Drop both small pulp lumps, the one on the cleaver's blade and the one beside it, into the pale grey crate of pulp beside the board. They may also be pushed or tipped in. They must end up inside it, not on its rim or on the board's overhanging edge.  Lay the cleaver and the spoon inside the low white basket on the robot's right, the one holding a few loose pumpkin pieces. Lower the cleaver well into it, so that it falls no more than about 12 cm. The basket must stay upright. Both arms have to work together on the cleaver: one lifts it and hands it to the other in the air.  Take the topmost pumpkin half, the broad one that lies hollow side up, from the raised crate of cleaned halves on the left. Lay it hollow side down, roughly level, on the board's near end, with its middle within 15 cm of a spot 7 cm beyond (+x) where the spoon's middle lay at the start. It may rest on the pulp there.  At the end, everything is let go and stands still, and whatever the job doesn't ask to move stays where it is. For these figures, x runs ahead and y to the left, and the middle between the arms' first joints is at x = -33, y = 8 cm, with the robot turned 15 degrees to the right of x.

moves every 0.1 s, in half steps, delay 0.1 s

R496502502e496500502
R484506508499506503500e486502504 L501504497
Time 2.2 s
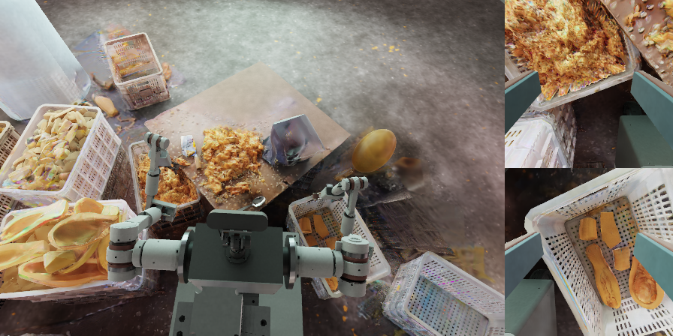C560 R601826383499598520600502496078e621819322 L402818415501600502600500494079e395806361

R468512513497514508500e474504510 L501504497
R453518518494520510500e459508512
R437524521492524511500e449508518
R420528522491526513500e437508516
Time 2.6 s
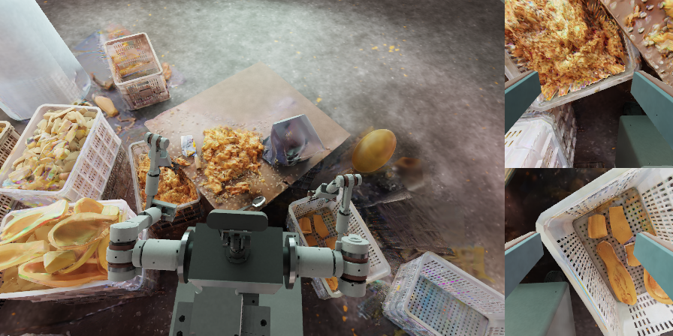C560 R593830385496599516598507484078e614820324 L402818415501600503600500494079e395806361

R408530521488530512500e429506518
R396532523487532510500e421504520
R386530521486532509500e415502518
R379528515487532506500e413498517
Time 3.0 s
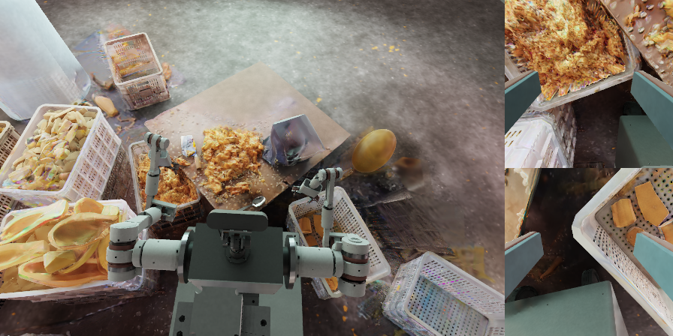C560 R576837389492599509592511463078e601821328 L402818415501600503600500494079e395806361

R375526510488532503500e409494514
R372522505487532501500e408490510
R374516500489532501500e409486510
R376510494492530497500e411484504
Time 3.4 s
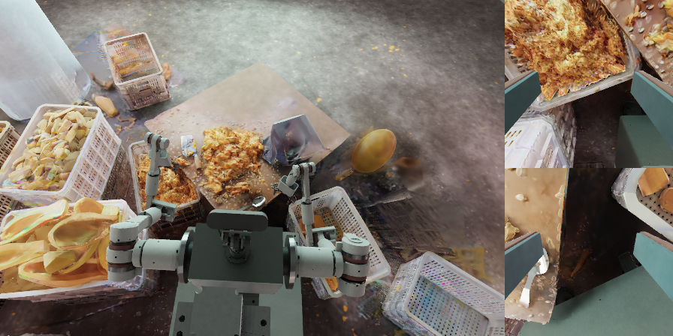C560 R546844392491600501576507436078e579820331 L402818415501600502600500494079e395806361

R381506492494528496500e415480502
R389504490496526495500e420480500
R399500488497524495500e428478498
R410496487499520494500e437478497
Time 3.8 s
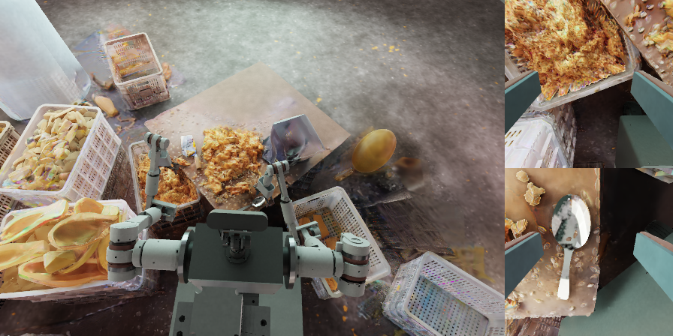C560 R522846390495600498560501420078e562816331 L402818415501600502600500494079e395806361

R426494488502516495500e447480496
R439494489503514496500e458484495
R456494492501510497500e470488497
R476494496e482492500
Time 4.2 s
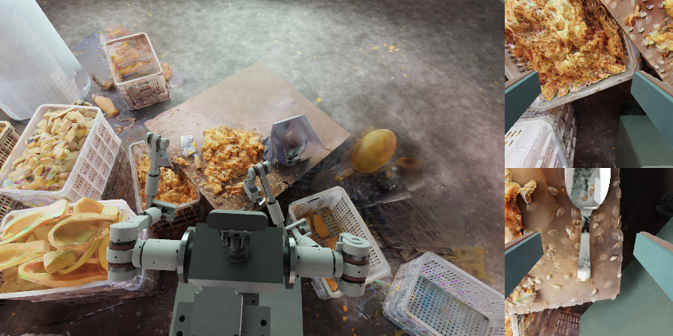C560 R507845387500600499549499413078e552813330 L402818415501600502600500494079e395806361

R491496500e493496499
hold
hold
hold
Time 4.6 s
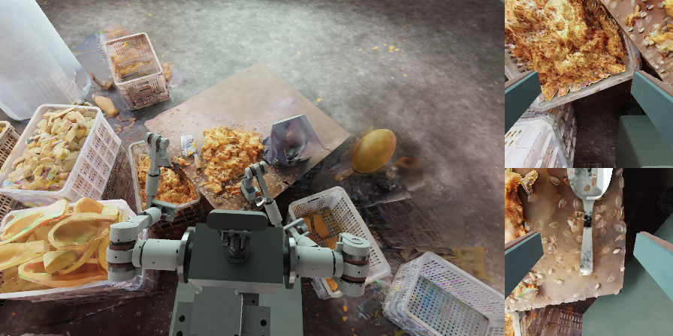C560 R505845387500600499549499413078e550812330 L402818415501600502600500494079e395806361

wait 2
L501500506500496500500e501498502
L504506518499486498500e504496505
L506512532499474498500e511494508
L508516545499464498500e515490513
L510522555498456496500e517486516
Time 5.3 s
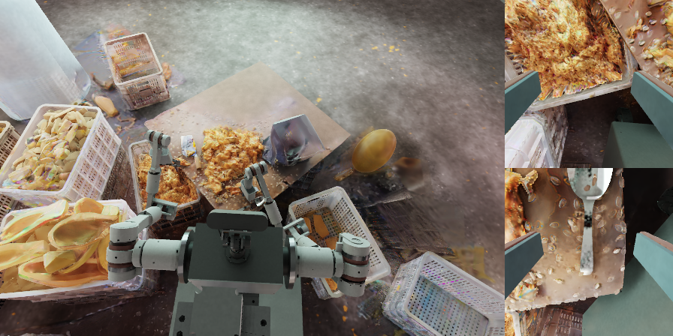C560 R505845387500600499549499413078e550812330 L403820420501600502600499509079e396805363

L510528564498450496500e519484517
L510532568497446499500e523482520
L512536567497442499500e524480522
L510538564497442499500e523480520
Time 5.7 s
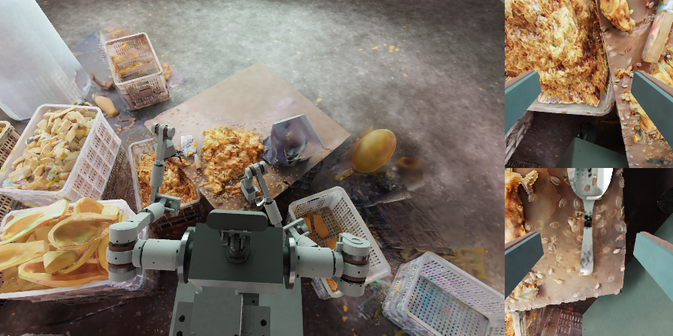C560 R505845387500600499549499413078e550812330 L405827435502600501587498549079e400801367

L508540560498446501500e523478520
L509540556498450501500e522478518
L509538547496454502500e522478518
L507534539496458502500e520480515
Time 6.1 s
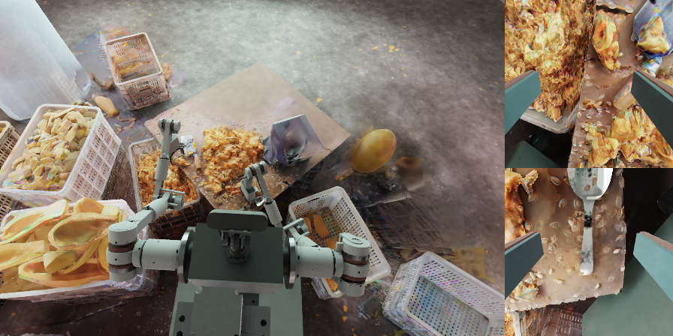C560 R505845387500600499549499413078e550812330 L406836448501600501560499580079e405797371

L507528530498468501500e516486510
L507522519501478502500e511492506
L504514509501486502500e506496504
L502504504e502496504
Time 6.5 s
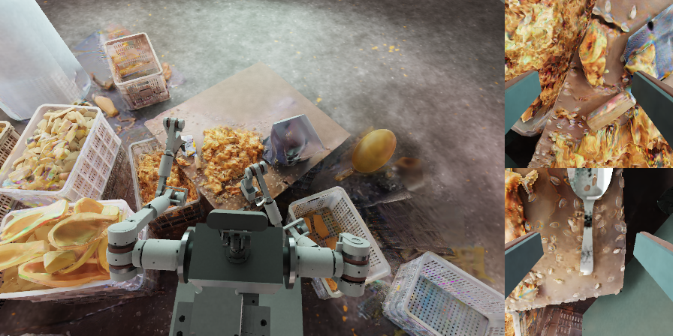C560 R505845387500600499549499413078e550812330 L408841454500600501540499592079e408794373

hold
hold
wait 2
L497512504500500500494
L495524504500500500494
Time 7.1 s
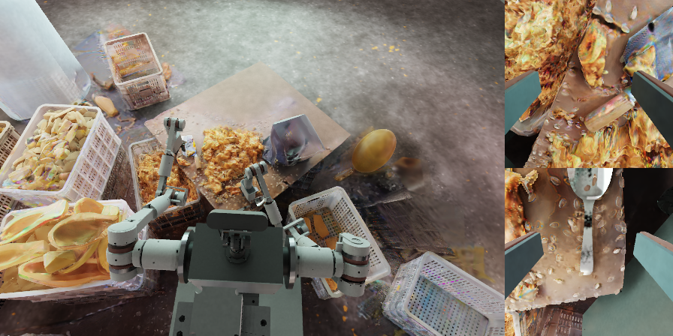C560 R505845387500600499549499413078e550812331 L408842454500600501539500592079e408794373

L495526504499500498487
Re530500526 L495524504500500500489
R503512501500502500494e539504526 L495522504498500501487
R512524507501504497494 L497520504498500501488
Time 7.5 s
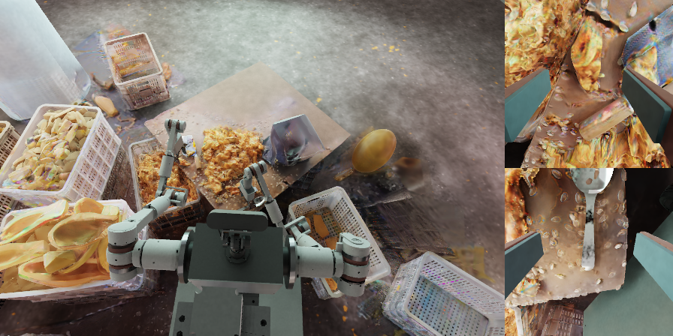C560 R503844386498600499549500413078e552812332 L408846456501600501539499592066e408794373

R508526503500506500487 L496520502500500500491
R505528502500504500487 L497518504
R504522500500504500487e535504519 L496516502
R504522498498504501487e540504523 L498514501
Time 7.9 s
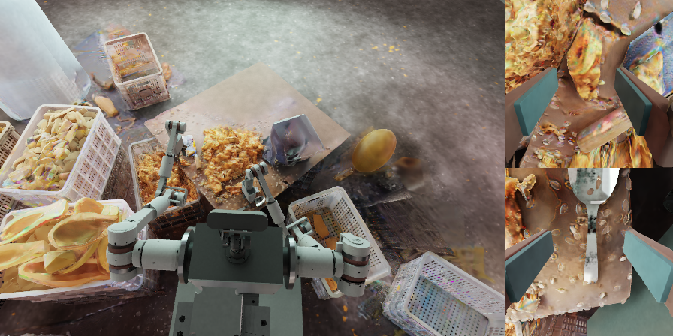C560 R506850388499600500546500411062e555813332 L408851457500600501539499592054e408794373

R508526503499502498487 L498516501
R504522500499502498487 L498514501
R502522499500502500488 L499518498
R501526497500502500492e528504509 L500522500
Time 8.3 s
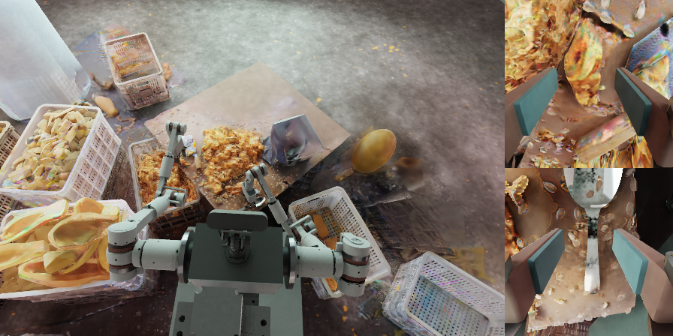C560 R506854389500600500545500411044e560814334 L407854457501600501539499592054e407795372

R502528495e531504514 L500524500
R506530499 L499522498
R503518496498500501494 L499512498500500500494
R501504497498500501494 L499504498500500500494
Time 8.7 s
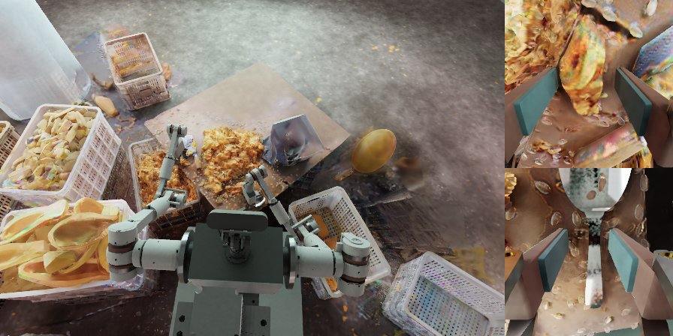C560 R507860389500600501544501410038e563816334 L407859457501600501539499592053e407796371

R499500498498502501487 L500502500500500500487e489500501
R499500498498502501487 L500500500500500500487e490498502
R500502496498500501487 L497500499500500500487
R500500496500500500487 L502500499500500500487
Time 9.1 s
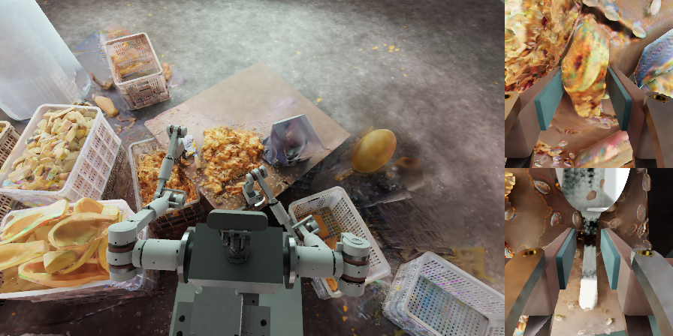C560 R506860389499600500544500410022e564816334 L407859457501600500539499592037e406796371

R501500497499500498489 L500500500500500500487
R500502500500500500489 L501500502500500500487
R500500500500500500494 L500500500500500500487
R501500497500500500494 L500500500500500500494
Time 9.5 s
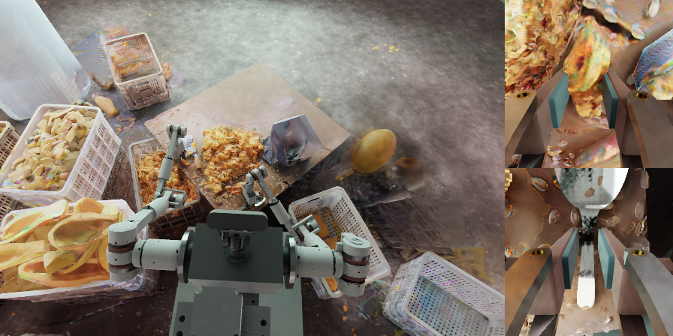C560 R506860389500600500545500410018e564816334 L407859457501600501538499592027e406796371

R498500501500500500494 L500500500500500500494
R500488500500500500504 L500492500500500500494
R500476500 L502486499500500500504
R500472500 L501484502
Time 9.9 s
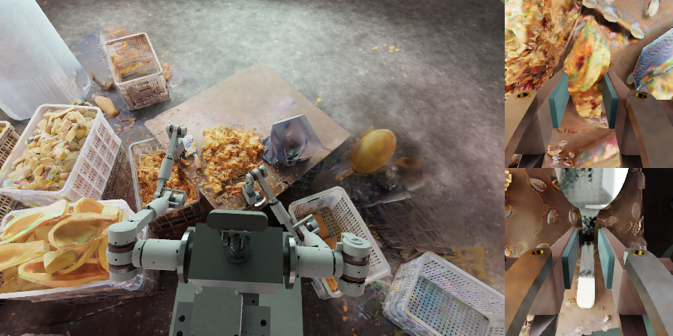C560 R507859388500600500545500411018e564815335 L407859457501600501539499592027e406796371

R498472501e508488527 L501484502
R499474503e512486530 L500484500
R502474504 L500480500
R501474502 L500474500
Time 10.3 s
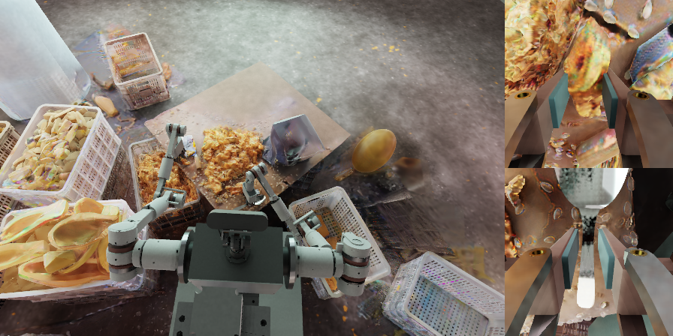C560 R507853388500600500544500410018e565813338 L407855457501600501539499592027e406795372

R498472501 L499472503
R498472501 L499474503
R500480500e509486524 L501480502
R501490502e515490522 L501488502
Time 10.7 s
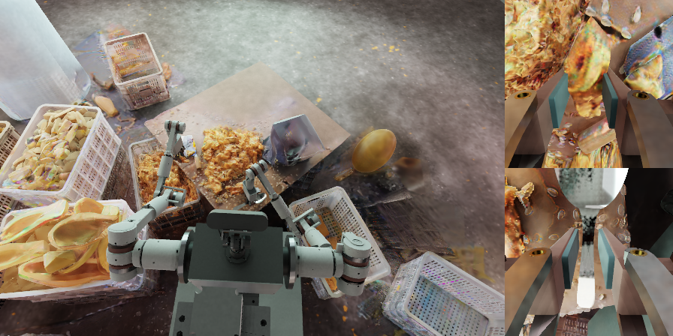C560 R507848388500600500545500410018e565812341 L407850457500600501539499592027e406794373

R504498503 L500492500
L500494500
L500494500
Re510494513 L498494501
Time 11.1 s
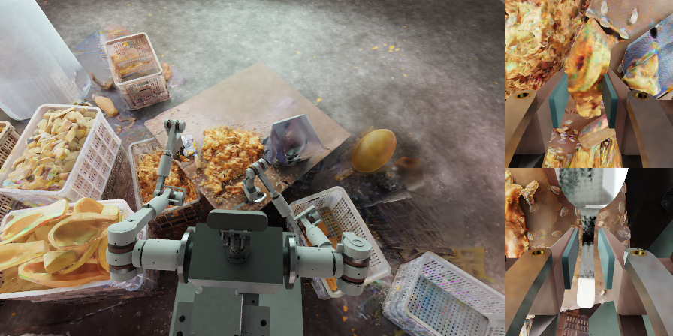C560 R507847388500600500545500410018e566811343 L407848457500600501539499592027e406794373

Re512492516 L501496502
L500496500
L500496500
L498494501
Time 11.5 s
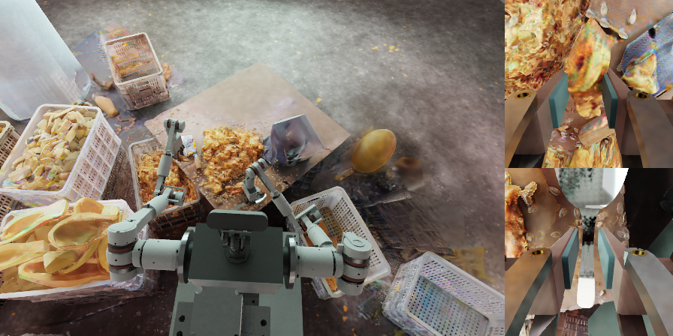C560 R507847388500600500544500410018e568810344 L407847457500600501539499592027e406793373

L500494500
Re512492516 L501496502
Re513492518 L501496502
L500494500
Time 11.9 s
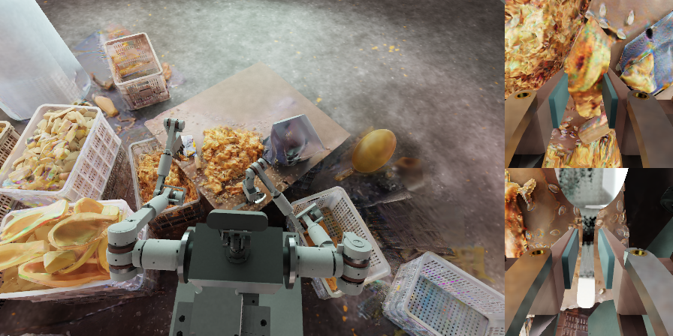C560 R507847388499600499544500410018e569810346 L407846457500600501539499592027e406793374

L500494500
hold
hold
hold
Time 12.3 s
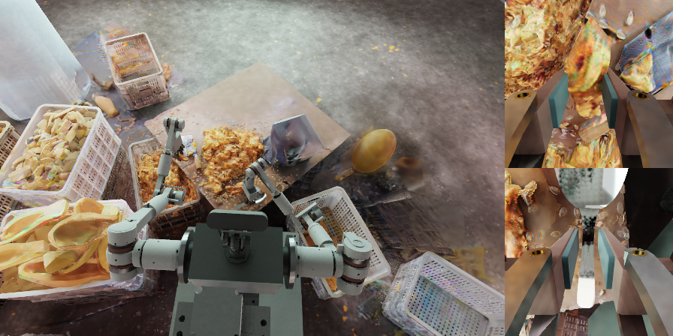C560 R507847388500600500545500410018e569809346 L407845457500600501539499592027e406793374

hold
hold
hold
L502502495e501504497
L503510479498504501500e499520485
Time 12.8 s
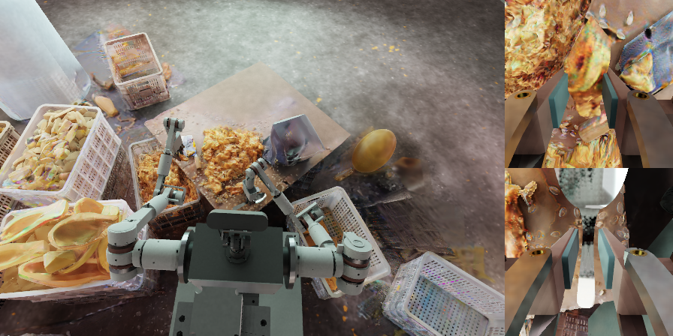C560 R507847388500600500545500410018e570809346 L407845457500600501539499592027e406794373

L506520457499512503500e495540467
L510526436501516502500e496558449
L514530418501518502500e495568434
L517530406499520503500e494570426
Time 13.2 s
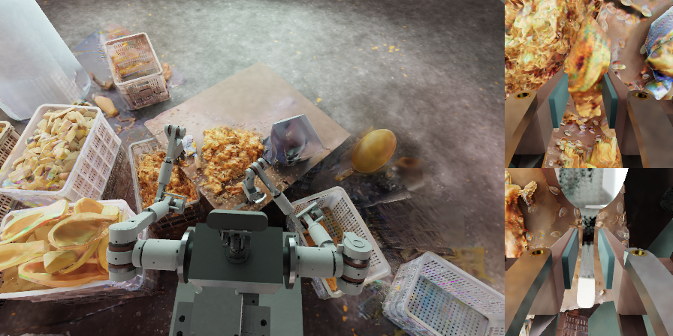C560 R507847388500600500544500410018e570809346 L409848446500600501547499588027e406802365

L521528395498522501500e495568418
L521526390499522498500e495564414
L520520393499522498500e494556417
L517514406499518498500e495544427
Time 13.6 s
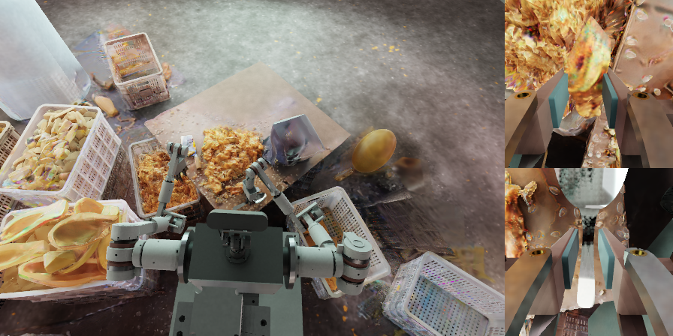C560 R507847388500600500544500410018e570809346 L413853424500600501561499579027e405815349

L513510425499514498500e495532443
L507506455499508498500e497518466
L503504483e499506487
hold
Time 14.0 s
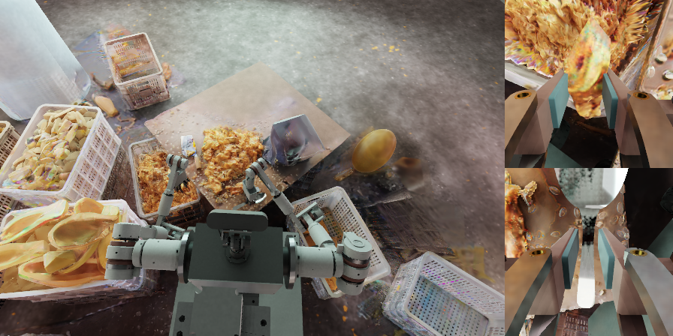C560 R507847388500600500544500410018e570809346 L415855410501600500567500574027e404822338

hold
hold
hold
L498500501500500500525
L500500500500500500525
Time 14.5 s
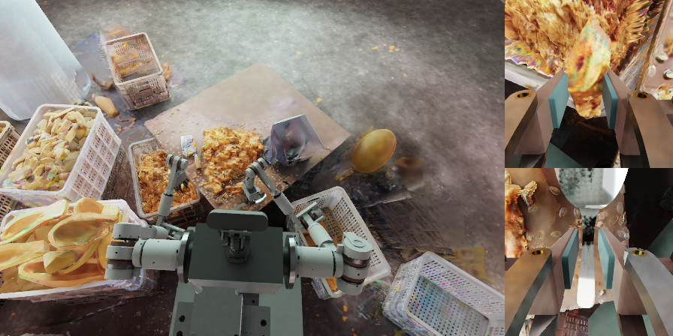C560 R507847388500600500544500410018e570809346 L415855410501600500567500574030e404822338

L500500500500500500518
hold
hold
hold
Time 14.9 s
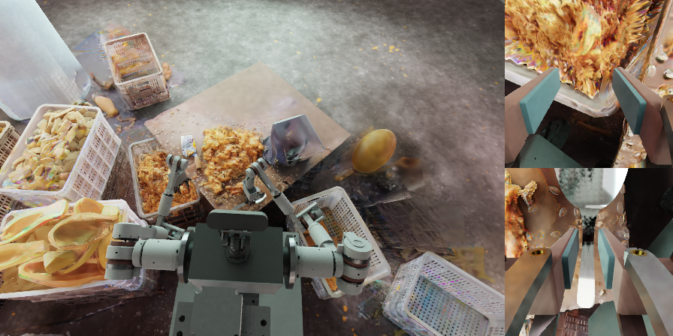C560 R507847388500600500544500410018e570809346 L415855410501600500567500574050e404822338

hold
L500488500
L500476500
L501474502
L501474502
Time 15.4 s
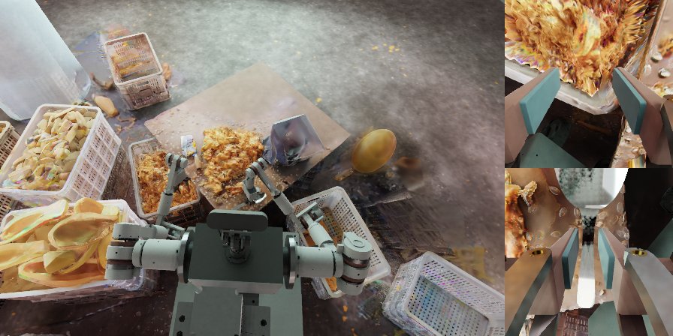C560 R507847388500600500544500410018e570809346 L415853410501600500567500574050e404821339

L501472502
L501478502
L501490502
hold
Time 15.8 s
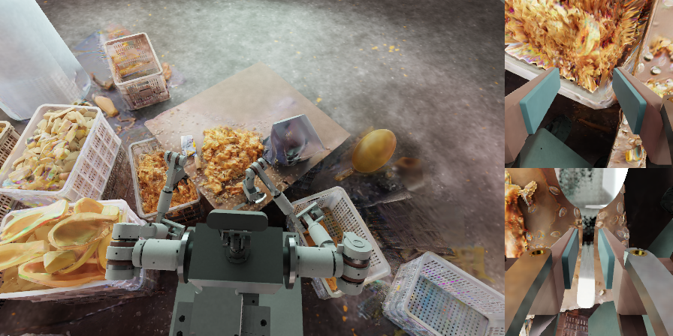C560 R507847388500600500544500410018e570809346 L414847410500600500568500574050e404820342

hold
hold
R510502502499498498500e508500503
R540506501498492496500e533504504
R582510501498486496500e568510503
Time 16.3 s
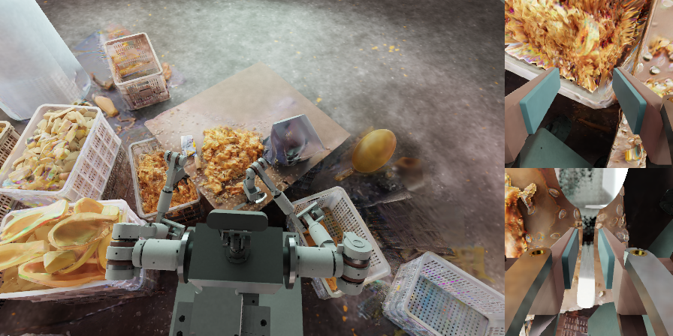C560 R509847388500600499546499411018e573809347 L414847410500600500568500574050e404820342

R623512497497478493500e600512501
R656512488493472490500e625510498
R679512476492468488500e647504488
R695506459491464486500e662496477
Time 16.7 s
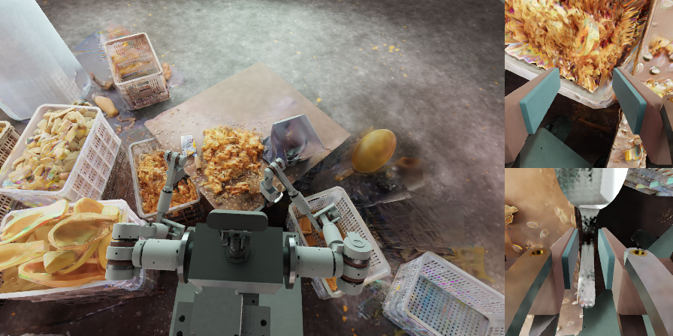C560 R536849386506600496562493422018e594811347 L414847410500600500568500574050e404820342

R706500440488460484500e666486464
R709492423483458482500e667474450
R702484407481458483500e658464441
R688476398479460483500e647456433
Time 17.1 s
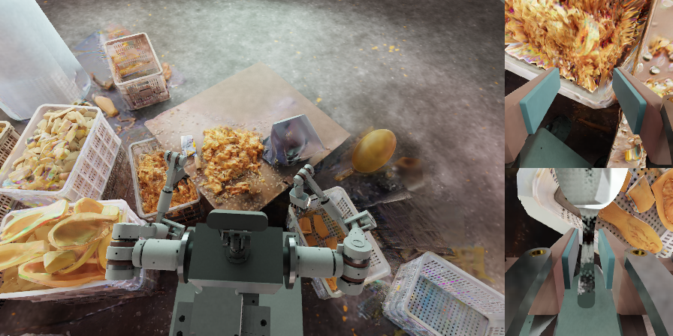C560 R580848371520597489583478448018e629807339 L414847410500600500568500574050e404820342

R670470396476462482500e629450431
R645466401477468484500e606450434
R616468412479474488500e583456441
R583476432484480490500e559464452
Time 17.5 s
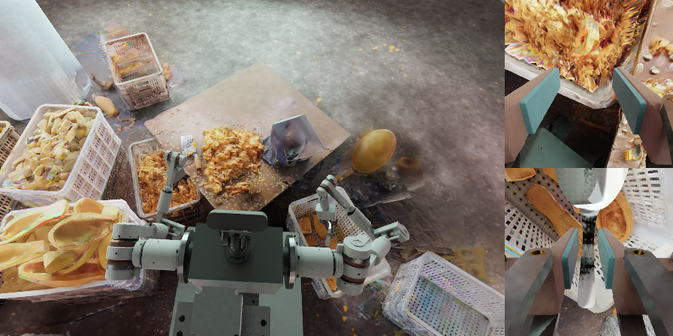C560 R611842351533592481589463475018e653799326 L414847410500600500568500574050e404820342

R547484460491490495500e534478473
R517494485e513492490
R503500496
hold
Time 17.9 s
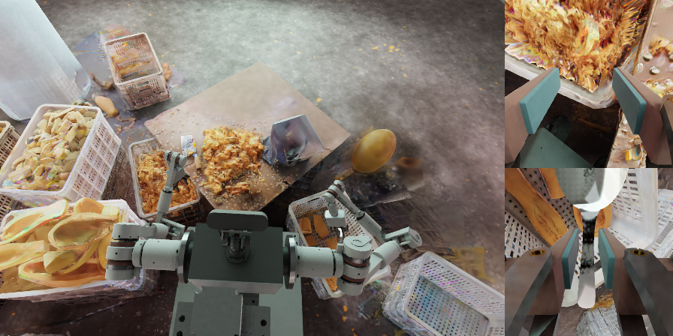C560 R622839341539589477589457487018e662794319 L414847410500600500568500574050e404820342

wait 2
R497504504e498502501
R491520513500498504500e497504499
R481540526501496511500e497506493
R479558539500496513500e496510491
R478574548501494515500e494512487
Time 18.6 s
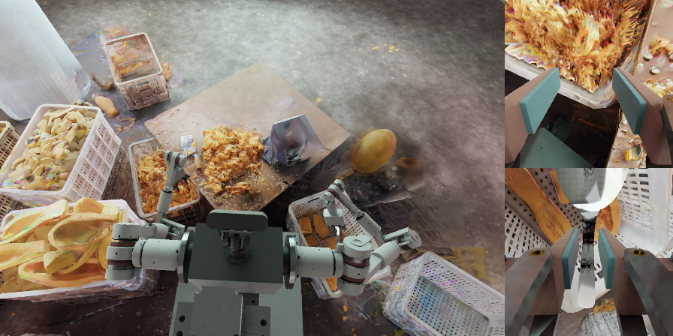C560 R620845346535591478592463489018e661795318 L414847410500600500568500574050e404820342

R481588558501492517500e494514483
R490600562503492516500e493516481
R500610566507490514500e494516478
R513618565510486511500e493516477
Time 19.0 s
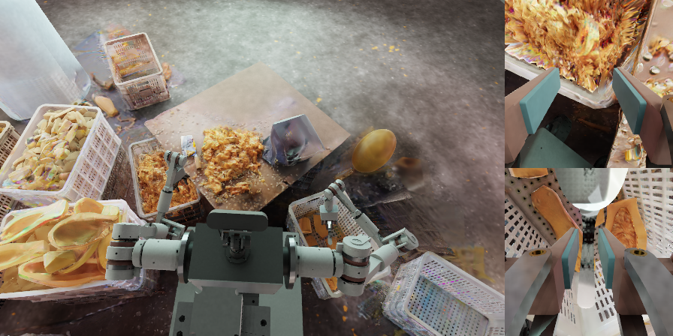C560 R616865360524596483597475495018e660798315 L414847410500600500568500574050e404820342

R529622562510482506500e493516477
R543622555510480502500e492516477
R553618546510478498500e492516477
R561610535508476494500e492516477
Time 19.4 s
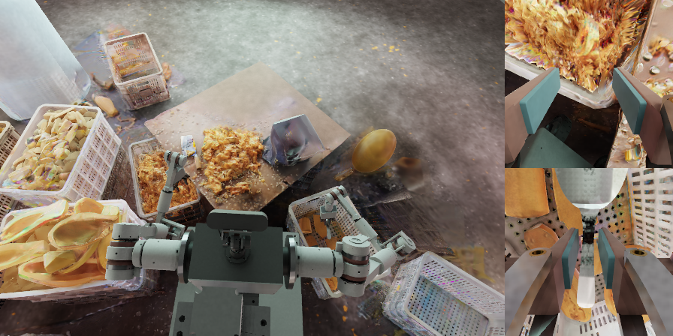C560 R623892375521598496598479508018e659801310 L414847410500600500568500574050e404820342

R566600527507476492500e492514479
R563590517506476493500e494512478
R559576508505478491500e495510480
R550558503503482492500e496508486
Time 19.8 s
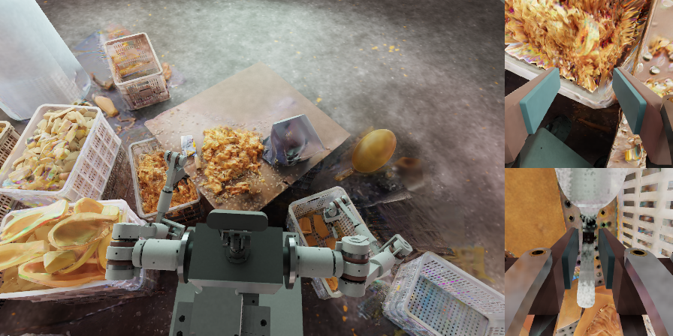C560 R635911381525597505594474523018e657804306 L414847410500600500568500574050e404820342

R538542500502486495500e498506490
R522524499500492496500e499504494
R508508498e499502498
hold
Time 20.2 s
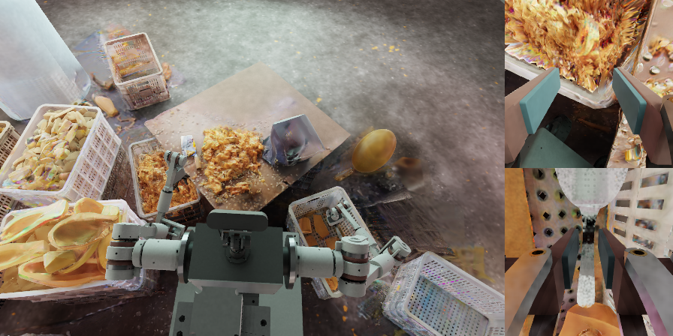C560 R644921382529595510589469532018e656805304 L414847410500600500568500574050e404820342

hold
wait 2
R502512499
R503522501
R503524501
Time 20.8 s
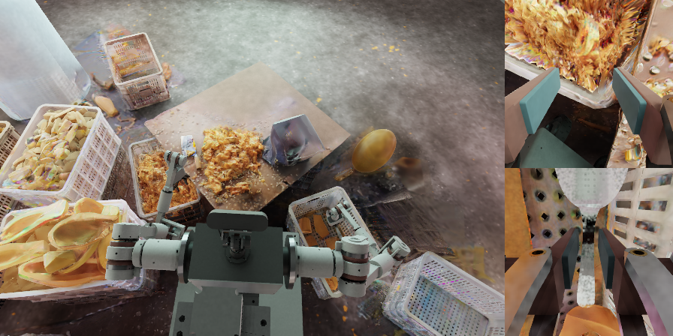C560 R644922382529595510589469532018e655806304 L414847410500600500568500574050e404820342

R503518501
R503516501e485514492
R503518501e484516490
R499520498
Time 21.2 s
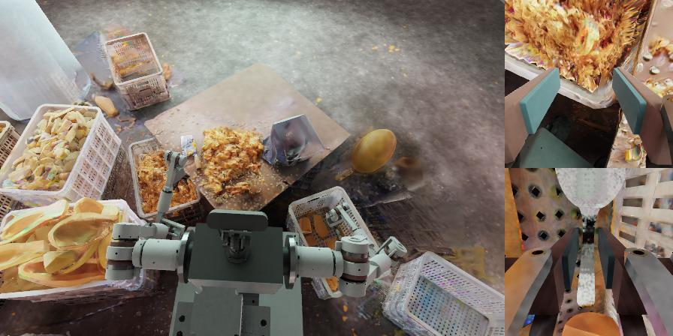C560 R645927382530595510589469533018e653808304 L414847410500600500568500574050e404820342

R502516499
R502514499
R502508499
R500502500500500500514
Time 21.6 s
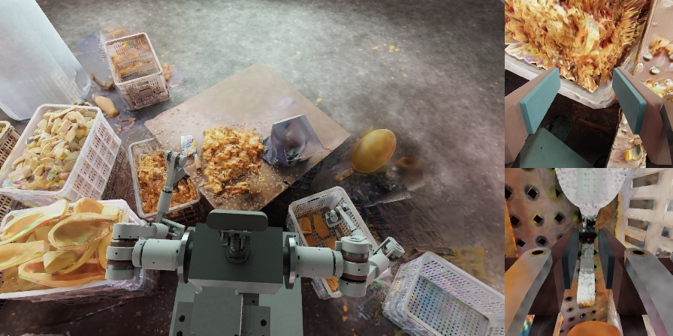C560 R645930382529595510589469533018e651809304 L414847410500600500568500574050e404820342

R500500500500500500514
R500500500500500500511
hold
hold
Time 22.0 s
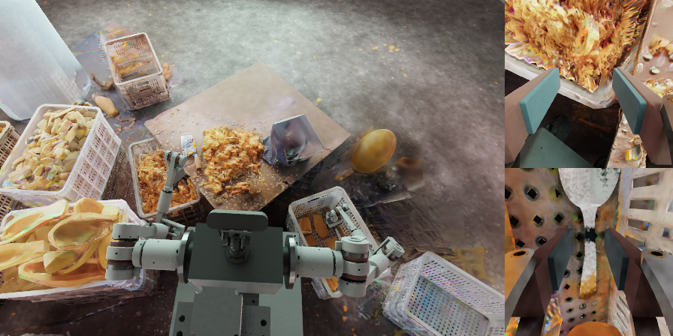C560 R645930382529595510589469533031e651809304 L414847410500600500568500574050e404820342

hold
hold
R497490499
R492478497
R495482498
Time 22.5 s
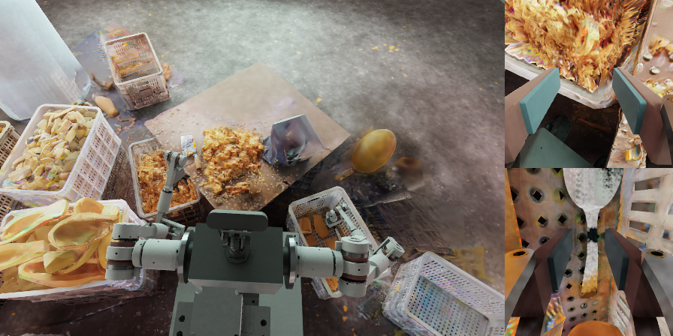C560 R644929382529595510589469534031e651809304 L414847410500600500568500574050e404820342

R497484499
R495478498
R496486500
R500496500
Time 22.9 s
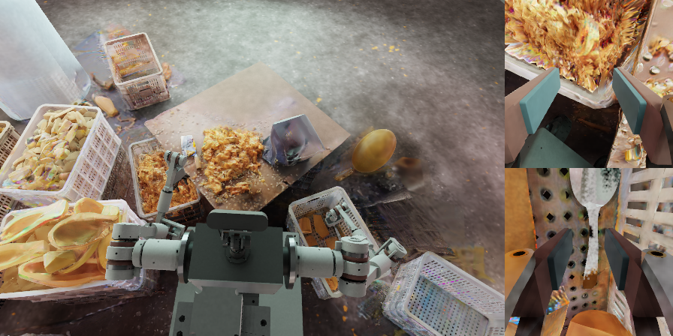C560 R643925382529595510589469534031e653808303 L414847410500600500568500574050e404820342

hold
hold
R496490502501502502500e504496498
R486462509500510509500e513488500
R476424514500520518500e526476503
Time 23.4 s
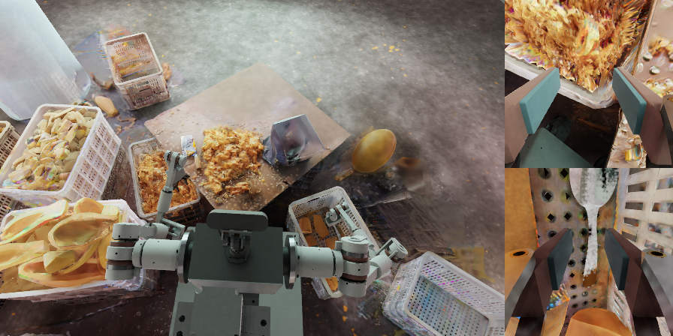C560 R642923381528596509590471532031e654807303 L414847410500600500568500574050e404820342

R465386519500524524500e537464503
R455354517498522529500e544456504
R447328509497520532500e547450502
R446310494495514531500e548446499
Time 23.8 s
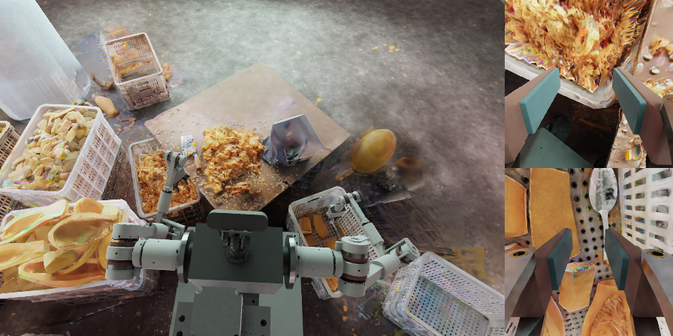C560 R633901383512599504598488518031e661801303 L414847410500600500568500574050e404820342

R448304474494504529500e545444497
R455312457495498522500e542444491
R468334442494494516500e538448491
R480364439494492511500e530456488
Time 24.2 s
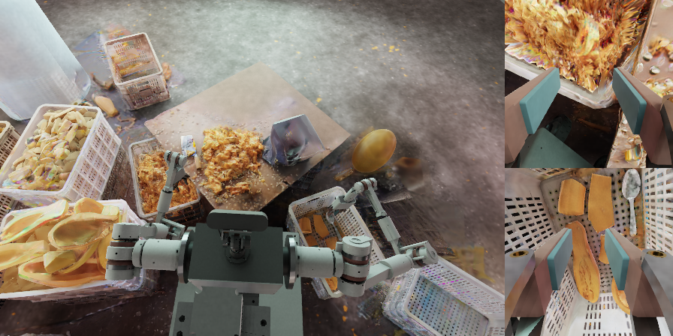C560 R621859377489599498599511513031e670789302 L414847410500600500568500574050e404820342

R491402447496492506500e522466490
R496444469499494503500e513480494
R500480491e504492498
hold
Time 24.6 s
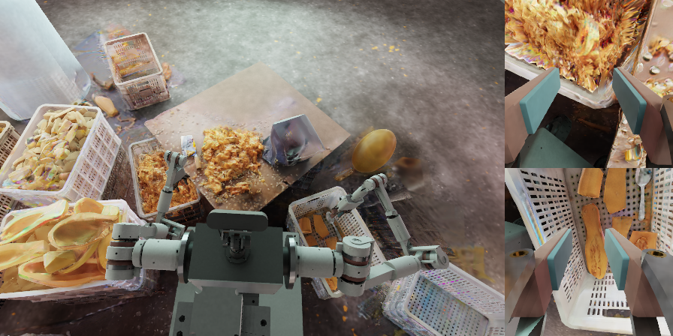C560 R617837366483598494597518518031e675782300 L414847410500600500568500574050e404820342

hold
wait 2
L503500507500502500500e500498504
L511502532500510500500e501488522
L523502562500518500500e504476542
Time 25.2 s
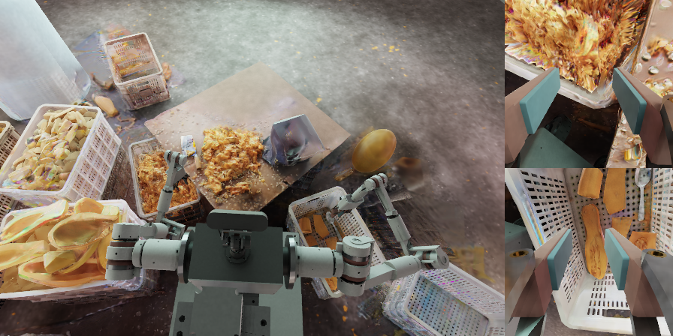C560 R618836366483598494597518518031e675782300 L415847412500600500569500573050e404818344

L528502584500522500500e506462559
L533500599500526500500e507452572
L535496607501530502500e508440578
L531492609501530502500e509432580
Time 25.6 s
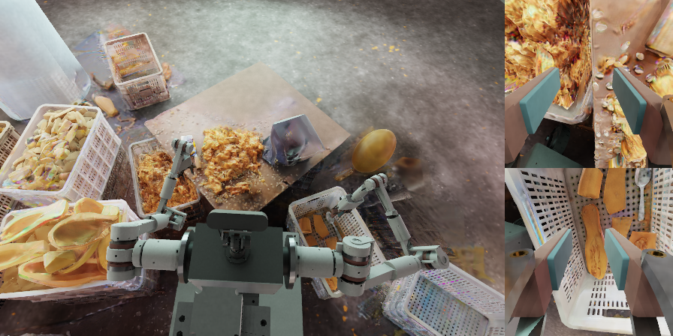C560 R618836366483598494597518518031e675782300 L422848431500600500581500559050e405810357

L527490604500528500500e508426578
L522486594500526500500e507424572
L513484580500522500500e507428561
L508484565500518500500e507436548
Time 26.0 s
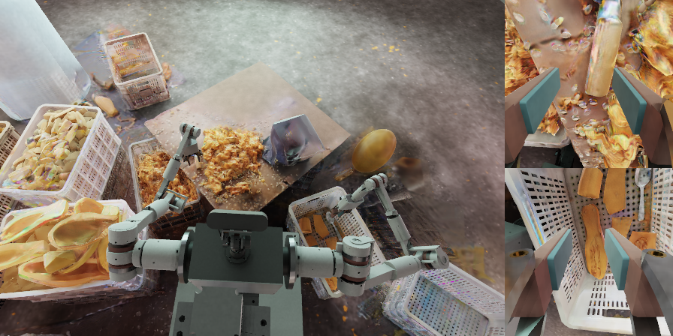C560 R618836366483598494597518518031e675782300 L427847450500600500591500542050e407797371

L504486547501512502500e505450535
L501492526501506502500e503470521
L500496509e502488508
hold
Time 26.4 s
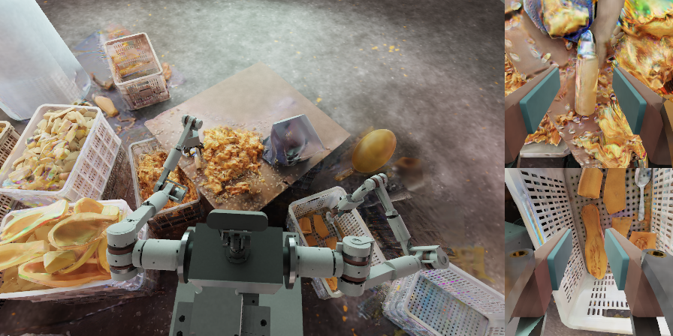C560 R618836366483598494597518518031e675782300 L428844461500600501594500533050e408786379

hold
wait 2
L501512497500502500496
L502524495500506500500
L501528493500506500500
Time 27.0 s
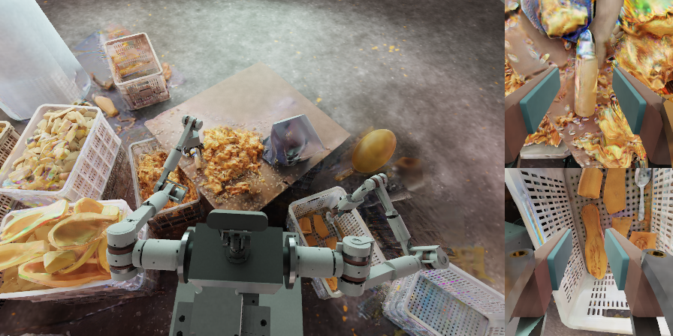C560 R618836366483598494597518518031e675782300 L428845461500600501595500532050e408786379

L500526496500504500500
L500526496500504500500
L500526496
L501518497
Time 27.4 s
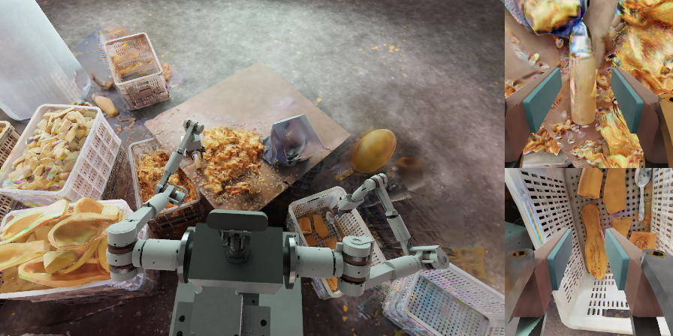C560 R618836366483598494597518518031e675782300 L430851460501600501596499528048e408789377

L499518498
L500522500500502500500
L499526498
L500526500
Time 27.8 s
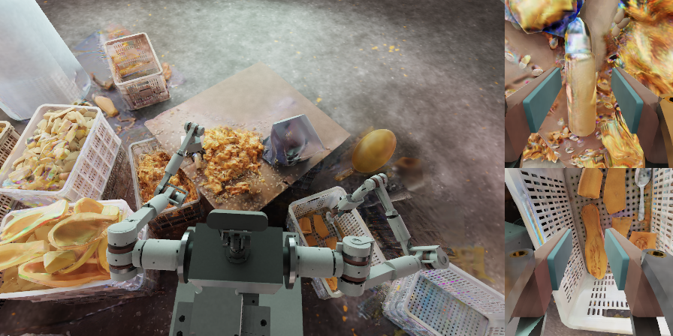C560 R618836366483598494597518518031e675782300 L430855460501600501596499527048e408790376

L500516500498500501460
L499502498498498501460
L499502498500498500462
L491506495498498501470e488504499
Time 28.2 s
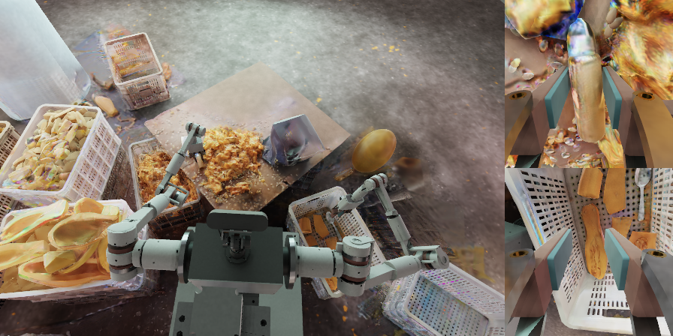C560 R618836366483598494597518518031e675782300 L432857460501600501597499525030e409790376

L496502497500498500470
L495504498501500502470
L497492499
L497478499
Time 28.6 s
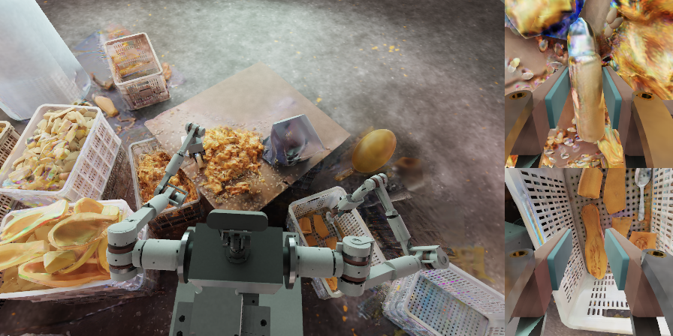C560 R618836366483598494597518518031e675782300 L432857460502600502597498526030e408790376

L496476497
L500474500
L499474503
L499472503
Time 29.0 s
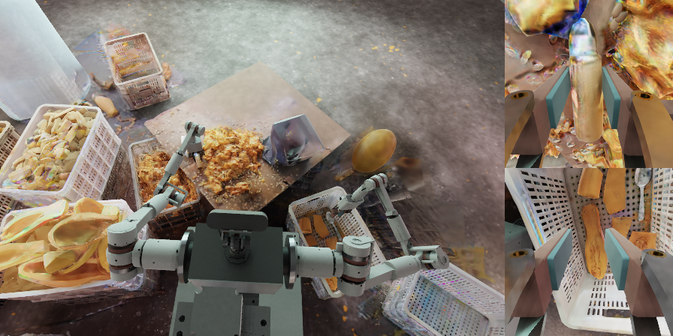C560 R618836366483598494597518518031e675782300 L431853459500600500597500525029e407790377

L501470502
L501480502
L499480503
L498474501
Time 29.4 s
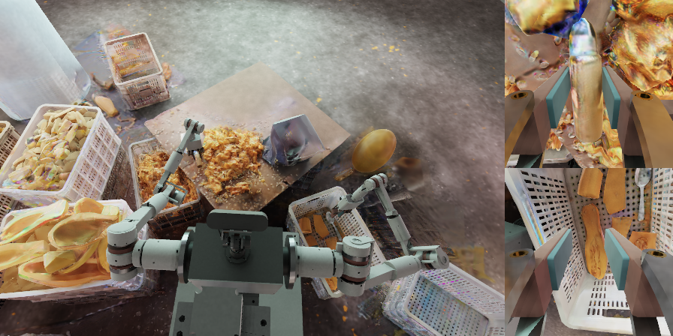C560 R618836366483598494597518518031e675782300 L431848459500600500597500525029e407788378

L501478502
L501490502
hold
hold
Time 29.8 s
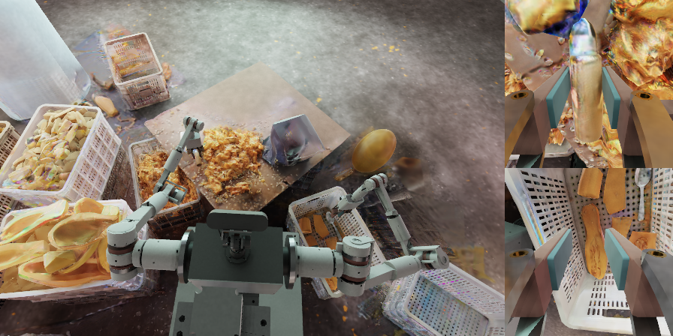C560 R618836366483598494597518518031e675782300 L431845459500600500597500525029e407787378

hold
L502500495e501502497
L506500484498504496490e502514490
L511500466497510495490e501528479
L512500450499514494490e502544466
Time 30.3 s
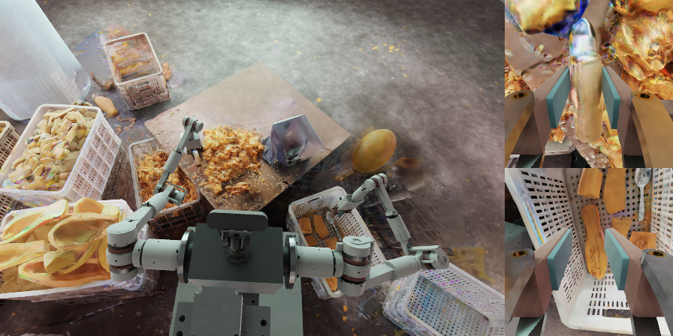C560 R618836366483598494597518518031e675782300 L431844457502600500597498524029e407790376

L510502436500518491490e503556454
L505500422500520491490e503562445
L499498410500520491490e504564438
L492498402499518489490e505564431
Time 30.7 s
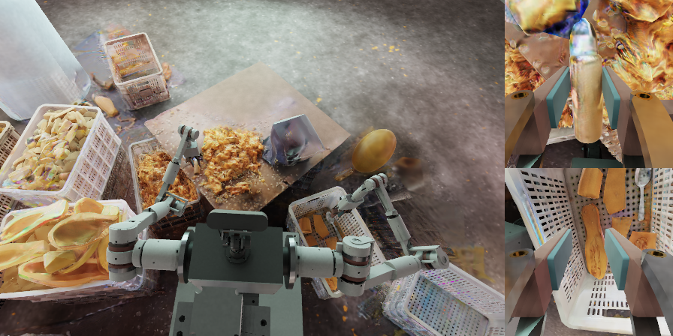C560 R618836366483598494597518518031e675782300 L431844442507600499599493510029e407801366

L484498395499518489490e505562427
L475496390502516490490e504558423
L470496390503512492490e504554423
L468496395502512495490e503544428
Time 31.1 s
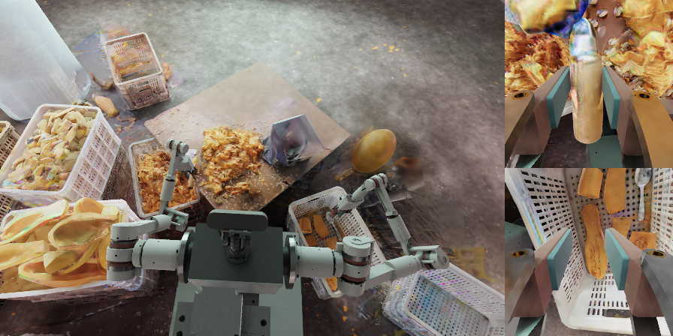C560 R618836366483598494597518518031e675782300 L427842418514599498599486496029e408814351

L470496404500510496490e503536437
L472498418500506496490e503528445
L480498439501504497490e502520457
L490498465e501512475
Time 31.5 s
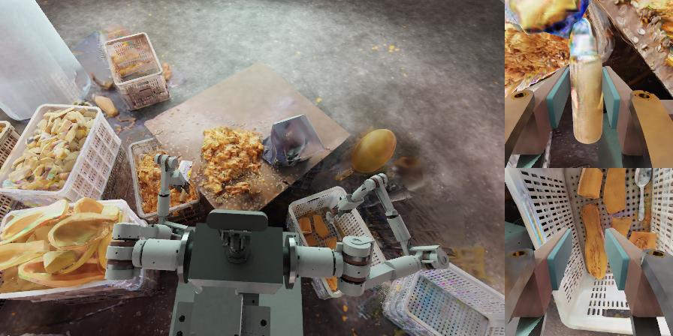C560 R618836366483598494597518518031e675782300 L420841399517599497598483490029e409821339

L497500488e500504491
hold
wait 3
L499502498498502496490e500500500
L496506497495502489490e499498503
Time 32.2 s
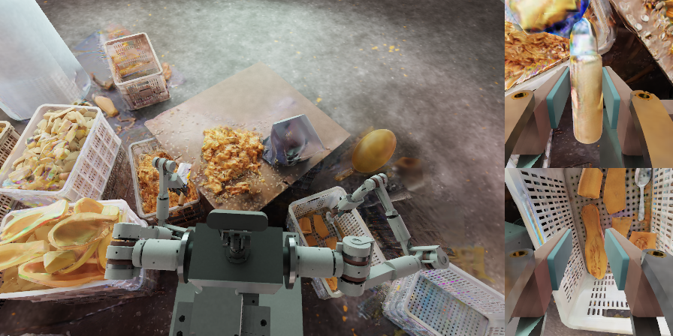C560 R618836366483598494597518518031e675782300 L419841396517598497598483489029e409822337

L494508496490498478490e502494508
L494506496486498467490e504492514
L499500498488500457490e505490515
L504492500492498451490e507490514
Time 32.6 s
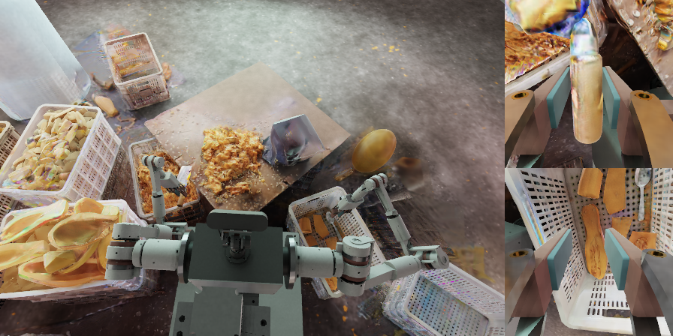C560 R618836366483598494597518518031e675782300 L419842395532594491594467491029e409821338

L505484502498496450490e510490513
L506480504503496454490e510492513
L507480506504496463490e507492510
L504486505503498479490e505496506
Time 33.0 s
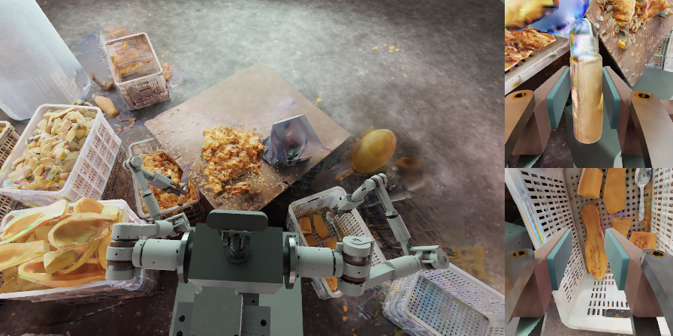C560 R618836366483598494597518518031e675782300 L420839396566575491574433493029e411819341

L501496502501500493490e502498504
hold
hold
hold
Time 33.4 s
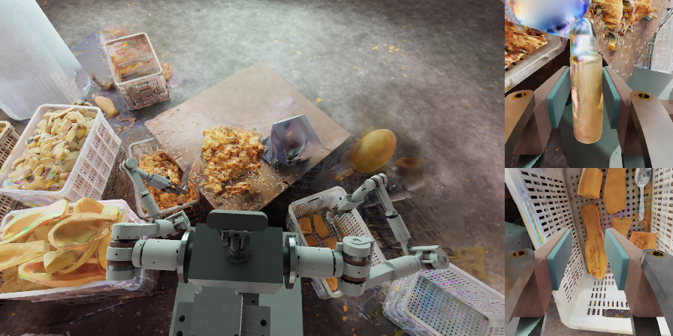C560 R618836366483598494597518518031e675782300 L420838396570571491570429493029e411819342

hold
hold
hold
hold
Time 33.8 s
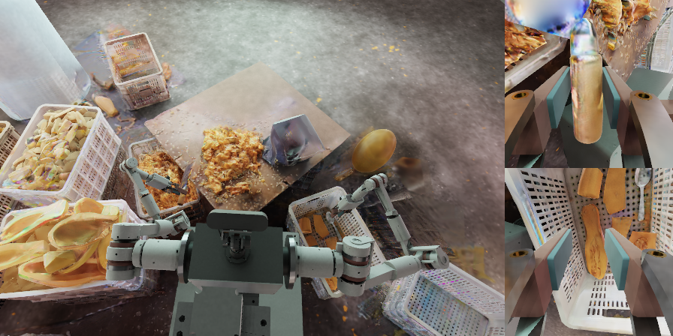C560 R618836366483598494597518518031e675782300 L420838396571570491570429492029e412818342

L514492507e506498504
L554476525e524492513
L603454544499500498490e544482523
L644432552498502496490e561474531
L668412547e570466536
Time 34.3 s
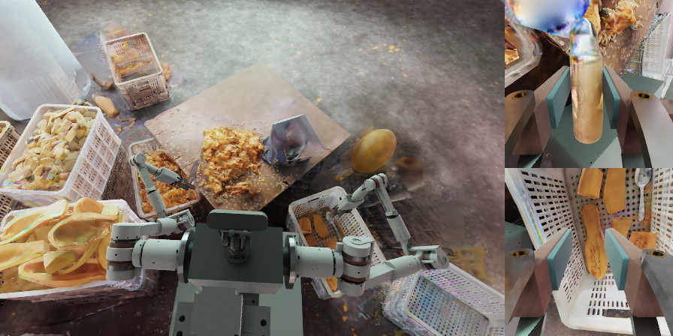C560 R618836366483598494597518518031e675782300 L436831403571569491569428494029e418816345

L672400536503504496490e571462533
L659400522503504496490e565462529
L628414508503504496490e552466522
L577446499e532480511
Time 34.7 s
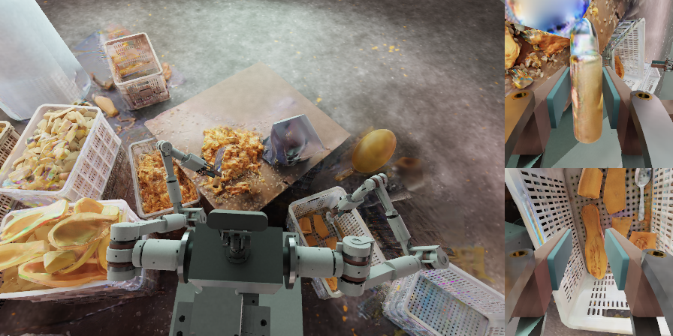C560 R618836366483598494597518518031e675782300 L471811410573568490568427493029e432809351

L528480498e512492503
L504496500
hold
hold
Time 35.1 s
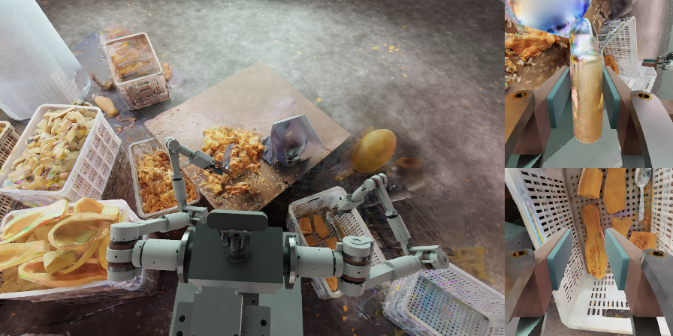C560 R618836366483598494597518518031e675782301 L478806409573567490567426491029e436806353

hold
R493500508e496504506
R473500532504504505500e485516525
R444500564508508512500e470532545
R414498589508512516500e454544570
R386490609509514520500e434550591
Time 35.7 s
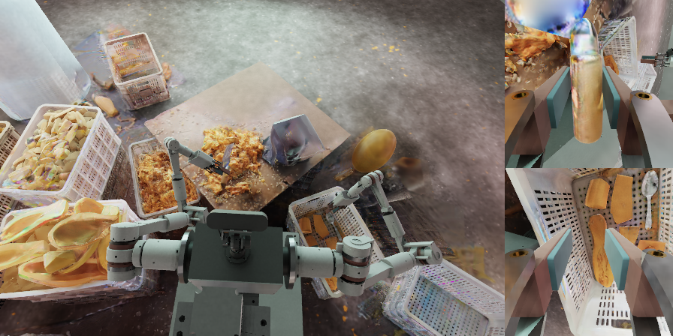C560 R609837375478597497597522514031e670786308 L478806409573567490567426491029e436806353

R361480623509514524500e417552605
R337470628508514527500e400546616
R315458625507514528500e382538620
R298446615503512530500e367526620
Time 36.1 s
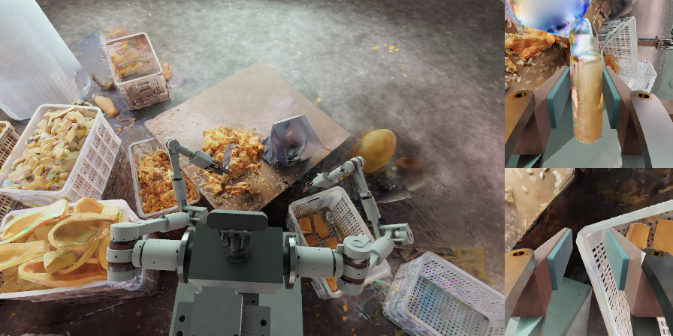C560 R579832402461592508592539503031e651796330 L478806409573567490567426491029e436806353

R287434602500510529500e356512617
R282426583499508525500e351498606
R283424560498504523500e350486590
R292424538496502520500e356478574
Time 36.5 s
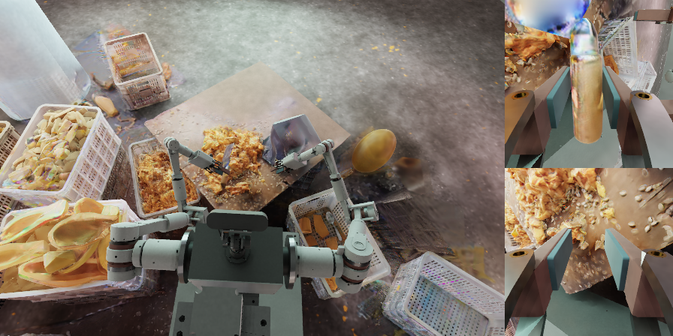C560 R540820422446583512584555496031e625799352 L478806409573567490567426491029e436806353

R307428518494502516500e366472559
R332434504495500513500e381470543
R362446494496498511500e403472528
R397460489496498506500e427478519
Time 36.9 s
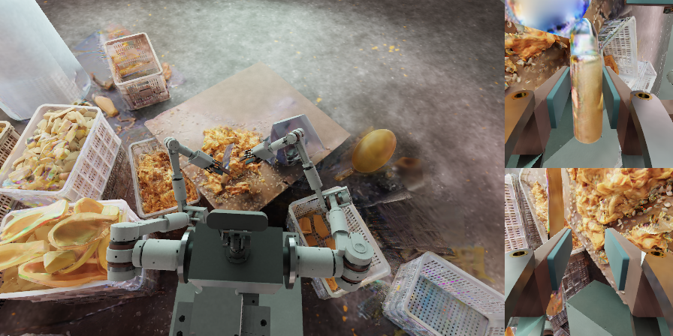C560 R495804427435576510575565491031e595793365 L478806409573567490567426491029e436806353

R443478492e458486509
R478492495e486496502
R496498500
hold
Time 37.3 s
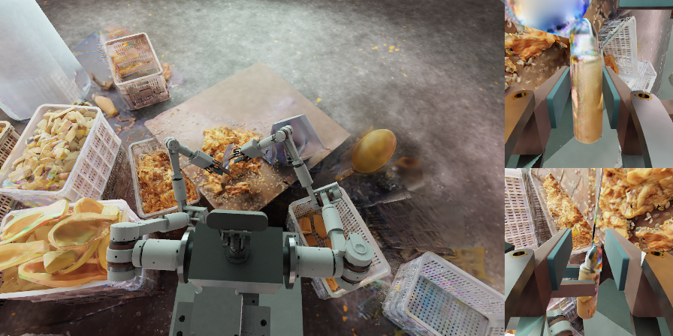C560 R484799426434575508574567491031e586790368 L478806409573567490567426491029e436806353

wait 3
R494510501
R486520502
R483522501 Le461514501
R487516500e474518483 Le446518503
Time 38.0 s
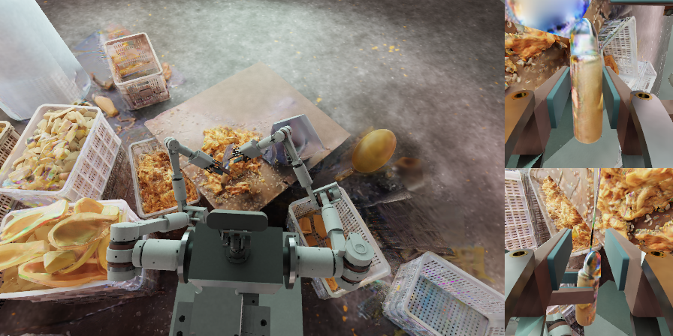C560 R483802427434575509574566490031e585791367 L479805410574567490566426491029e435806353

R487518500499500503495e470520483 L495506498
R481520498499500503495
R485522501 Le443514505
R483522501 Le426518506
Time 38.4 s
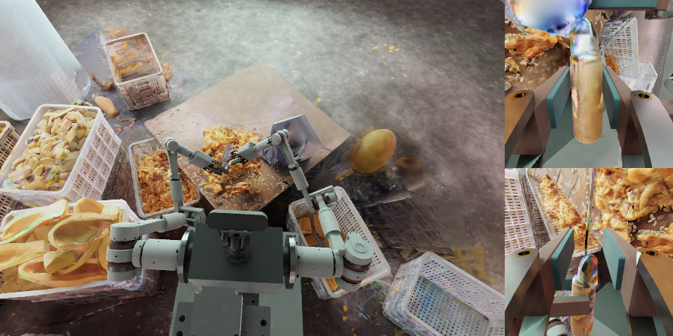C560 R480806427434574509574567490027e581794364 L478805410574567490566426491029e430808353

R489514501 L495504498
R491512500e480510490
R485518501e476512487 L504498498e444510504
R481520498 Le434510505
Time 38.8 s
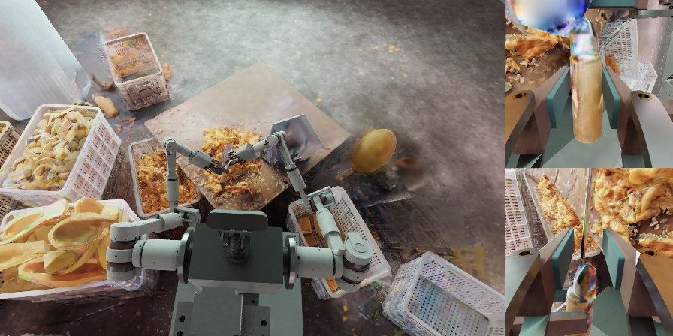C560 R477810428434575509574566491027e578795363 L478805410574567490566426491029e423810354

R488514499 L496504497
R496506500498500501473
R498502501500500500473
R500500500500500500485
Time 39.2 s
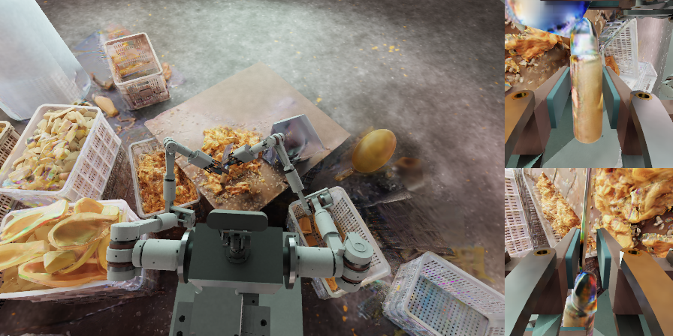C560 R475812428434574509574567489010e577796362 L477806410573568490567426491029e417811355

hold
hold
hold
L500500500500500500522
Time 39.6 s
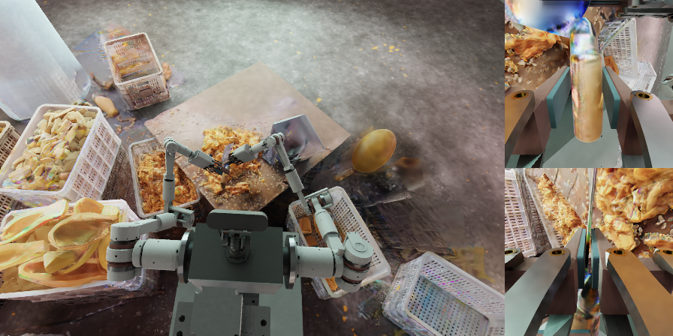C560 R475812428433574509573567488004e576796362 L478806410573567490567426492029e416811355

L500500500500500500522
L500500500500500500519
hold
hold
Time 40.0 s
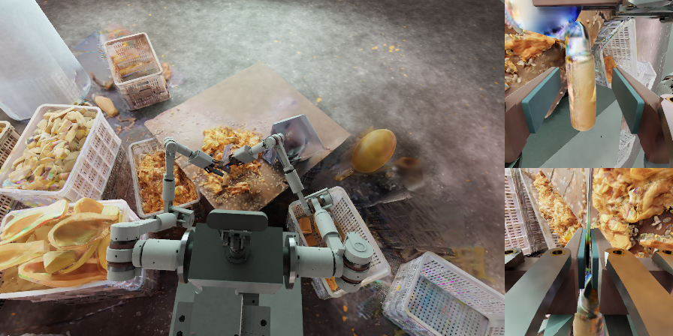C560 R476814427435575508575566491004e576796362 L478805410574567490566426491049e416811355

hold
hold
R500498500 L496494500500500500515
R500494500 L492486502500500500515
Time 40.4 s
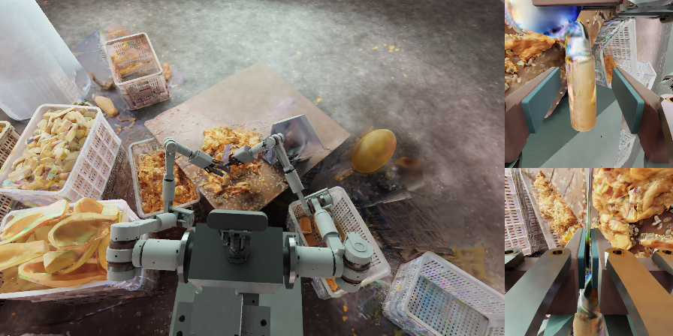C560 R476814427435575508575566490004e576796362 L478805410574567490566426491051e415811355

R500494500 L492484502500498500511e468496511
R500494500 L492488502e460496510
R498496501 L489494501
R498496501e489502496 L492490502
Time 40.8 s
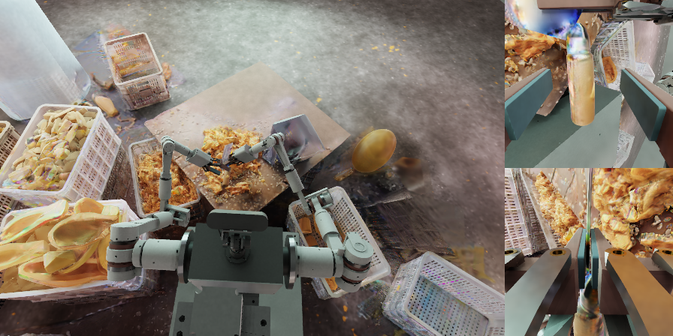C560 R476813427435575508575566490004e576796362 L476802410574567491566426491063e411810357

R500496500e489502494 L494490501
R499496498 L496494502
R499498498 L496496502500500500515e480496505
R499496498 L496494502499500498515e477496507
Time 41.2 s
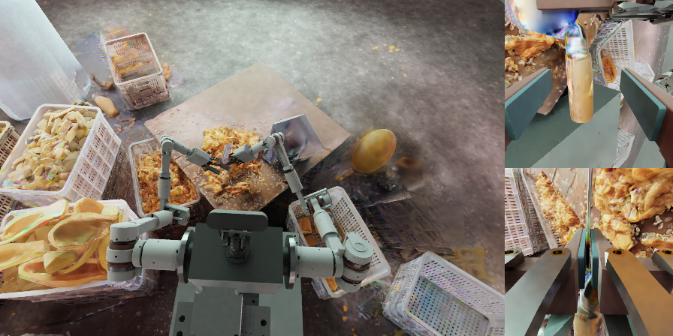C560 R476812427434575508574566490004e575796362 L476800410574567491566426491065e410809358

L494494501500500500510
R500498500 L496494500
R500498500 L496496500
R500496500 L496496502
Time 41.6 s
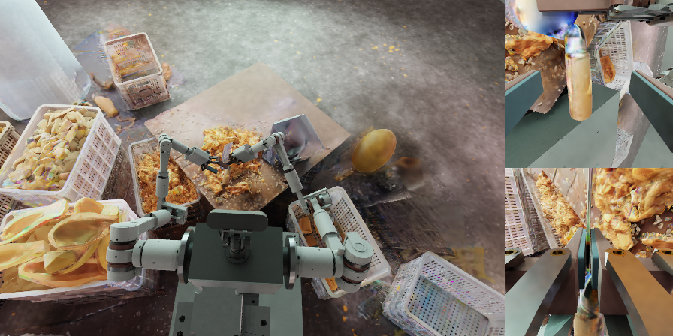C560 R476811427434575508574566490004e575795362 L475799410574566491566425491077e408808359

L498494501
L498494501
R498498501 L496496502
L496496502
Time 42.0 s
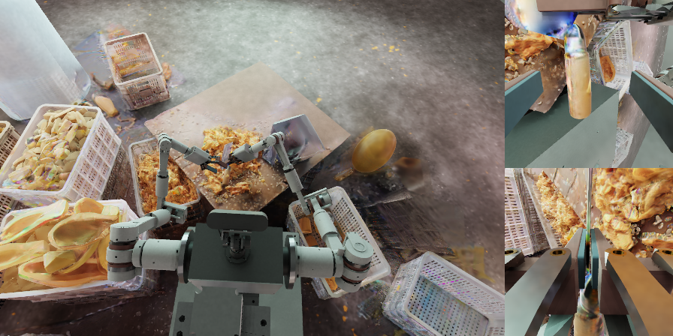C560 R476811427434575508574566490004e575795362 L475798410574566491566425491077e407808359

R500498500 L497496499
L497496499e486498504
R500496500e489502496 L498496501e486496504
Re489502496 L496498502
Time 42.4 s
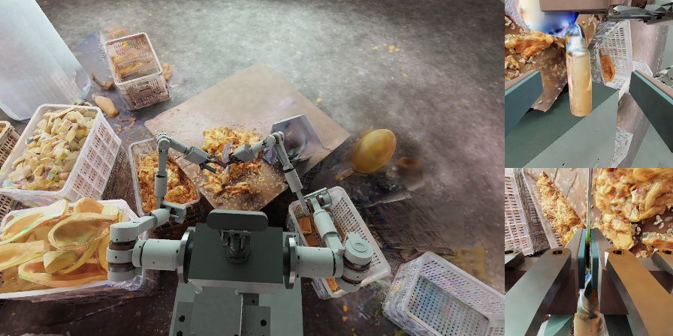C560 R476811428435575508575566490004e575795362 L473797410574566491566425491077e406807360

R497496499 L496496502
L496496502
hold
hold
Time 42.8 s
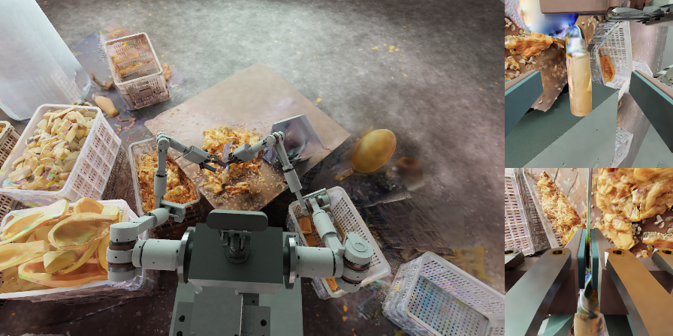C560 R476810427434575508574566490004e574795362 L473796411574566491566425491077e405807361

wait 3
R512506497e507506497
R542524491496496502497e527520487
R585548482494490505497e553540473
R628568471492488506497e579556456
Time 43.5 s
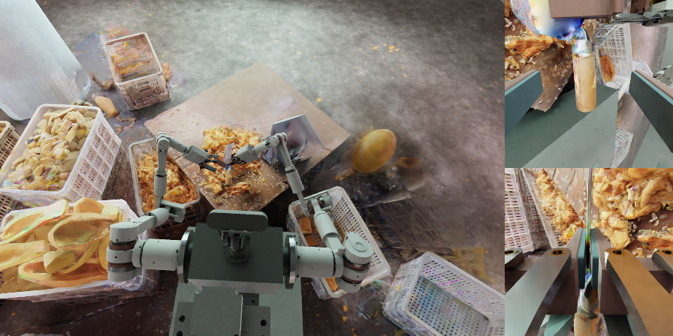C560 R481812426433574505574567492004e578798359 L473796411574566491566425491077e405807361

R662582455493488508497e599566438
R688588434494486510497e616570417
R708588411495482509497e627562398
R717582389500480509497e632552382
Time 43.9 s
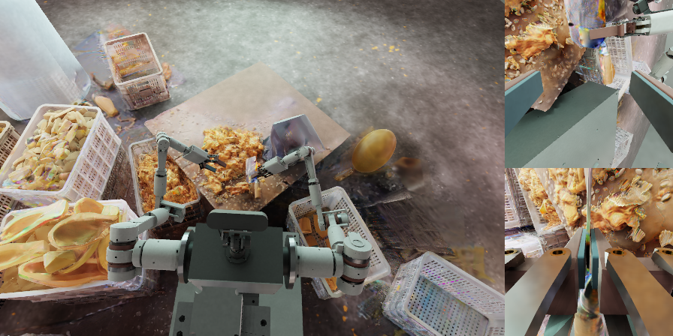C560 R517829413428569493569572499004e599811344 L473796411574566491566425491077e405807361

R718568371503480507497e635538368
R711550356504480505497e630520363
R698530352508480503497e622502365
R675514356510478502497e609486374
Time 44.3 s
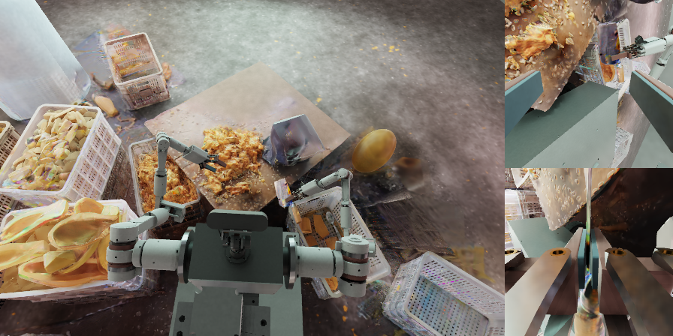C560 R562841384426565482563576514004e626818318 L473796411574566491566425491077e405807361

R647500367507478501497e593474392
R615490388506480499497e575468411
R582488417506486499497e556472436
R548492451502492499497e530482461
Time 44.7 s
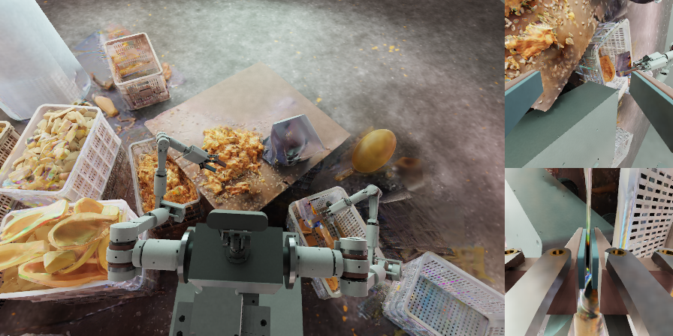C560 R591839358428565475558576530004e645814297 L473796411574566491566425491077e405807361

R518498483e512492488
R504500498
hold
hold
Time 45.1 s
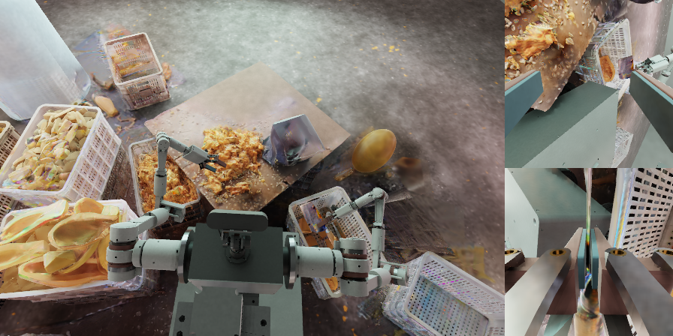C560 R595839354429565473558575531004e648812293 L473796411574566491566425491077e405807361

hold
R503516505502502499497e498502496
R511560524503508496497e495506489
R525618535502514490497e489510481
R541668527503516483497e484514475
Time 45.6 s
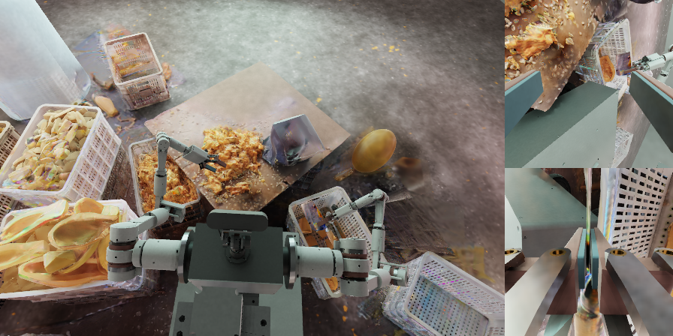C560 R598848358430568479561573531004e647812291 L473796411574566491566425491077e405807361

R559700503502510477497e478516468
R571708473501504473497e479514470
R571690449499498474497e482512471
R561648438496494478497e484508476
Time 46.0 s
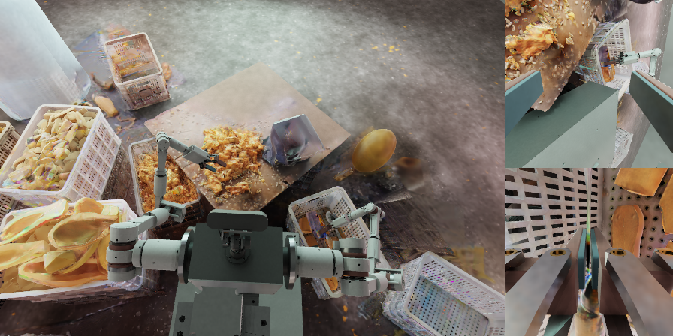C560 R612891357443581484575559529004e644815285 L473796411574566491566425491077e405807361

R539588455496496486497e491506485
R513532481e497502495
R500504496
hold
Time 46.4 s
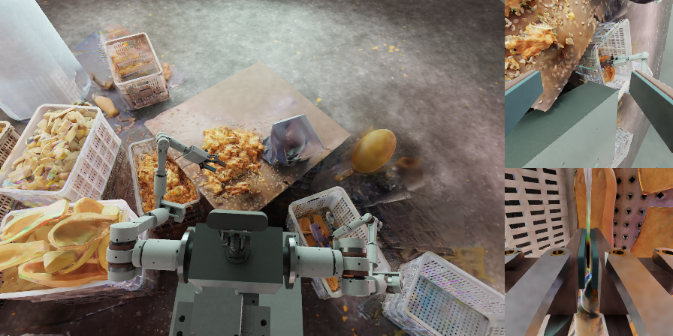C560 R619908349450585481579553530004e642816282 L473796411574566491566425491077e405807361

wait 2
R500510500
R500518500
R500514500
R500514500
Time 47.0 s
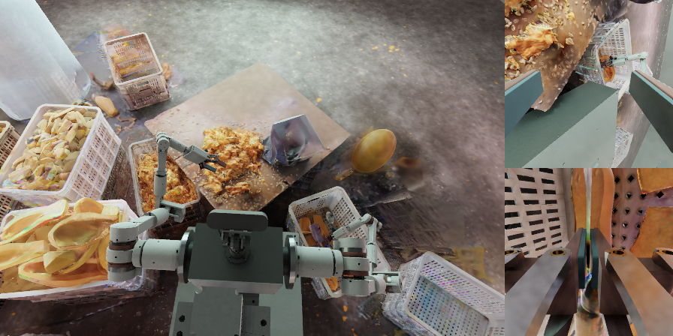C560 R619910349450585481579553530004e641816283 L473796411574566491566425491077e405807361

R500516500
R500514500
R500510500
R498504501500500500540
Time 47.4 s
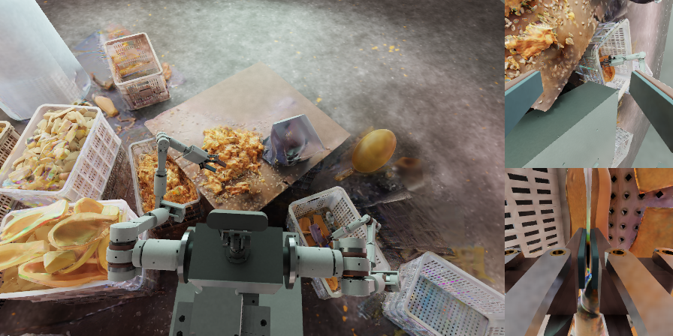C560 R619913349450585481579553530004e641817284 L473796411574566491566425491077e405807361

R500500500500500500540
R500500500500500500533
R500500500500500500514
hold
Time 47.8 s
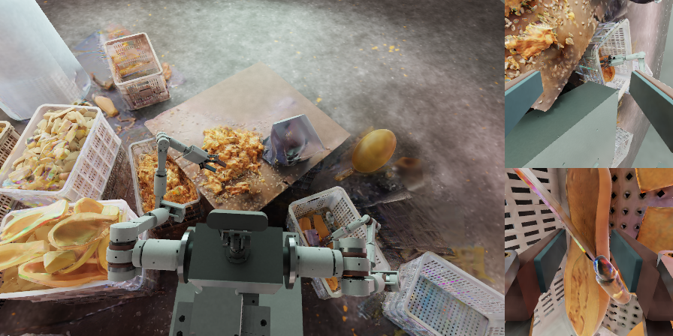C560 R619913349450585481579553529041e640817284 L473796411574566491566425491077e405807361

hold
hold
hold
R505490502
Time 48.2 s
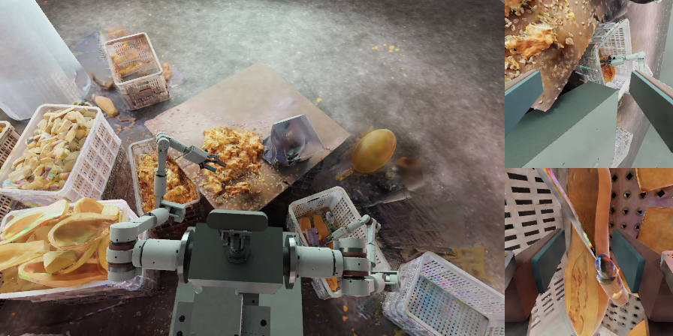C560 R619913349450584481579553529043e641817284 L473796411574566491566425491077e405807361

R511480504
R511486504
R511484504
R511478506
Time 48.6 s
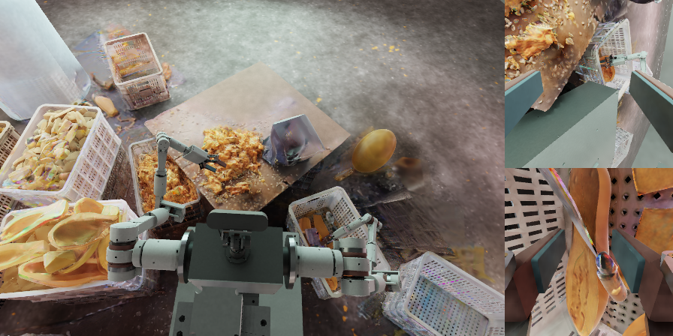C560 R620910350450584481579554530043e641816284 L473796411574566491566425491077e405807361

R509488505
R503498501
hold
hold
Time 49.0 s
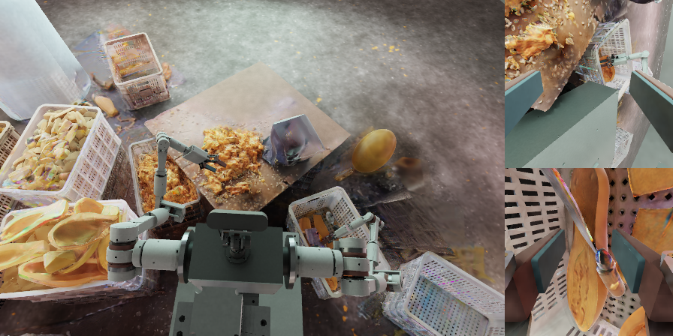C560 R621908350450584481579554530043e643816285 L473796411574566491566425491077e405807361

R501490506502498499500e503498501
R495460522e505498506
R493424541503498496500e507496514
R492394553507496492500e509494520
R492370553507496488500e511492524
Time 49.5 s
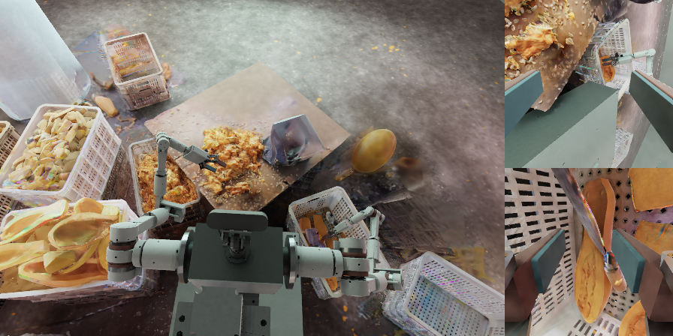C560 R619896356452586482579552532044e644815287 L473796411574566491566425491077e405807361

R496356544508496483500e514490529
R500354533510496480500e514488531
R504358518509498478500e516486530
R507370506510502475500e515486528
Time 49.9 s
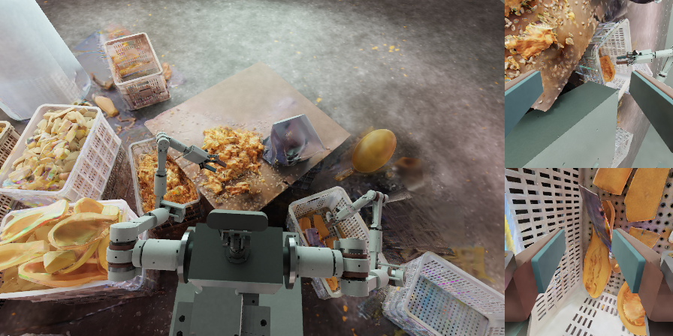C560 R618865364464592485585539536044e646813292 L473796411574566491566425491077e405807361

R511388495510504475500e513488523
R513410490509504478500e510490522
R511436490509504482500e508492516
R506464493506502490500e504494509
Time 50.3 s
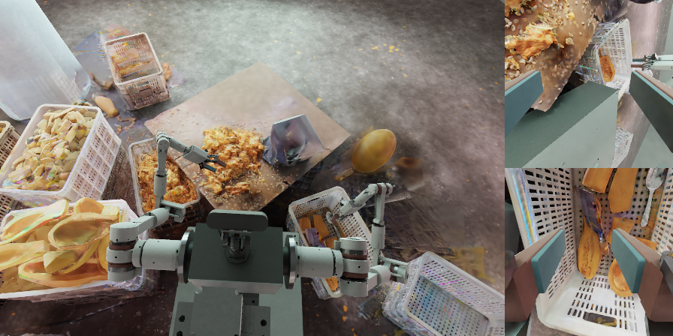C560 R621842362480598492591521535044e649811297 L473796411574566491566425491077e405807361

R502488499e503498505
hold
hold
hold
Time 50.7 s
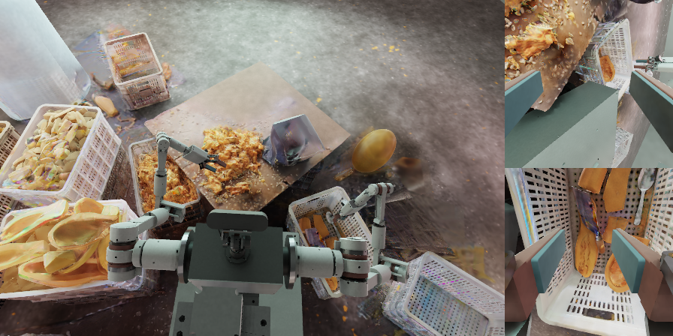C560 R621839362483598494592518535044e649810298 L473796411574566491566425491077e406807361

hold
L498502501e501498502
L493506508503500505500e505498502
L488510517507498510500e513496505
L482514522511496515500e519498502
L473516526515494517500e523498502
L468514531516492519500e528496502
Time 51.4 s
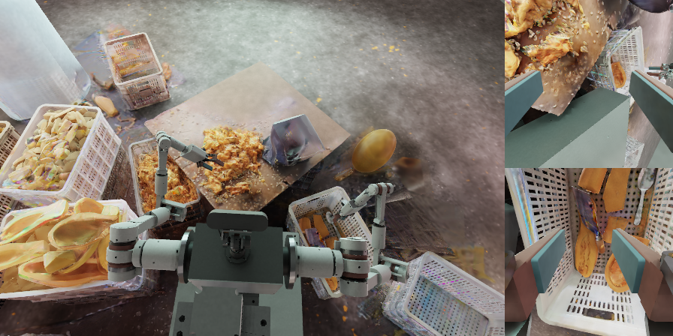C560 R621839362483598494592518535044e649810298 L468800415567574497573433489077e408806362

L460512532515490522500e531494505
L455510530514490524500e534492506
L448506527515490526500e537490504
L444500522513488527500e539490504
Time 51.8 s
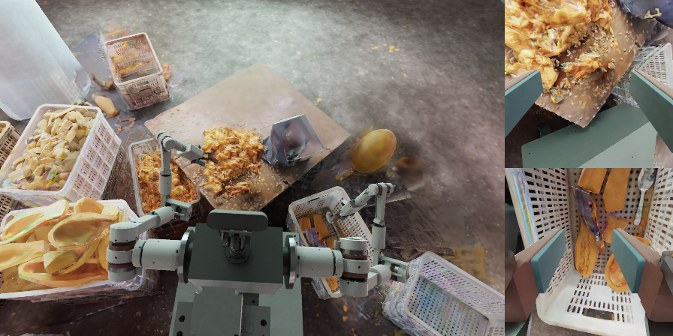C560 R621839362483598494592518535044e649810298 L458803422552585511585449488077e414805362

L442494514509486524500e539488504
L441490506507486525500e539488504
L442488499505484524500e539488504
L447486490503484521500e540488501
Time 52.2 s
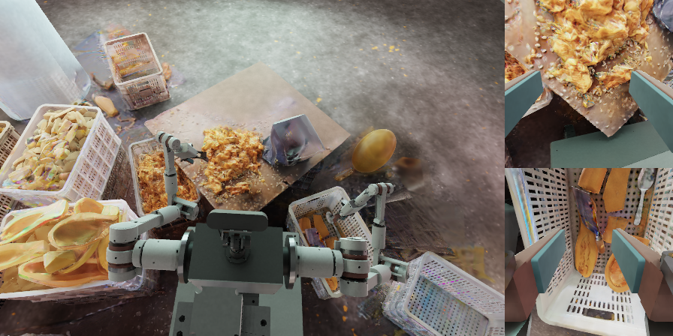C560 R621839362483598494592518535044e649810298 L444802424532592522595469496077e423802363

L449484482502484519500e538488500
L455484475499484516500e534486502
L462484471498486514500e531486501
L471484472498488510500e529488500
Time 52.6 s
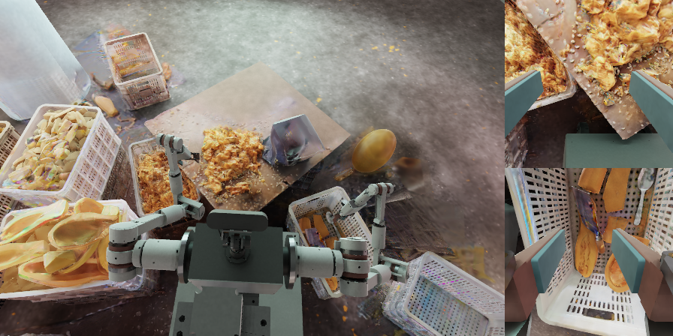C560 R621839362483598494592518535044e649810298 L432799420515596525598483508077e430799364

L478488473497490508500e524490500
L482490475496490506500e520492500
L489492481497494504500e513492500
L495496489e509496500
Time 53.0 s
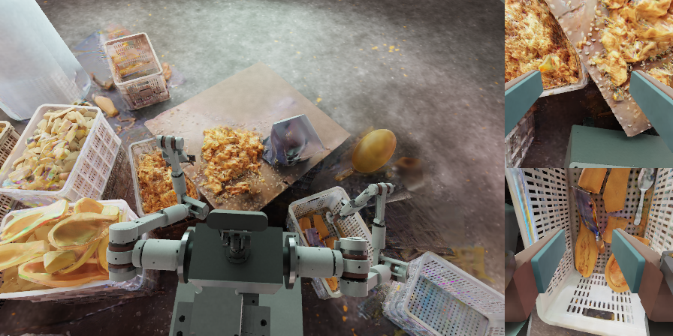C560 R621839362483598494592518535044e649810298 L427796414507597523598489516077e435797364

L498500496e504498498
hold
hold
hold
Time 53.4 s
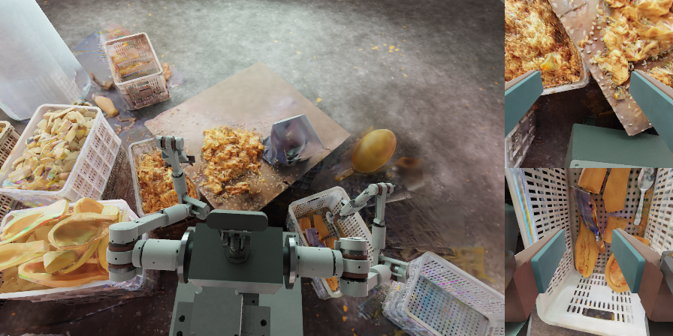C560 R621839362483598494592518535044e649810298 L427796413507597523598489516077e436797364

hold
L496500500499498503500e501498502
L481500502500492504500e497498504
L461500507498486505500e492496506
L443498509498482510500e487494510
L426496506497476512500e484494512
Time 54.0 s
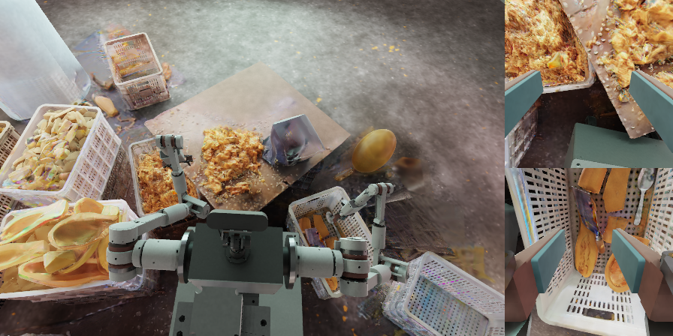C560 R621839362483598494592518535044e649810298 L422796414502597522597493524077e436796364

L410496501496472515500e480492514
L398492495495468518500e477490517
L389490486491464519500e474488519
L382486476490462520500e472486520
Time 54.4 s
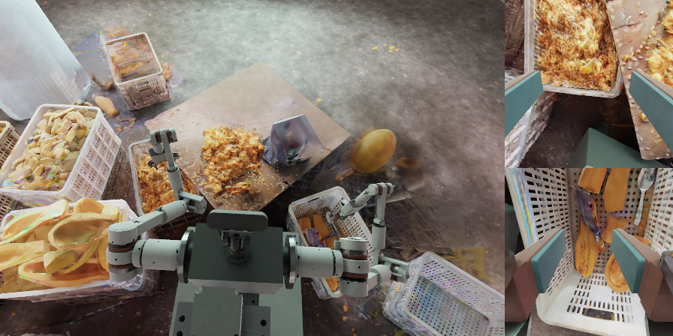C560 R621839362483598494592518535044e649810298 L401794413484597517589506545077e431794368

L380480461488460521500e472486520
L382474447484460523500e470484521
L388470436482460522500e468482522
L397464427481458520500e467482520
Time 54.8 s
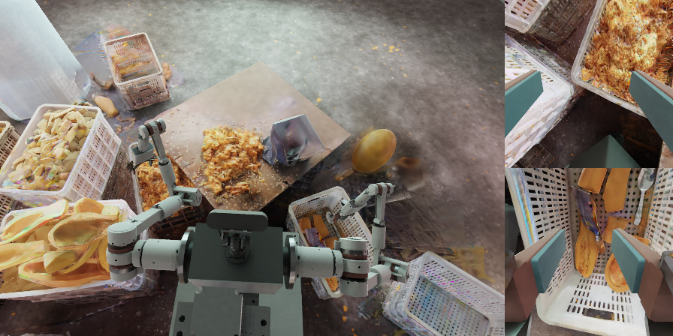C560 R621839362483598494592518535044e649810298 L375790403465594499569527568077e425791372

L408458417478458519500e469480519
L422456413475462518500e469480519
L437454413474462515500e470482516
L452450412473464513500e471480518
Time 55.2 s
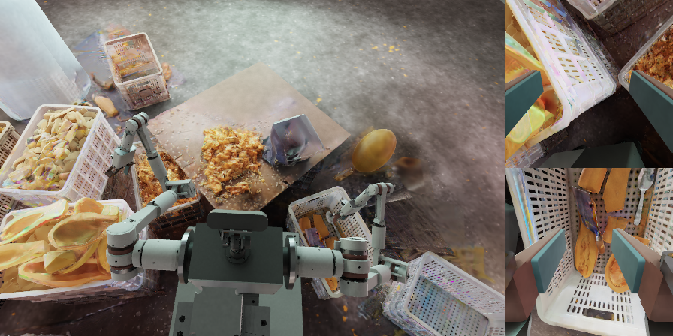C560 R621839362483598494592518535044e649810298 L356780385456585470540548578077e418787376

L465448417474466510500e474480515
L476450425475468507500e476480514
L484452433476472505500e477482513
L492456442478476504500e480484509
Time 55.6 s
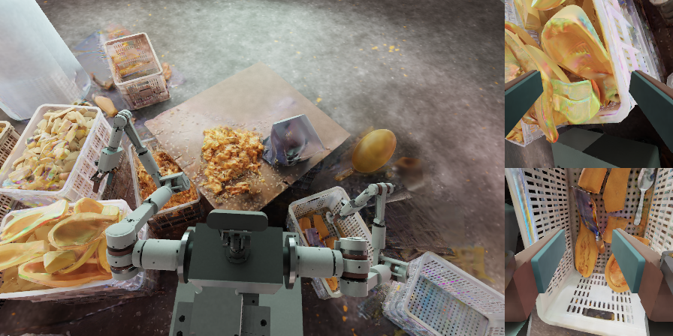C560 R621839362483598494592518535044e649810298 L349769367461573443517566573077e413783379

L498462453481480502500e482488509
L499468465485484501500e486488507
L501476478489488501500e489490505
L500488487495494498500e495494503
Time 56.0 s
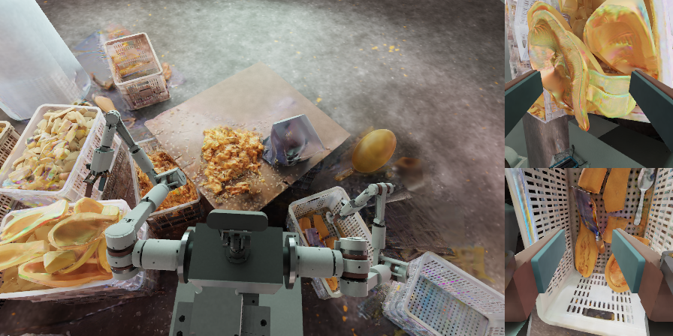C560 R621839362483598494592518535044e649810298 L348761358469563429506576565077e410780381

L500496496e498498501
hold
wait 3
L496506491495494503494
L491514482490488502494
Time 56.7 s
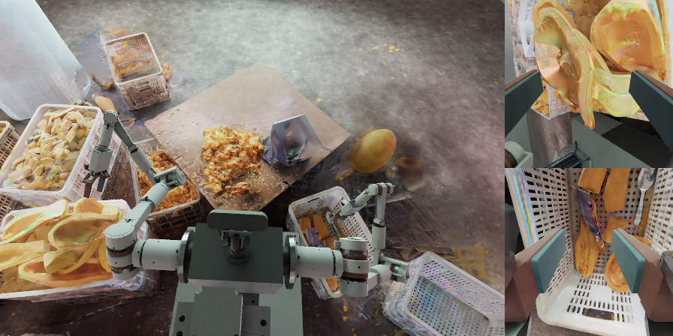C560 R621839362483598494592518535044e649810298 L348760356471562427504577563076e408780381

L491518480488486503495
L492514484490488502500
L492512484490490502491
L491514480490488502491
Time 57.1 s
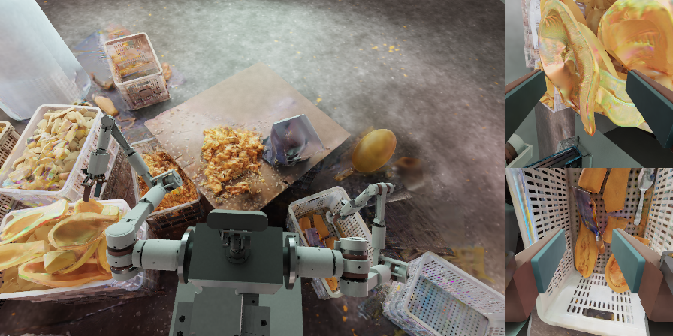C560 R621839362483598494592518535044e649810298 L346763353477555420498582557071e404785379

L488516479489486501493
L489516481488486503500
L491516480488488503492
L491516480489488501492
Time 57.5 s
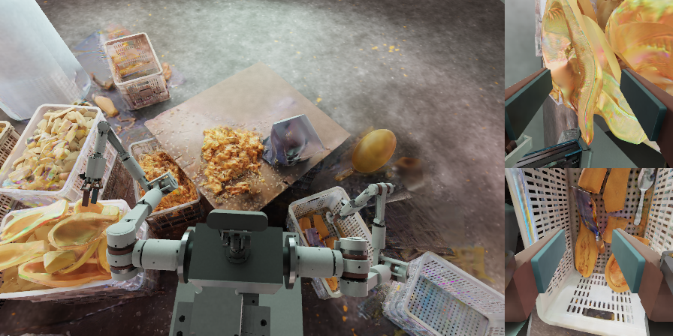C560 R621839362483598494592518535044e649810298 L344766348484548414491586550062e399789375

L491516480490486502494
L492516477488488503500
L493514477492492502500
L495514476496494502500
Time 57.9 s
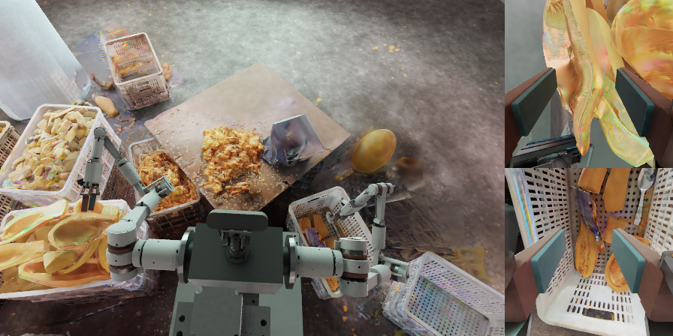C560 R621839362483598494592518535044e649810298 L342770344491541409486590541056e395793372

L497510484
L499508483
L498510477
L499508483
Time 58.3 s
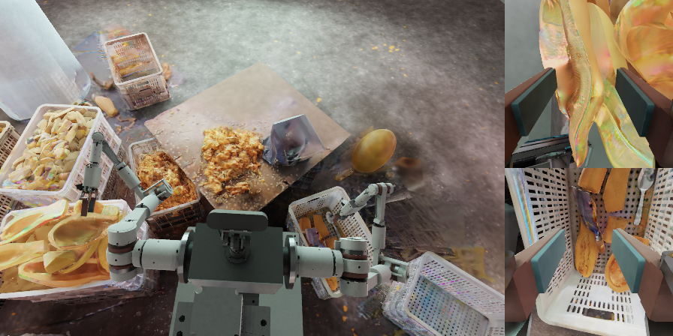C560 R621839362483598494592518535044e649810298 L342772340493540408484590540056e394796369

L499508485
L499510478
L499506483
L500508482
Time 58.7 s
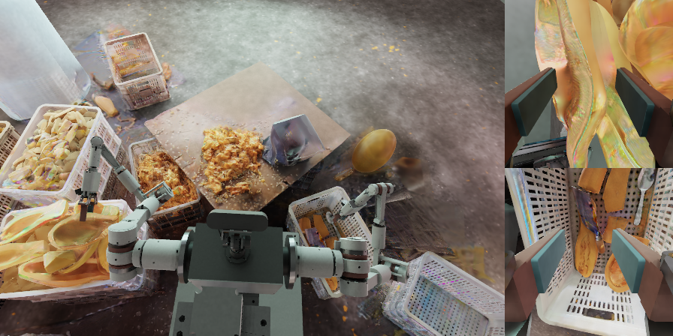C560 R621839362483598494592518535044e649810298 L341774335494540408483590540056e394799367

L499510478
L499506485
L499502494497498499460
L499502498497500499460
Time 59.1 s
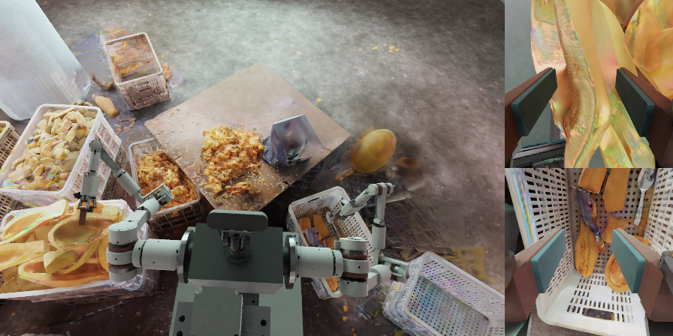C560 R621839362483598494592518535044e649810298 L341775332494540408483590540056e394801365

L500500500500500500460
L503500501500500500469
L500500500500500500468
L500500500500500500468
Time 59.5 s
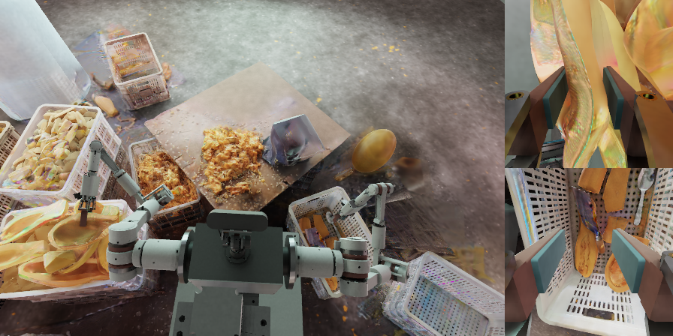C560 R621839362483598494592518535044e649810298 L341775332494539408483590539032e394801365

L502488504
L501476506
L499474507
L499474507
L500478504
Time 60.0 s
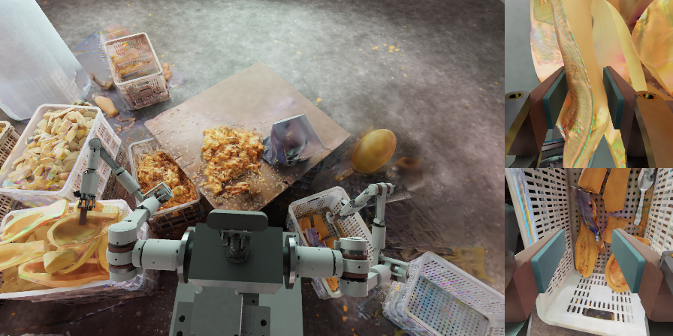C560 R621839362483598494592518535044e649810298 L342771333495539408484591539032e394799367

L501478506
L501476506
L501474506
L499472507
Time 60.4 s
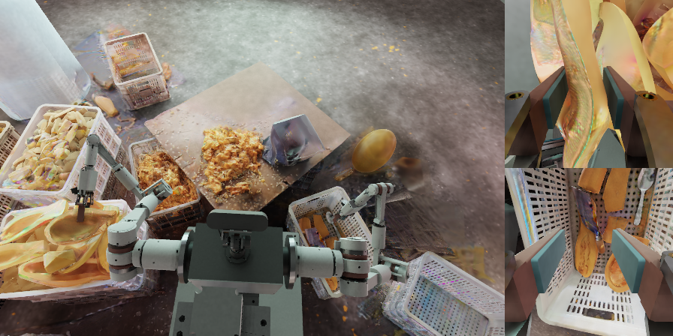C560 R621839362483598494592518535044e649810298 L342766334495539408484591539032e393796369

L500484504
L501496502
hold
hold
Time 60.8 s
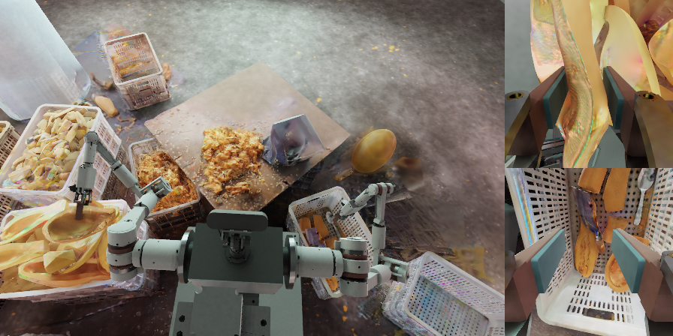C560 R621839362483598494592518535044e649810298 L342764335494539408484590540032e392794371

hold
L494496520508508498490e504486514
L479482572523532493490e517450541
L472458628536556492490e533412566
L480432660541566494490e542390571
L495418648538560496490e538390562
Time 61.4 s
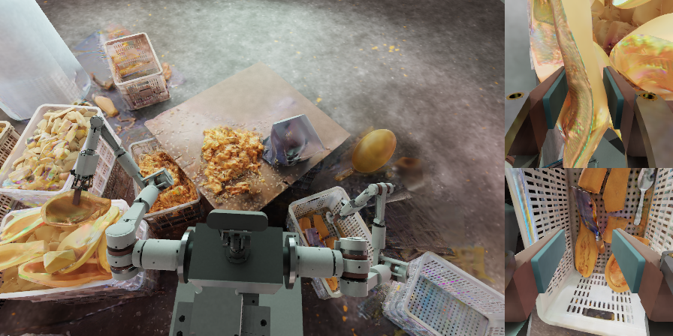C560 R621839362483598494592518535044e649810298 L337759350476554419498583555032e395784379

L504436598524540500490e526422536
L504472538509514500490e510468513
L501494506
hold
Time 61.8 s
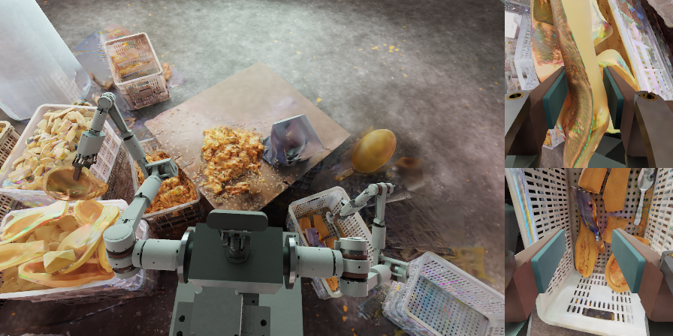C560 R621839362483598494592518535044e649810298 L337748372456568441520572567032e402768387

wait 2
L499502503502502499490e502500499
L501508511501506497490e504502500
L501514522502510495490e506504499
L500522533503516492490e508504498
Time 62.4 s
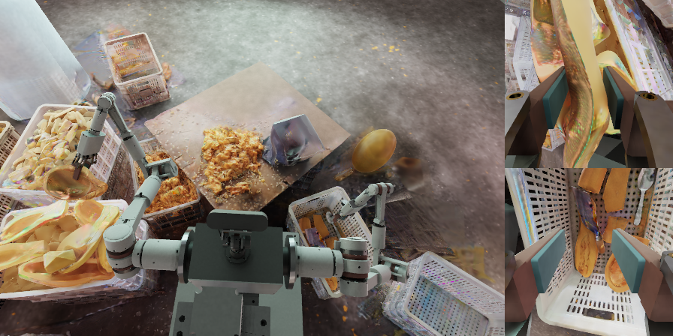C560 R621839362483598494592518535044e649810298 L337749373455569443523571567032e402768387

L503530543504520489490e512506497
L509536551505524487490e516508497
L512542558504528485490e518510496
L518548567503530483490e518510496
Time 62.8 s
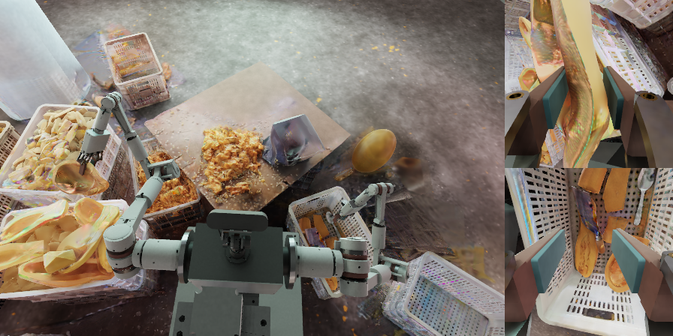C560 R621839362483598494592518535044e649810298 L337756383453575453540566564032e404769387

L530552572504534480490e520510495
L538556577504538476490e522510496
L549560581503540474490e524510495
L563562581503540474490e526512494
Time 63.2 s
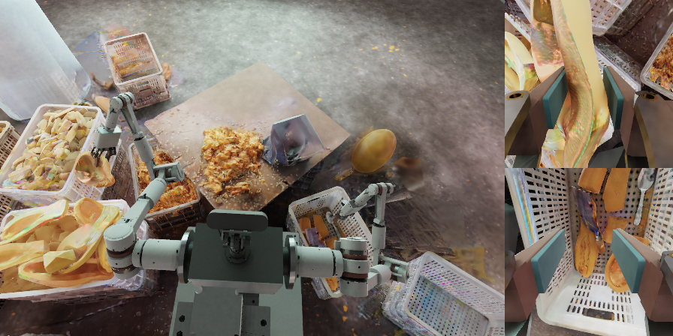C560 R621839362483598494592518535044e649810298 L344768400455584469567554551032e408771386

L574562578502542471490e527512492
L586562574501546469490e527512492
L599562569499546470490e529514491
L610560559498546468490e531514490
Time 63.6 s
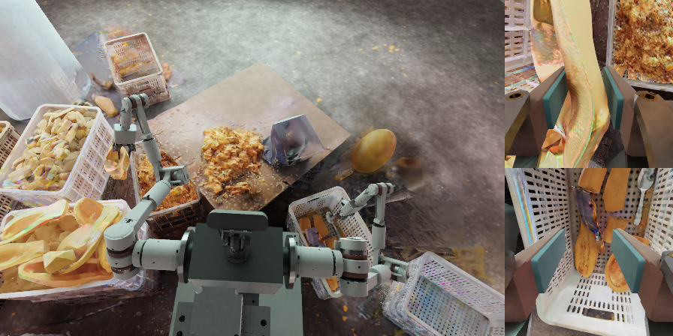C560 R621839362483598494592518535044e649810298 L361782417468593483590536524032e414774384

L619554550497546466490e529512491
L624550539495546467490e529510491
L628546528495546467490e530512488
L630540518495546465490e528510489
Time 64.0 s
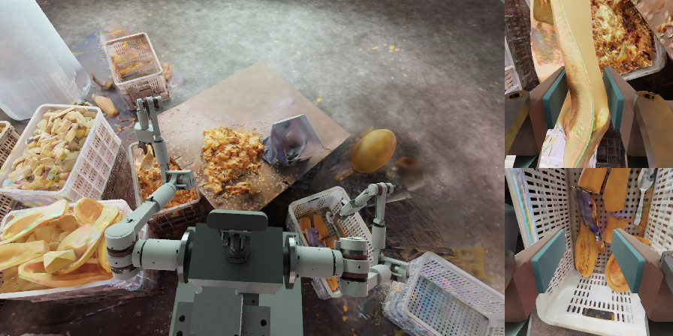C560 R621839362483598494592518535044e649810298 L388794428488599490599511488032e420777382

L631532507493546466490e528508489
L628526495494544468490e528508489
L624520486492542468490e527510487
L618514478490540469490e525508488
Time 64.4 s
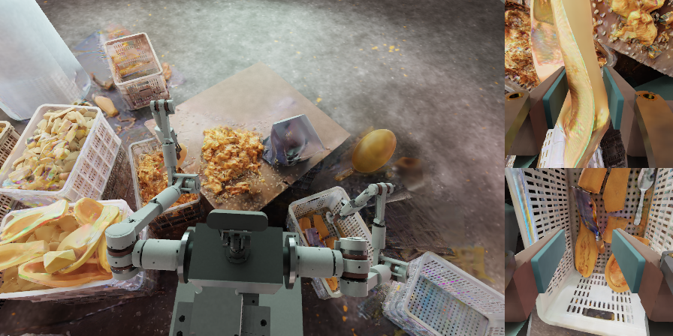C560 R621839362483598494592518535044e649810298 L416800429510598485588484455032e426779380

L608510471491538471490e524508489
L599504467492536473490e524508489
L589500465493534475490e522506490
L579498465493530477490e520506491
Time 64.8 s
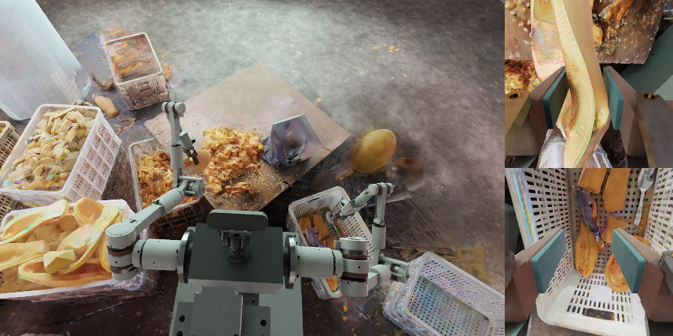C560 R621839362483598494592518535044e649810298 L440802423525593474566463434032e431780378

L568496466492526479490e518504491
L557494466494524483490e514504493
L546492472495520485490e513504494
L534494478497516488490e511502495
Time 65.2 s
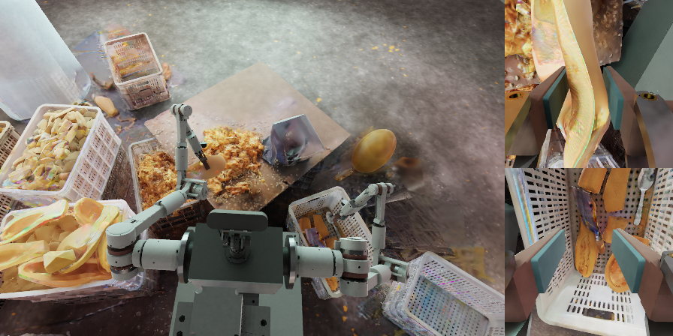C560 R621839362483598494592518535044e649810298 L453801417532588464547452425032e435781376

L523496483497510493490e507502497
L513498490497506495490e504500498
L505498496e502500499
hold
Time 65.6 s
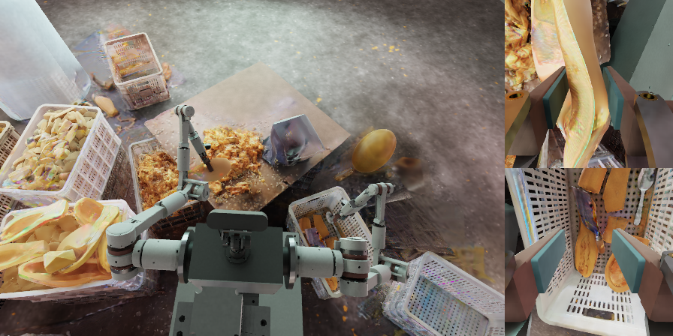C560 R621839362483598494592518535044e649810298 L458800413535585459537448423032e436781375

hold
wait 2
L513512499496498497490e500506496
L544542495488496488490e499522487
L582574486475490474490e496540473
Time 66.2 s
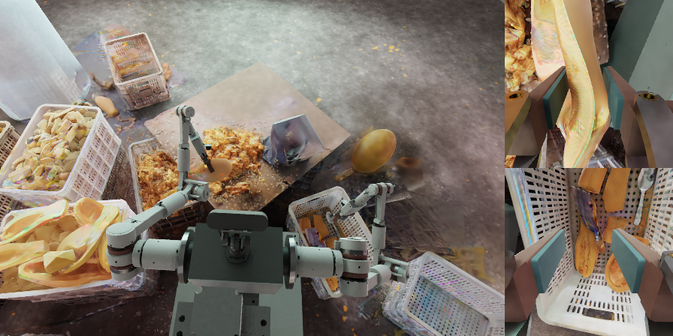C560 R621839362483598494592518535044e649810298 L461802412537583458536445424032e436783374

L613594473463482464490e495556461
L632598460453474460490e495564452
L633588453444468460490e494566445
L624570457440466462490e493562443
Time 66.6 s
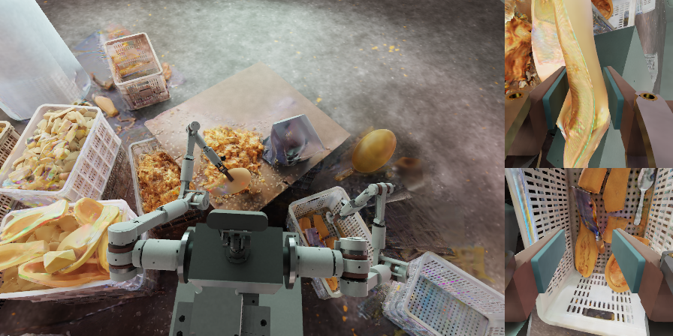C560 R621839362483598494592518535044e649810298 L487821407565554446527417451032e435794366

L602554467443466467490e493552448
L572538479453470476490e497542455
L539522488470482488490e498524472
L513508494489494496490e498508492
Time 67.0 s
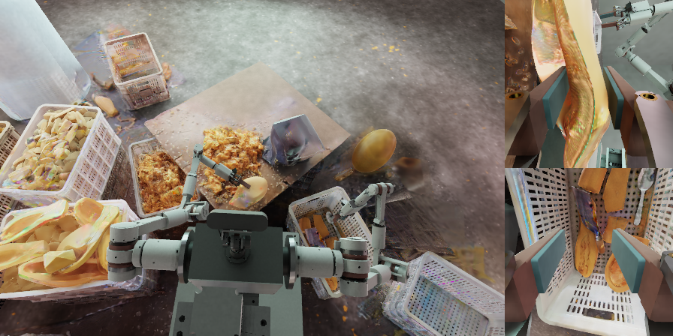C560 R621839362483598494592518535044e649810298 L507832401585517451514401490032e434804356

hold
hold
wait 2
L503508496
L506516493
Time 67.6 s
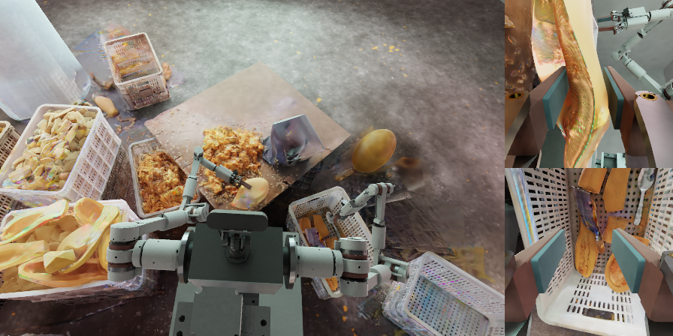C560 R621839362483598494592518535044e649810298 L508832401586515452513401493032e434805354

L505518491
L505518491e470516497
L506518490e463518497
L503524488
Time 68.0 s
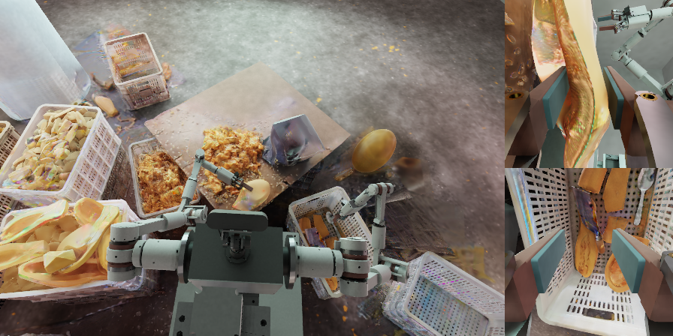C560 R621839362483598494592518535044e649810298 L510836399587514452512401493032e432807353

L499514494498500501514
L499502498498500501514
L500500500500500500512
hold
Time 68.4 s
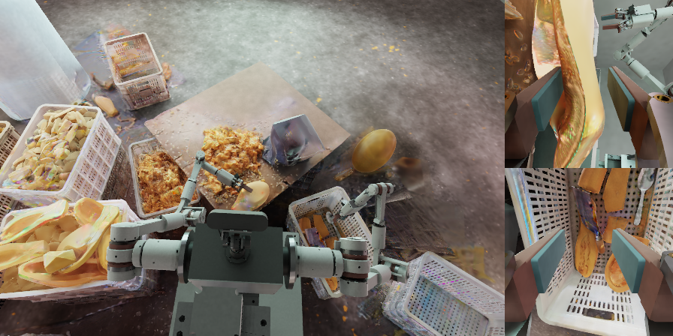C560 R621839362483598494592518535044e649810298 L510837398586514452512401493043e429808353

hold
hold
hold
L498508501504500509510
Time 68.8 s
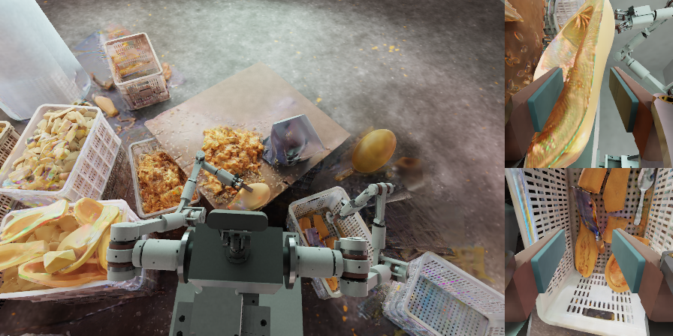C560 R621839362483598494592518535044e649810298 L510837398587514452512401493044e429809353

L495516503510500517510
L495516503510500517517e467514496
L495516503510500517511e458514500
L493520499511502519516
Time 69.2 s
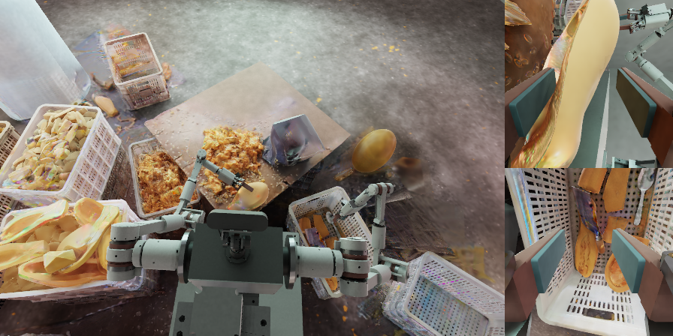C560 R621839362483598494592518535044e649810298 L511838399585524453521403488057e428810352

L492520502509502520511
L491516504511500519511
L490516507514500520506e462506504
L488518508513500523500e454504511
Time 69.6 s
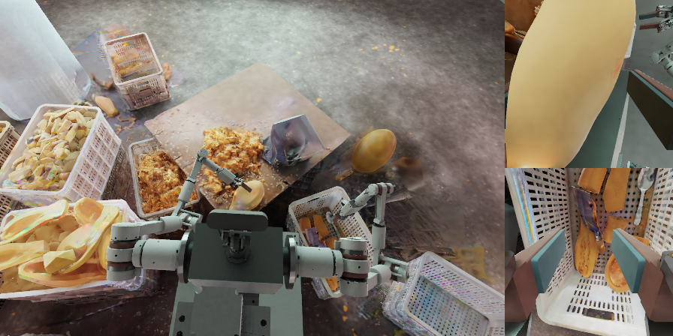C560 R621839362483598494592518535044e649810298 L508843400579543456537410479075e424812351

L480524505515502526500
L482520509514502524500
L484518508513500523500
L481508511509500515500e467496514
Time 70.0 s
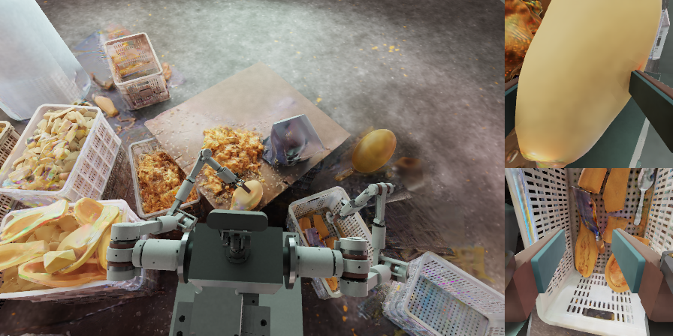C560 R621839362483598494592518535044e649810298 L504848402569561461553421470076e417812353

L477500513505500506500e460492519
L473502513503500507500
L481490511
L486478509
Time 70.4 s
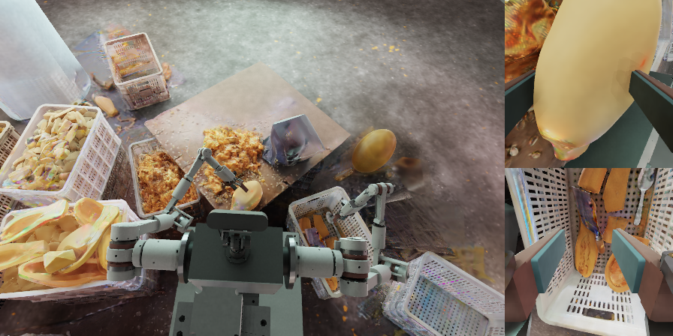C560 R621839362483598494592518535044e649810298 L499849404565567464559426467077e412811356

L488476508
L486478509e478490515
L486476509e475490516
L484478508
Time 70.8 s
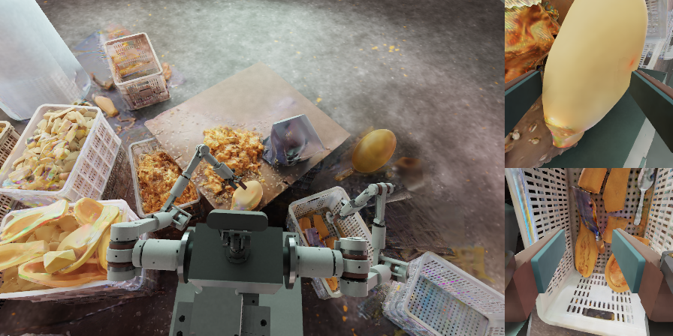C560 R621839362483598494592518535044e649810298 L497843405565567463558425467077e410809358

L492488506
L494486505
L491478504
L492474506
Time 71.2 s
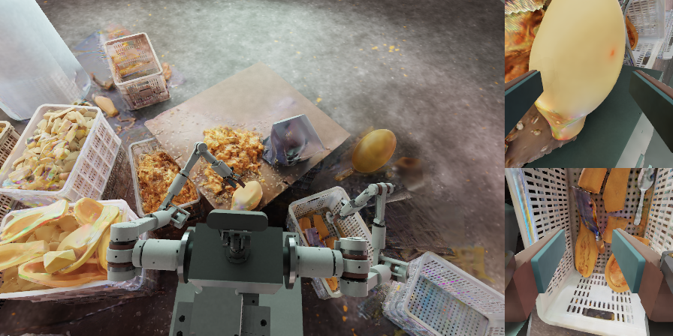C560 R621839362483598494592518535044e649810298 L496839406565567463558426467077e409808360

L492476506
L495488504
hold
hold
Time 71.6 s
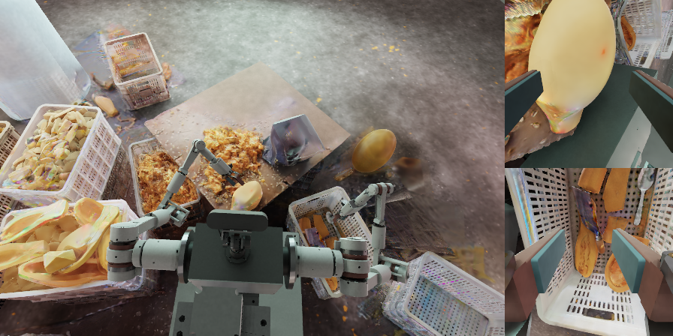C560 R621839362483598494592518535044e649810298 L495835407565567464558426467077e408807361

hold
hold
hold
hold
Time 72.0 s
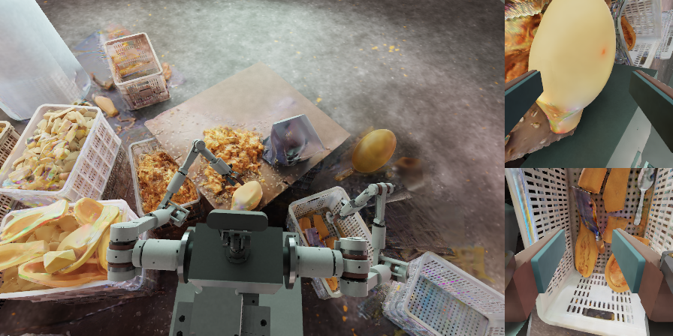C560 R621839362483598494592518535044e649810298 L495835407565567464558426467077e408807361

hold
hold
hold
hold
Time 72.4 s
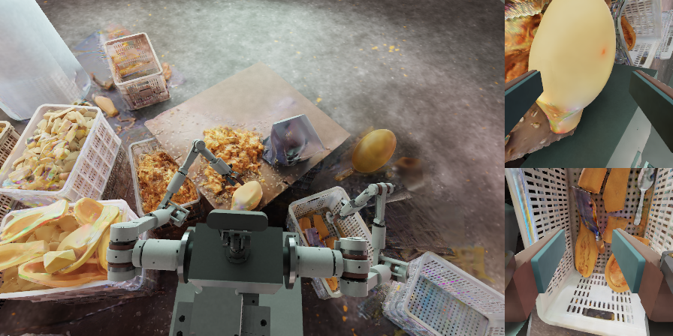C560 R621839362483598494592518535044e649810298 L495835407565567464558426467077e408807361

hold
hold
hold
hold
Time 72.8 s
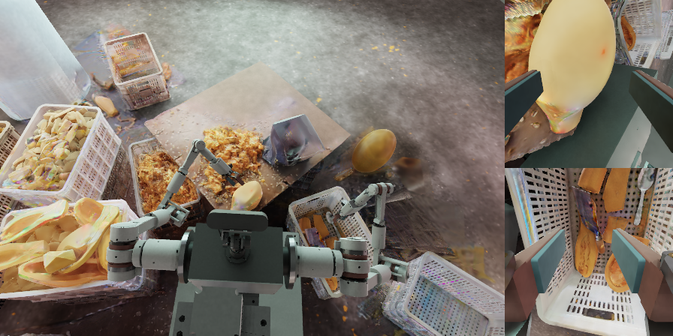C560 R621839362483598494592518535044e649810298 L495835407565567464558426467077e408807361

done
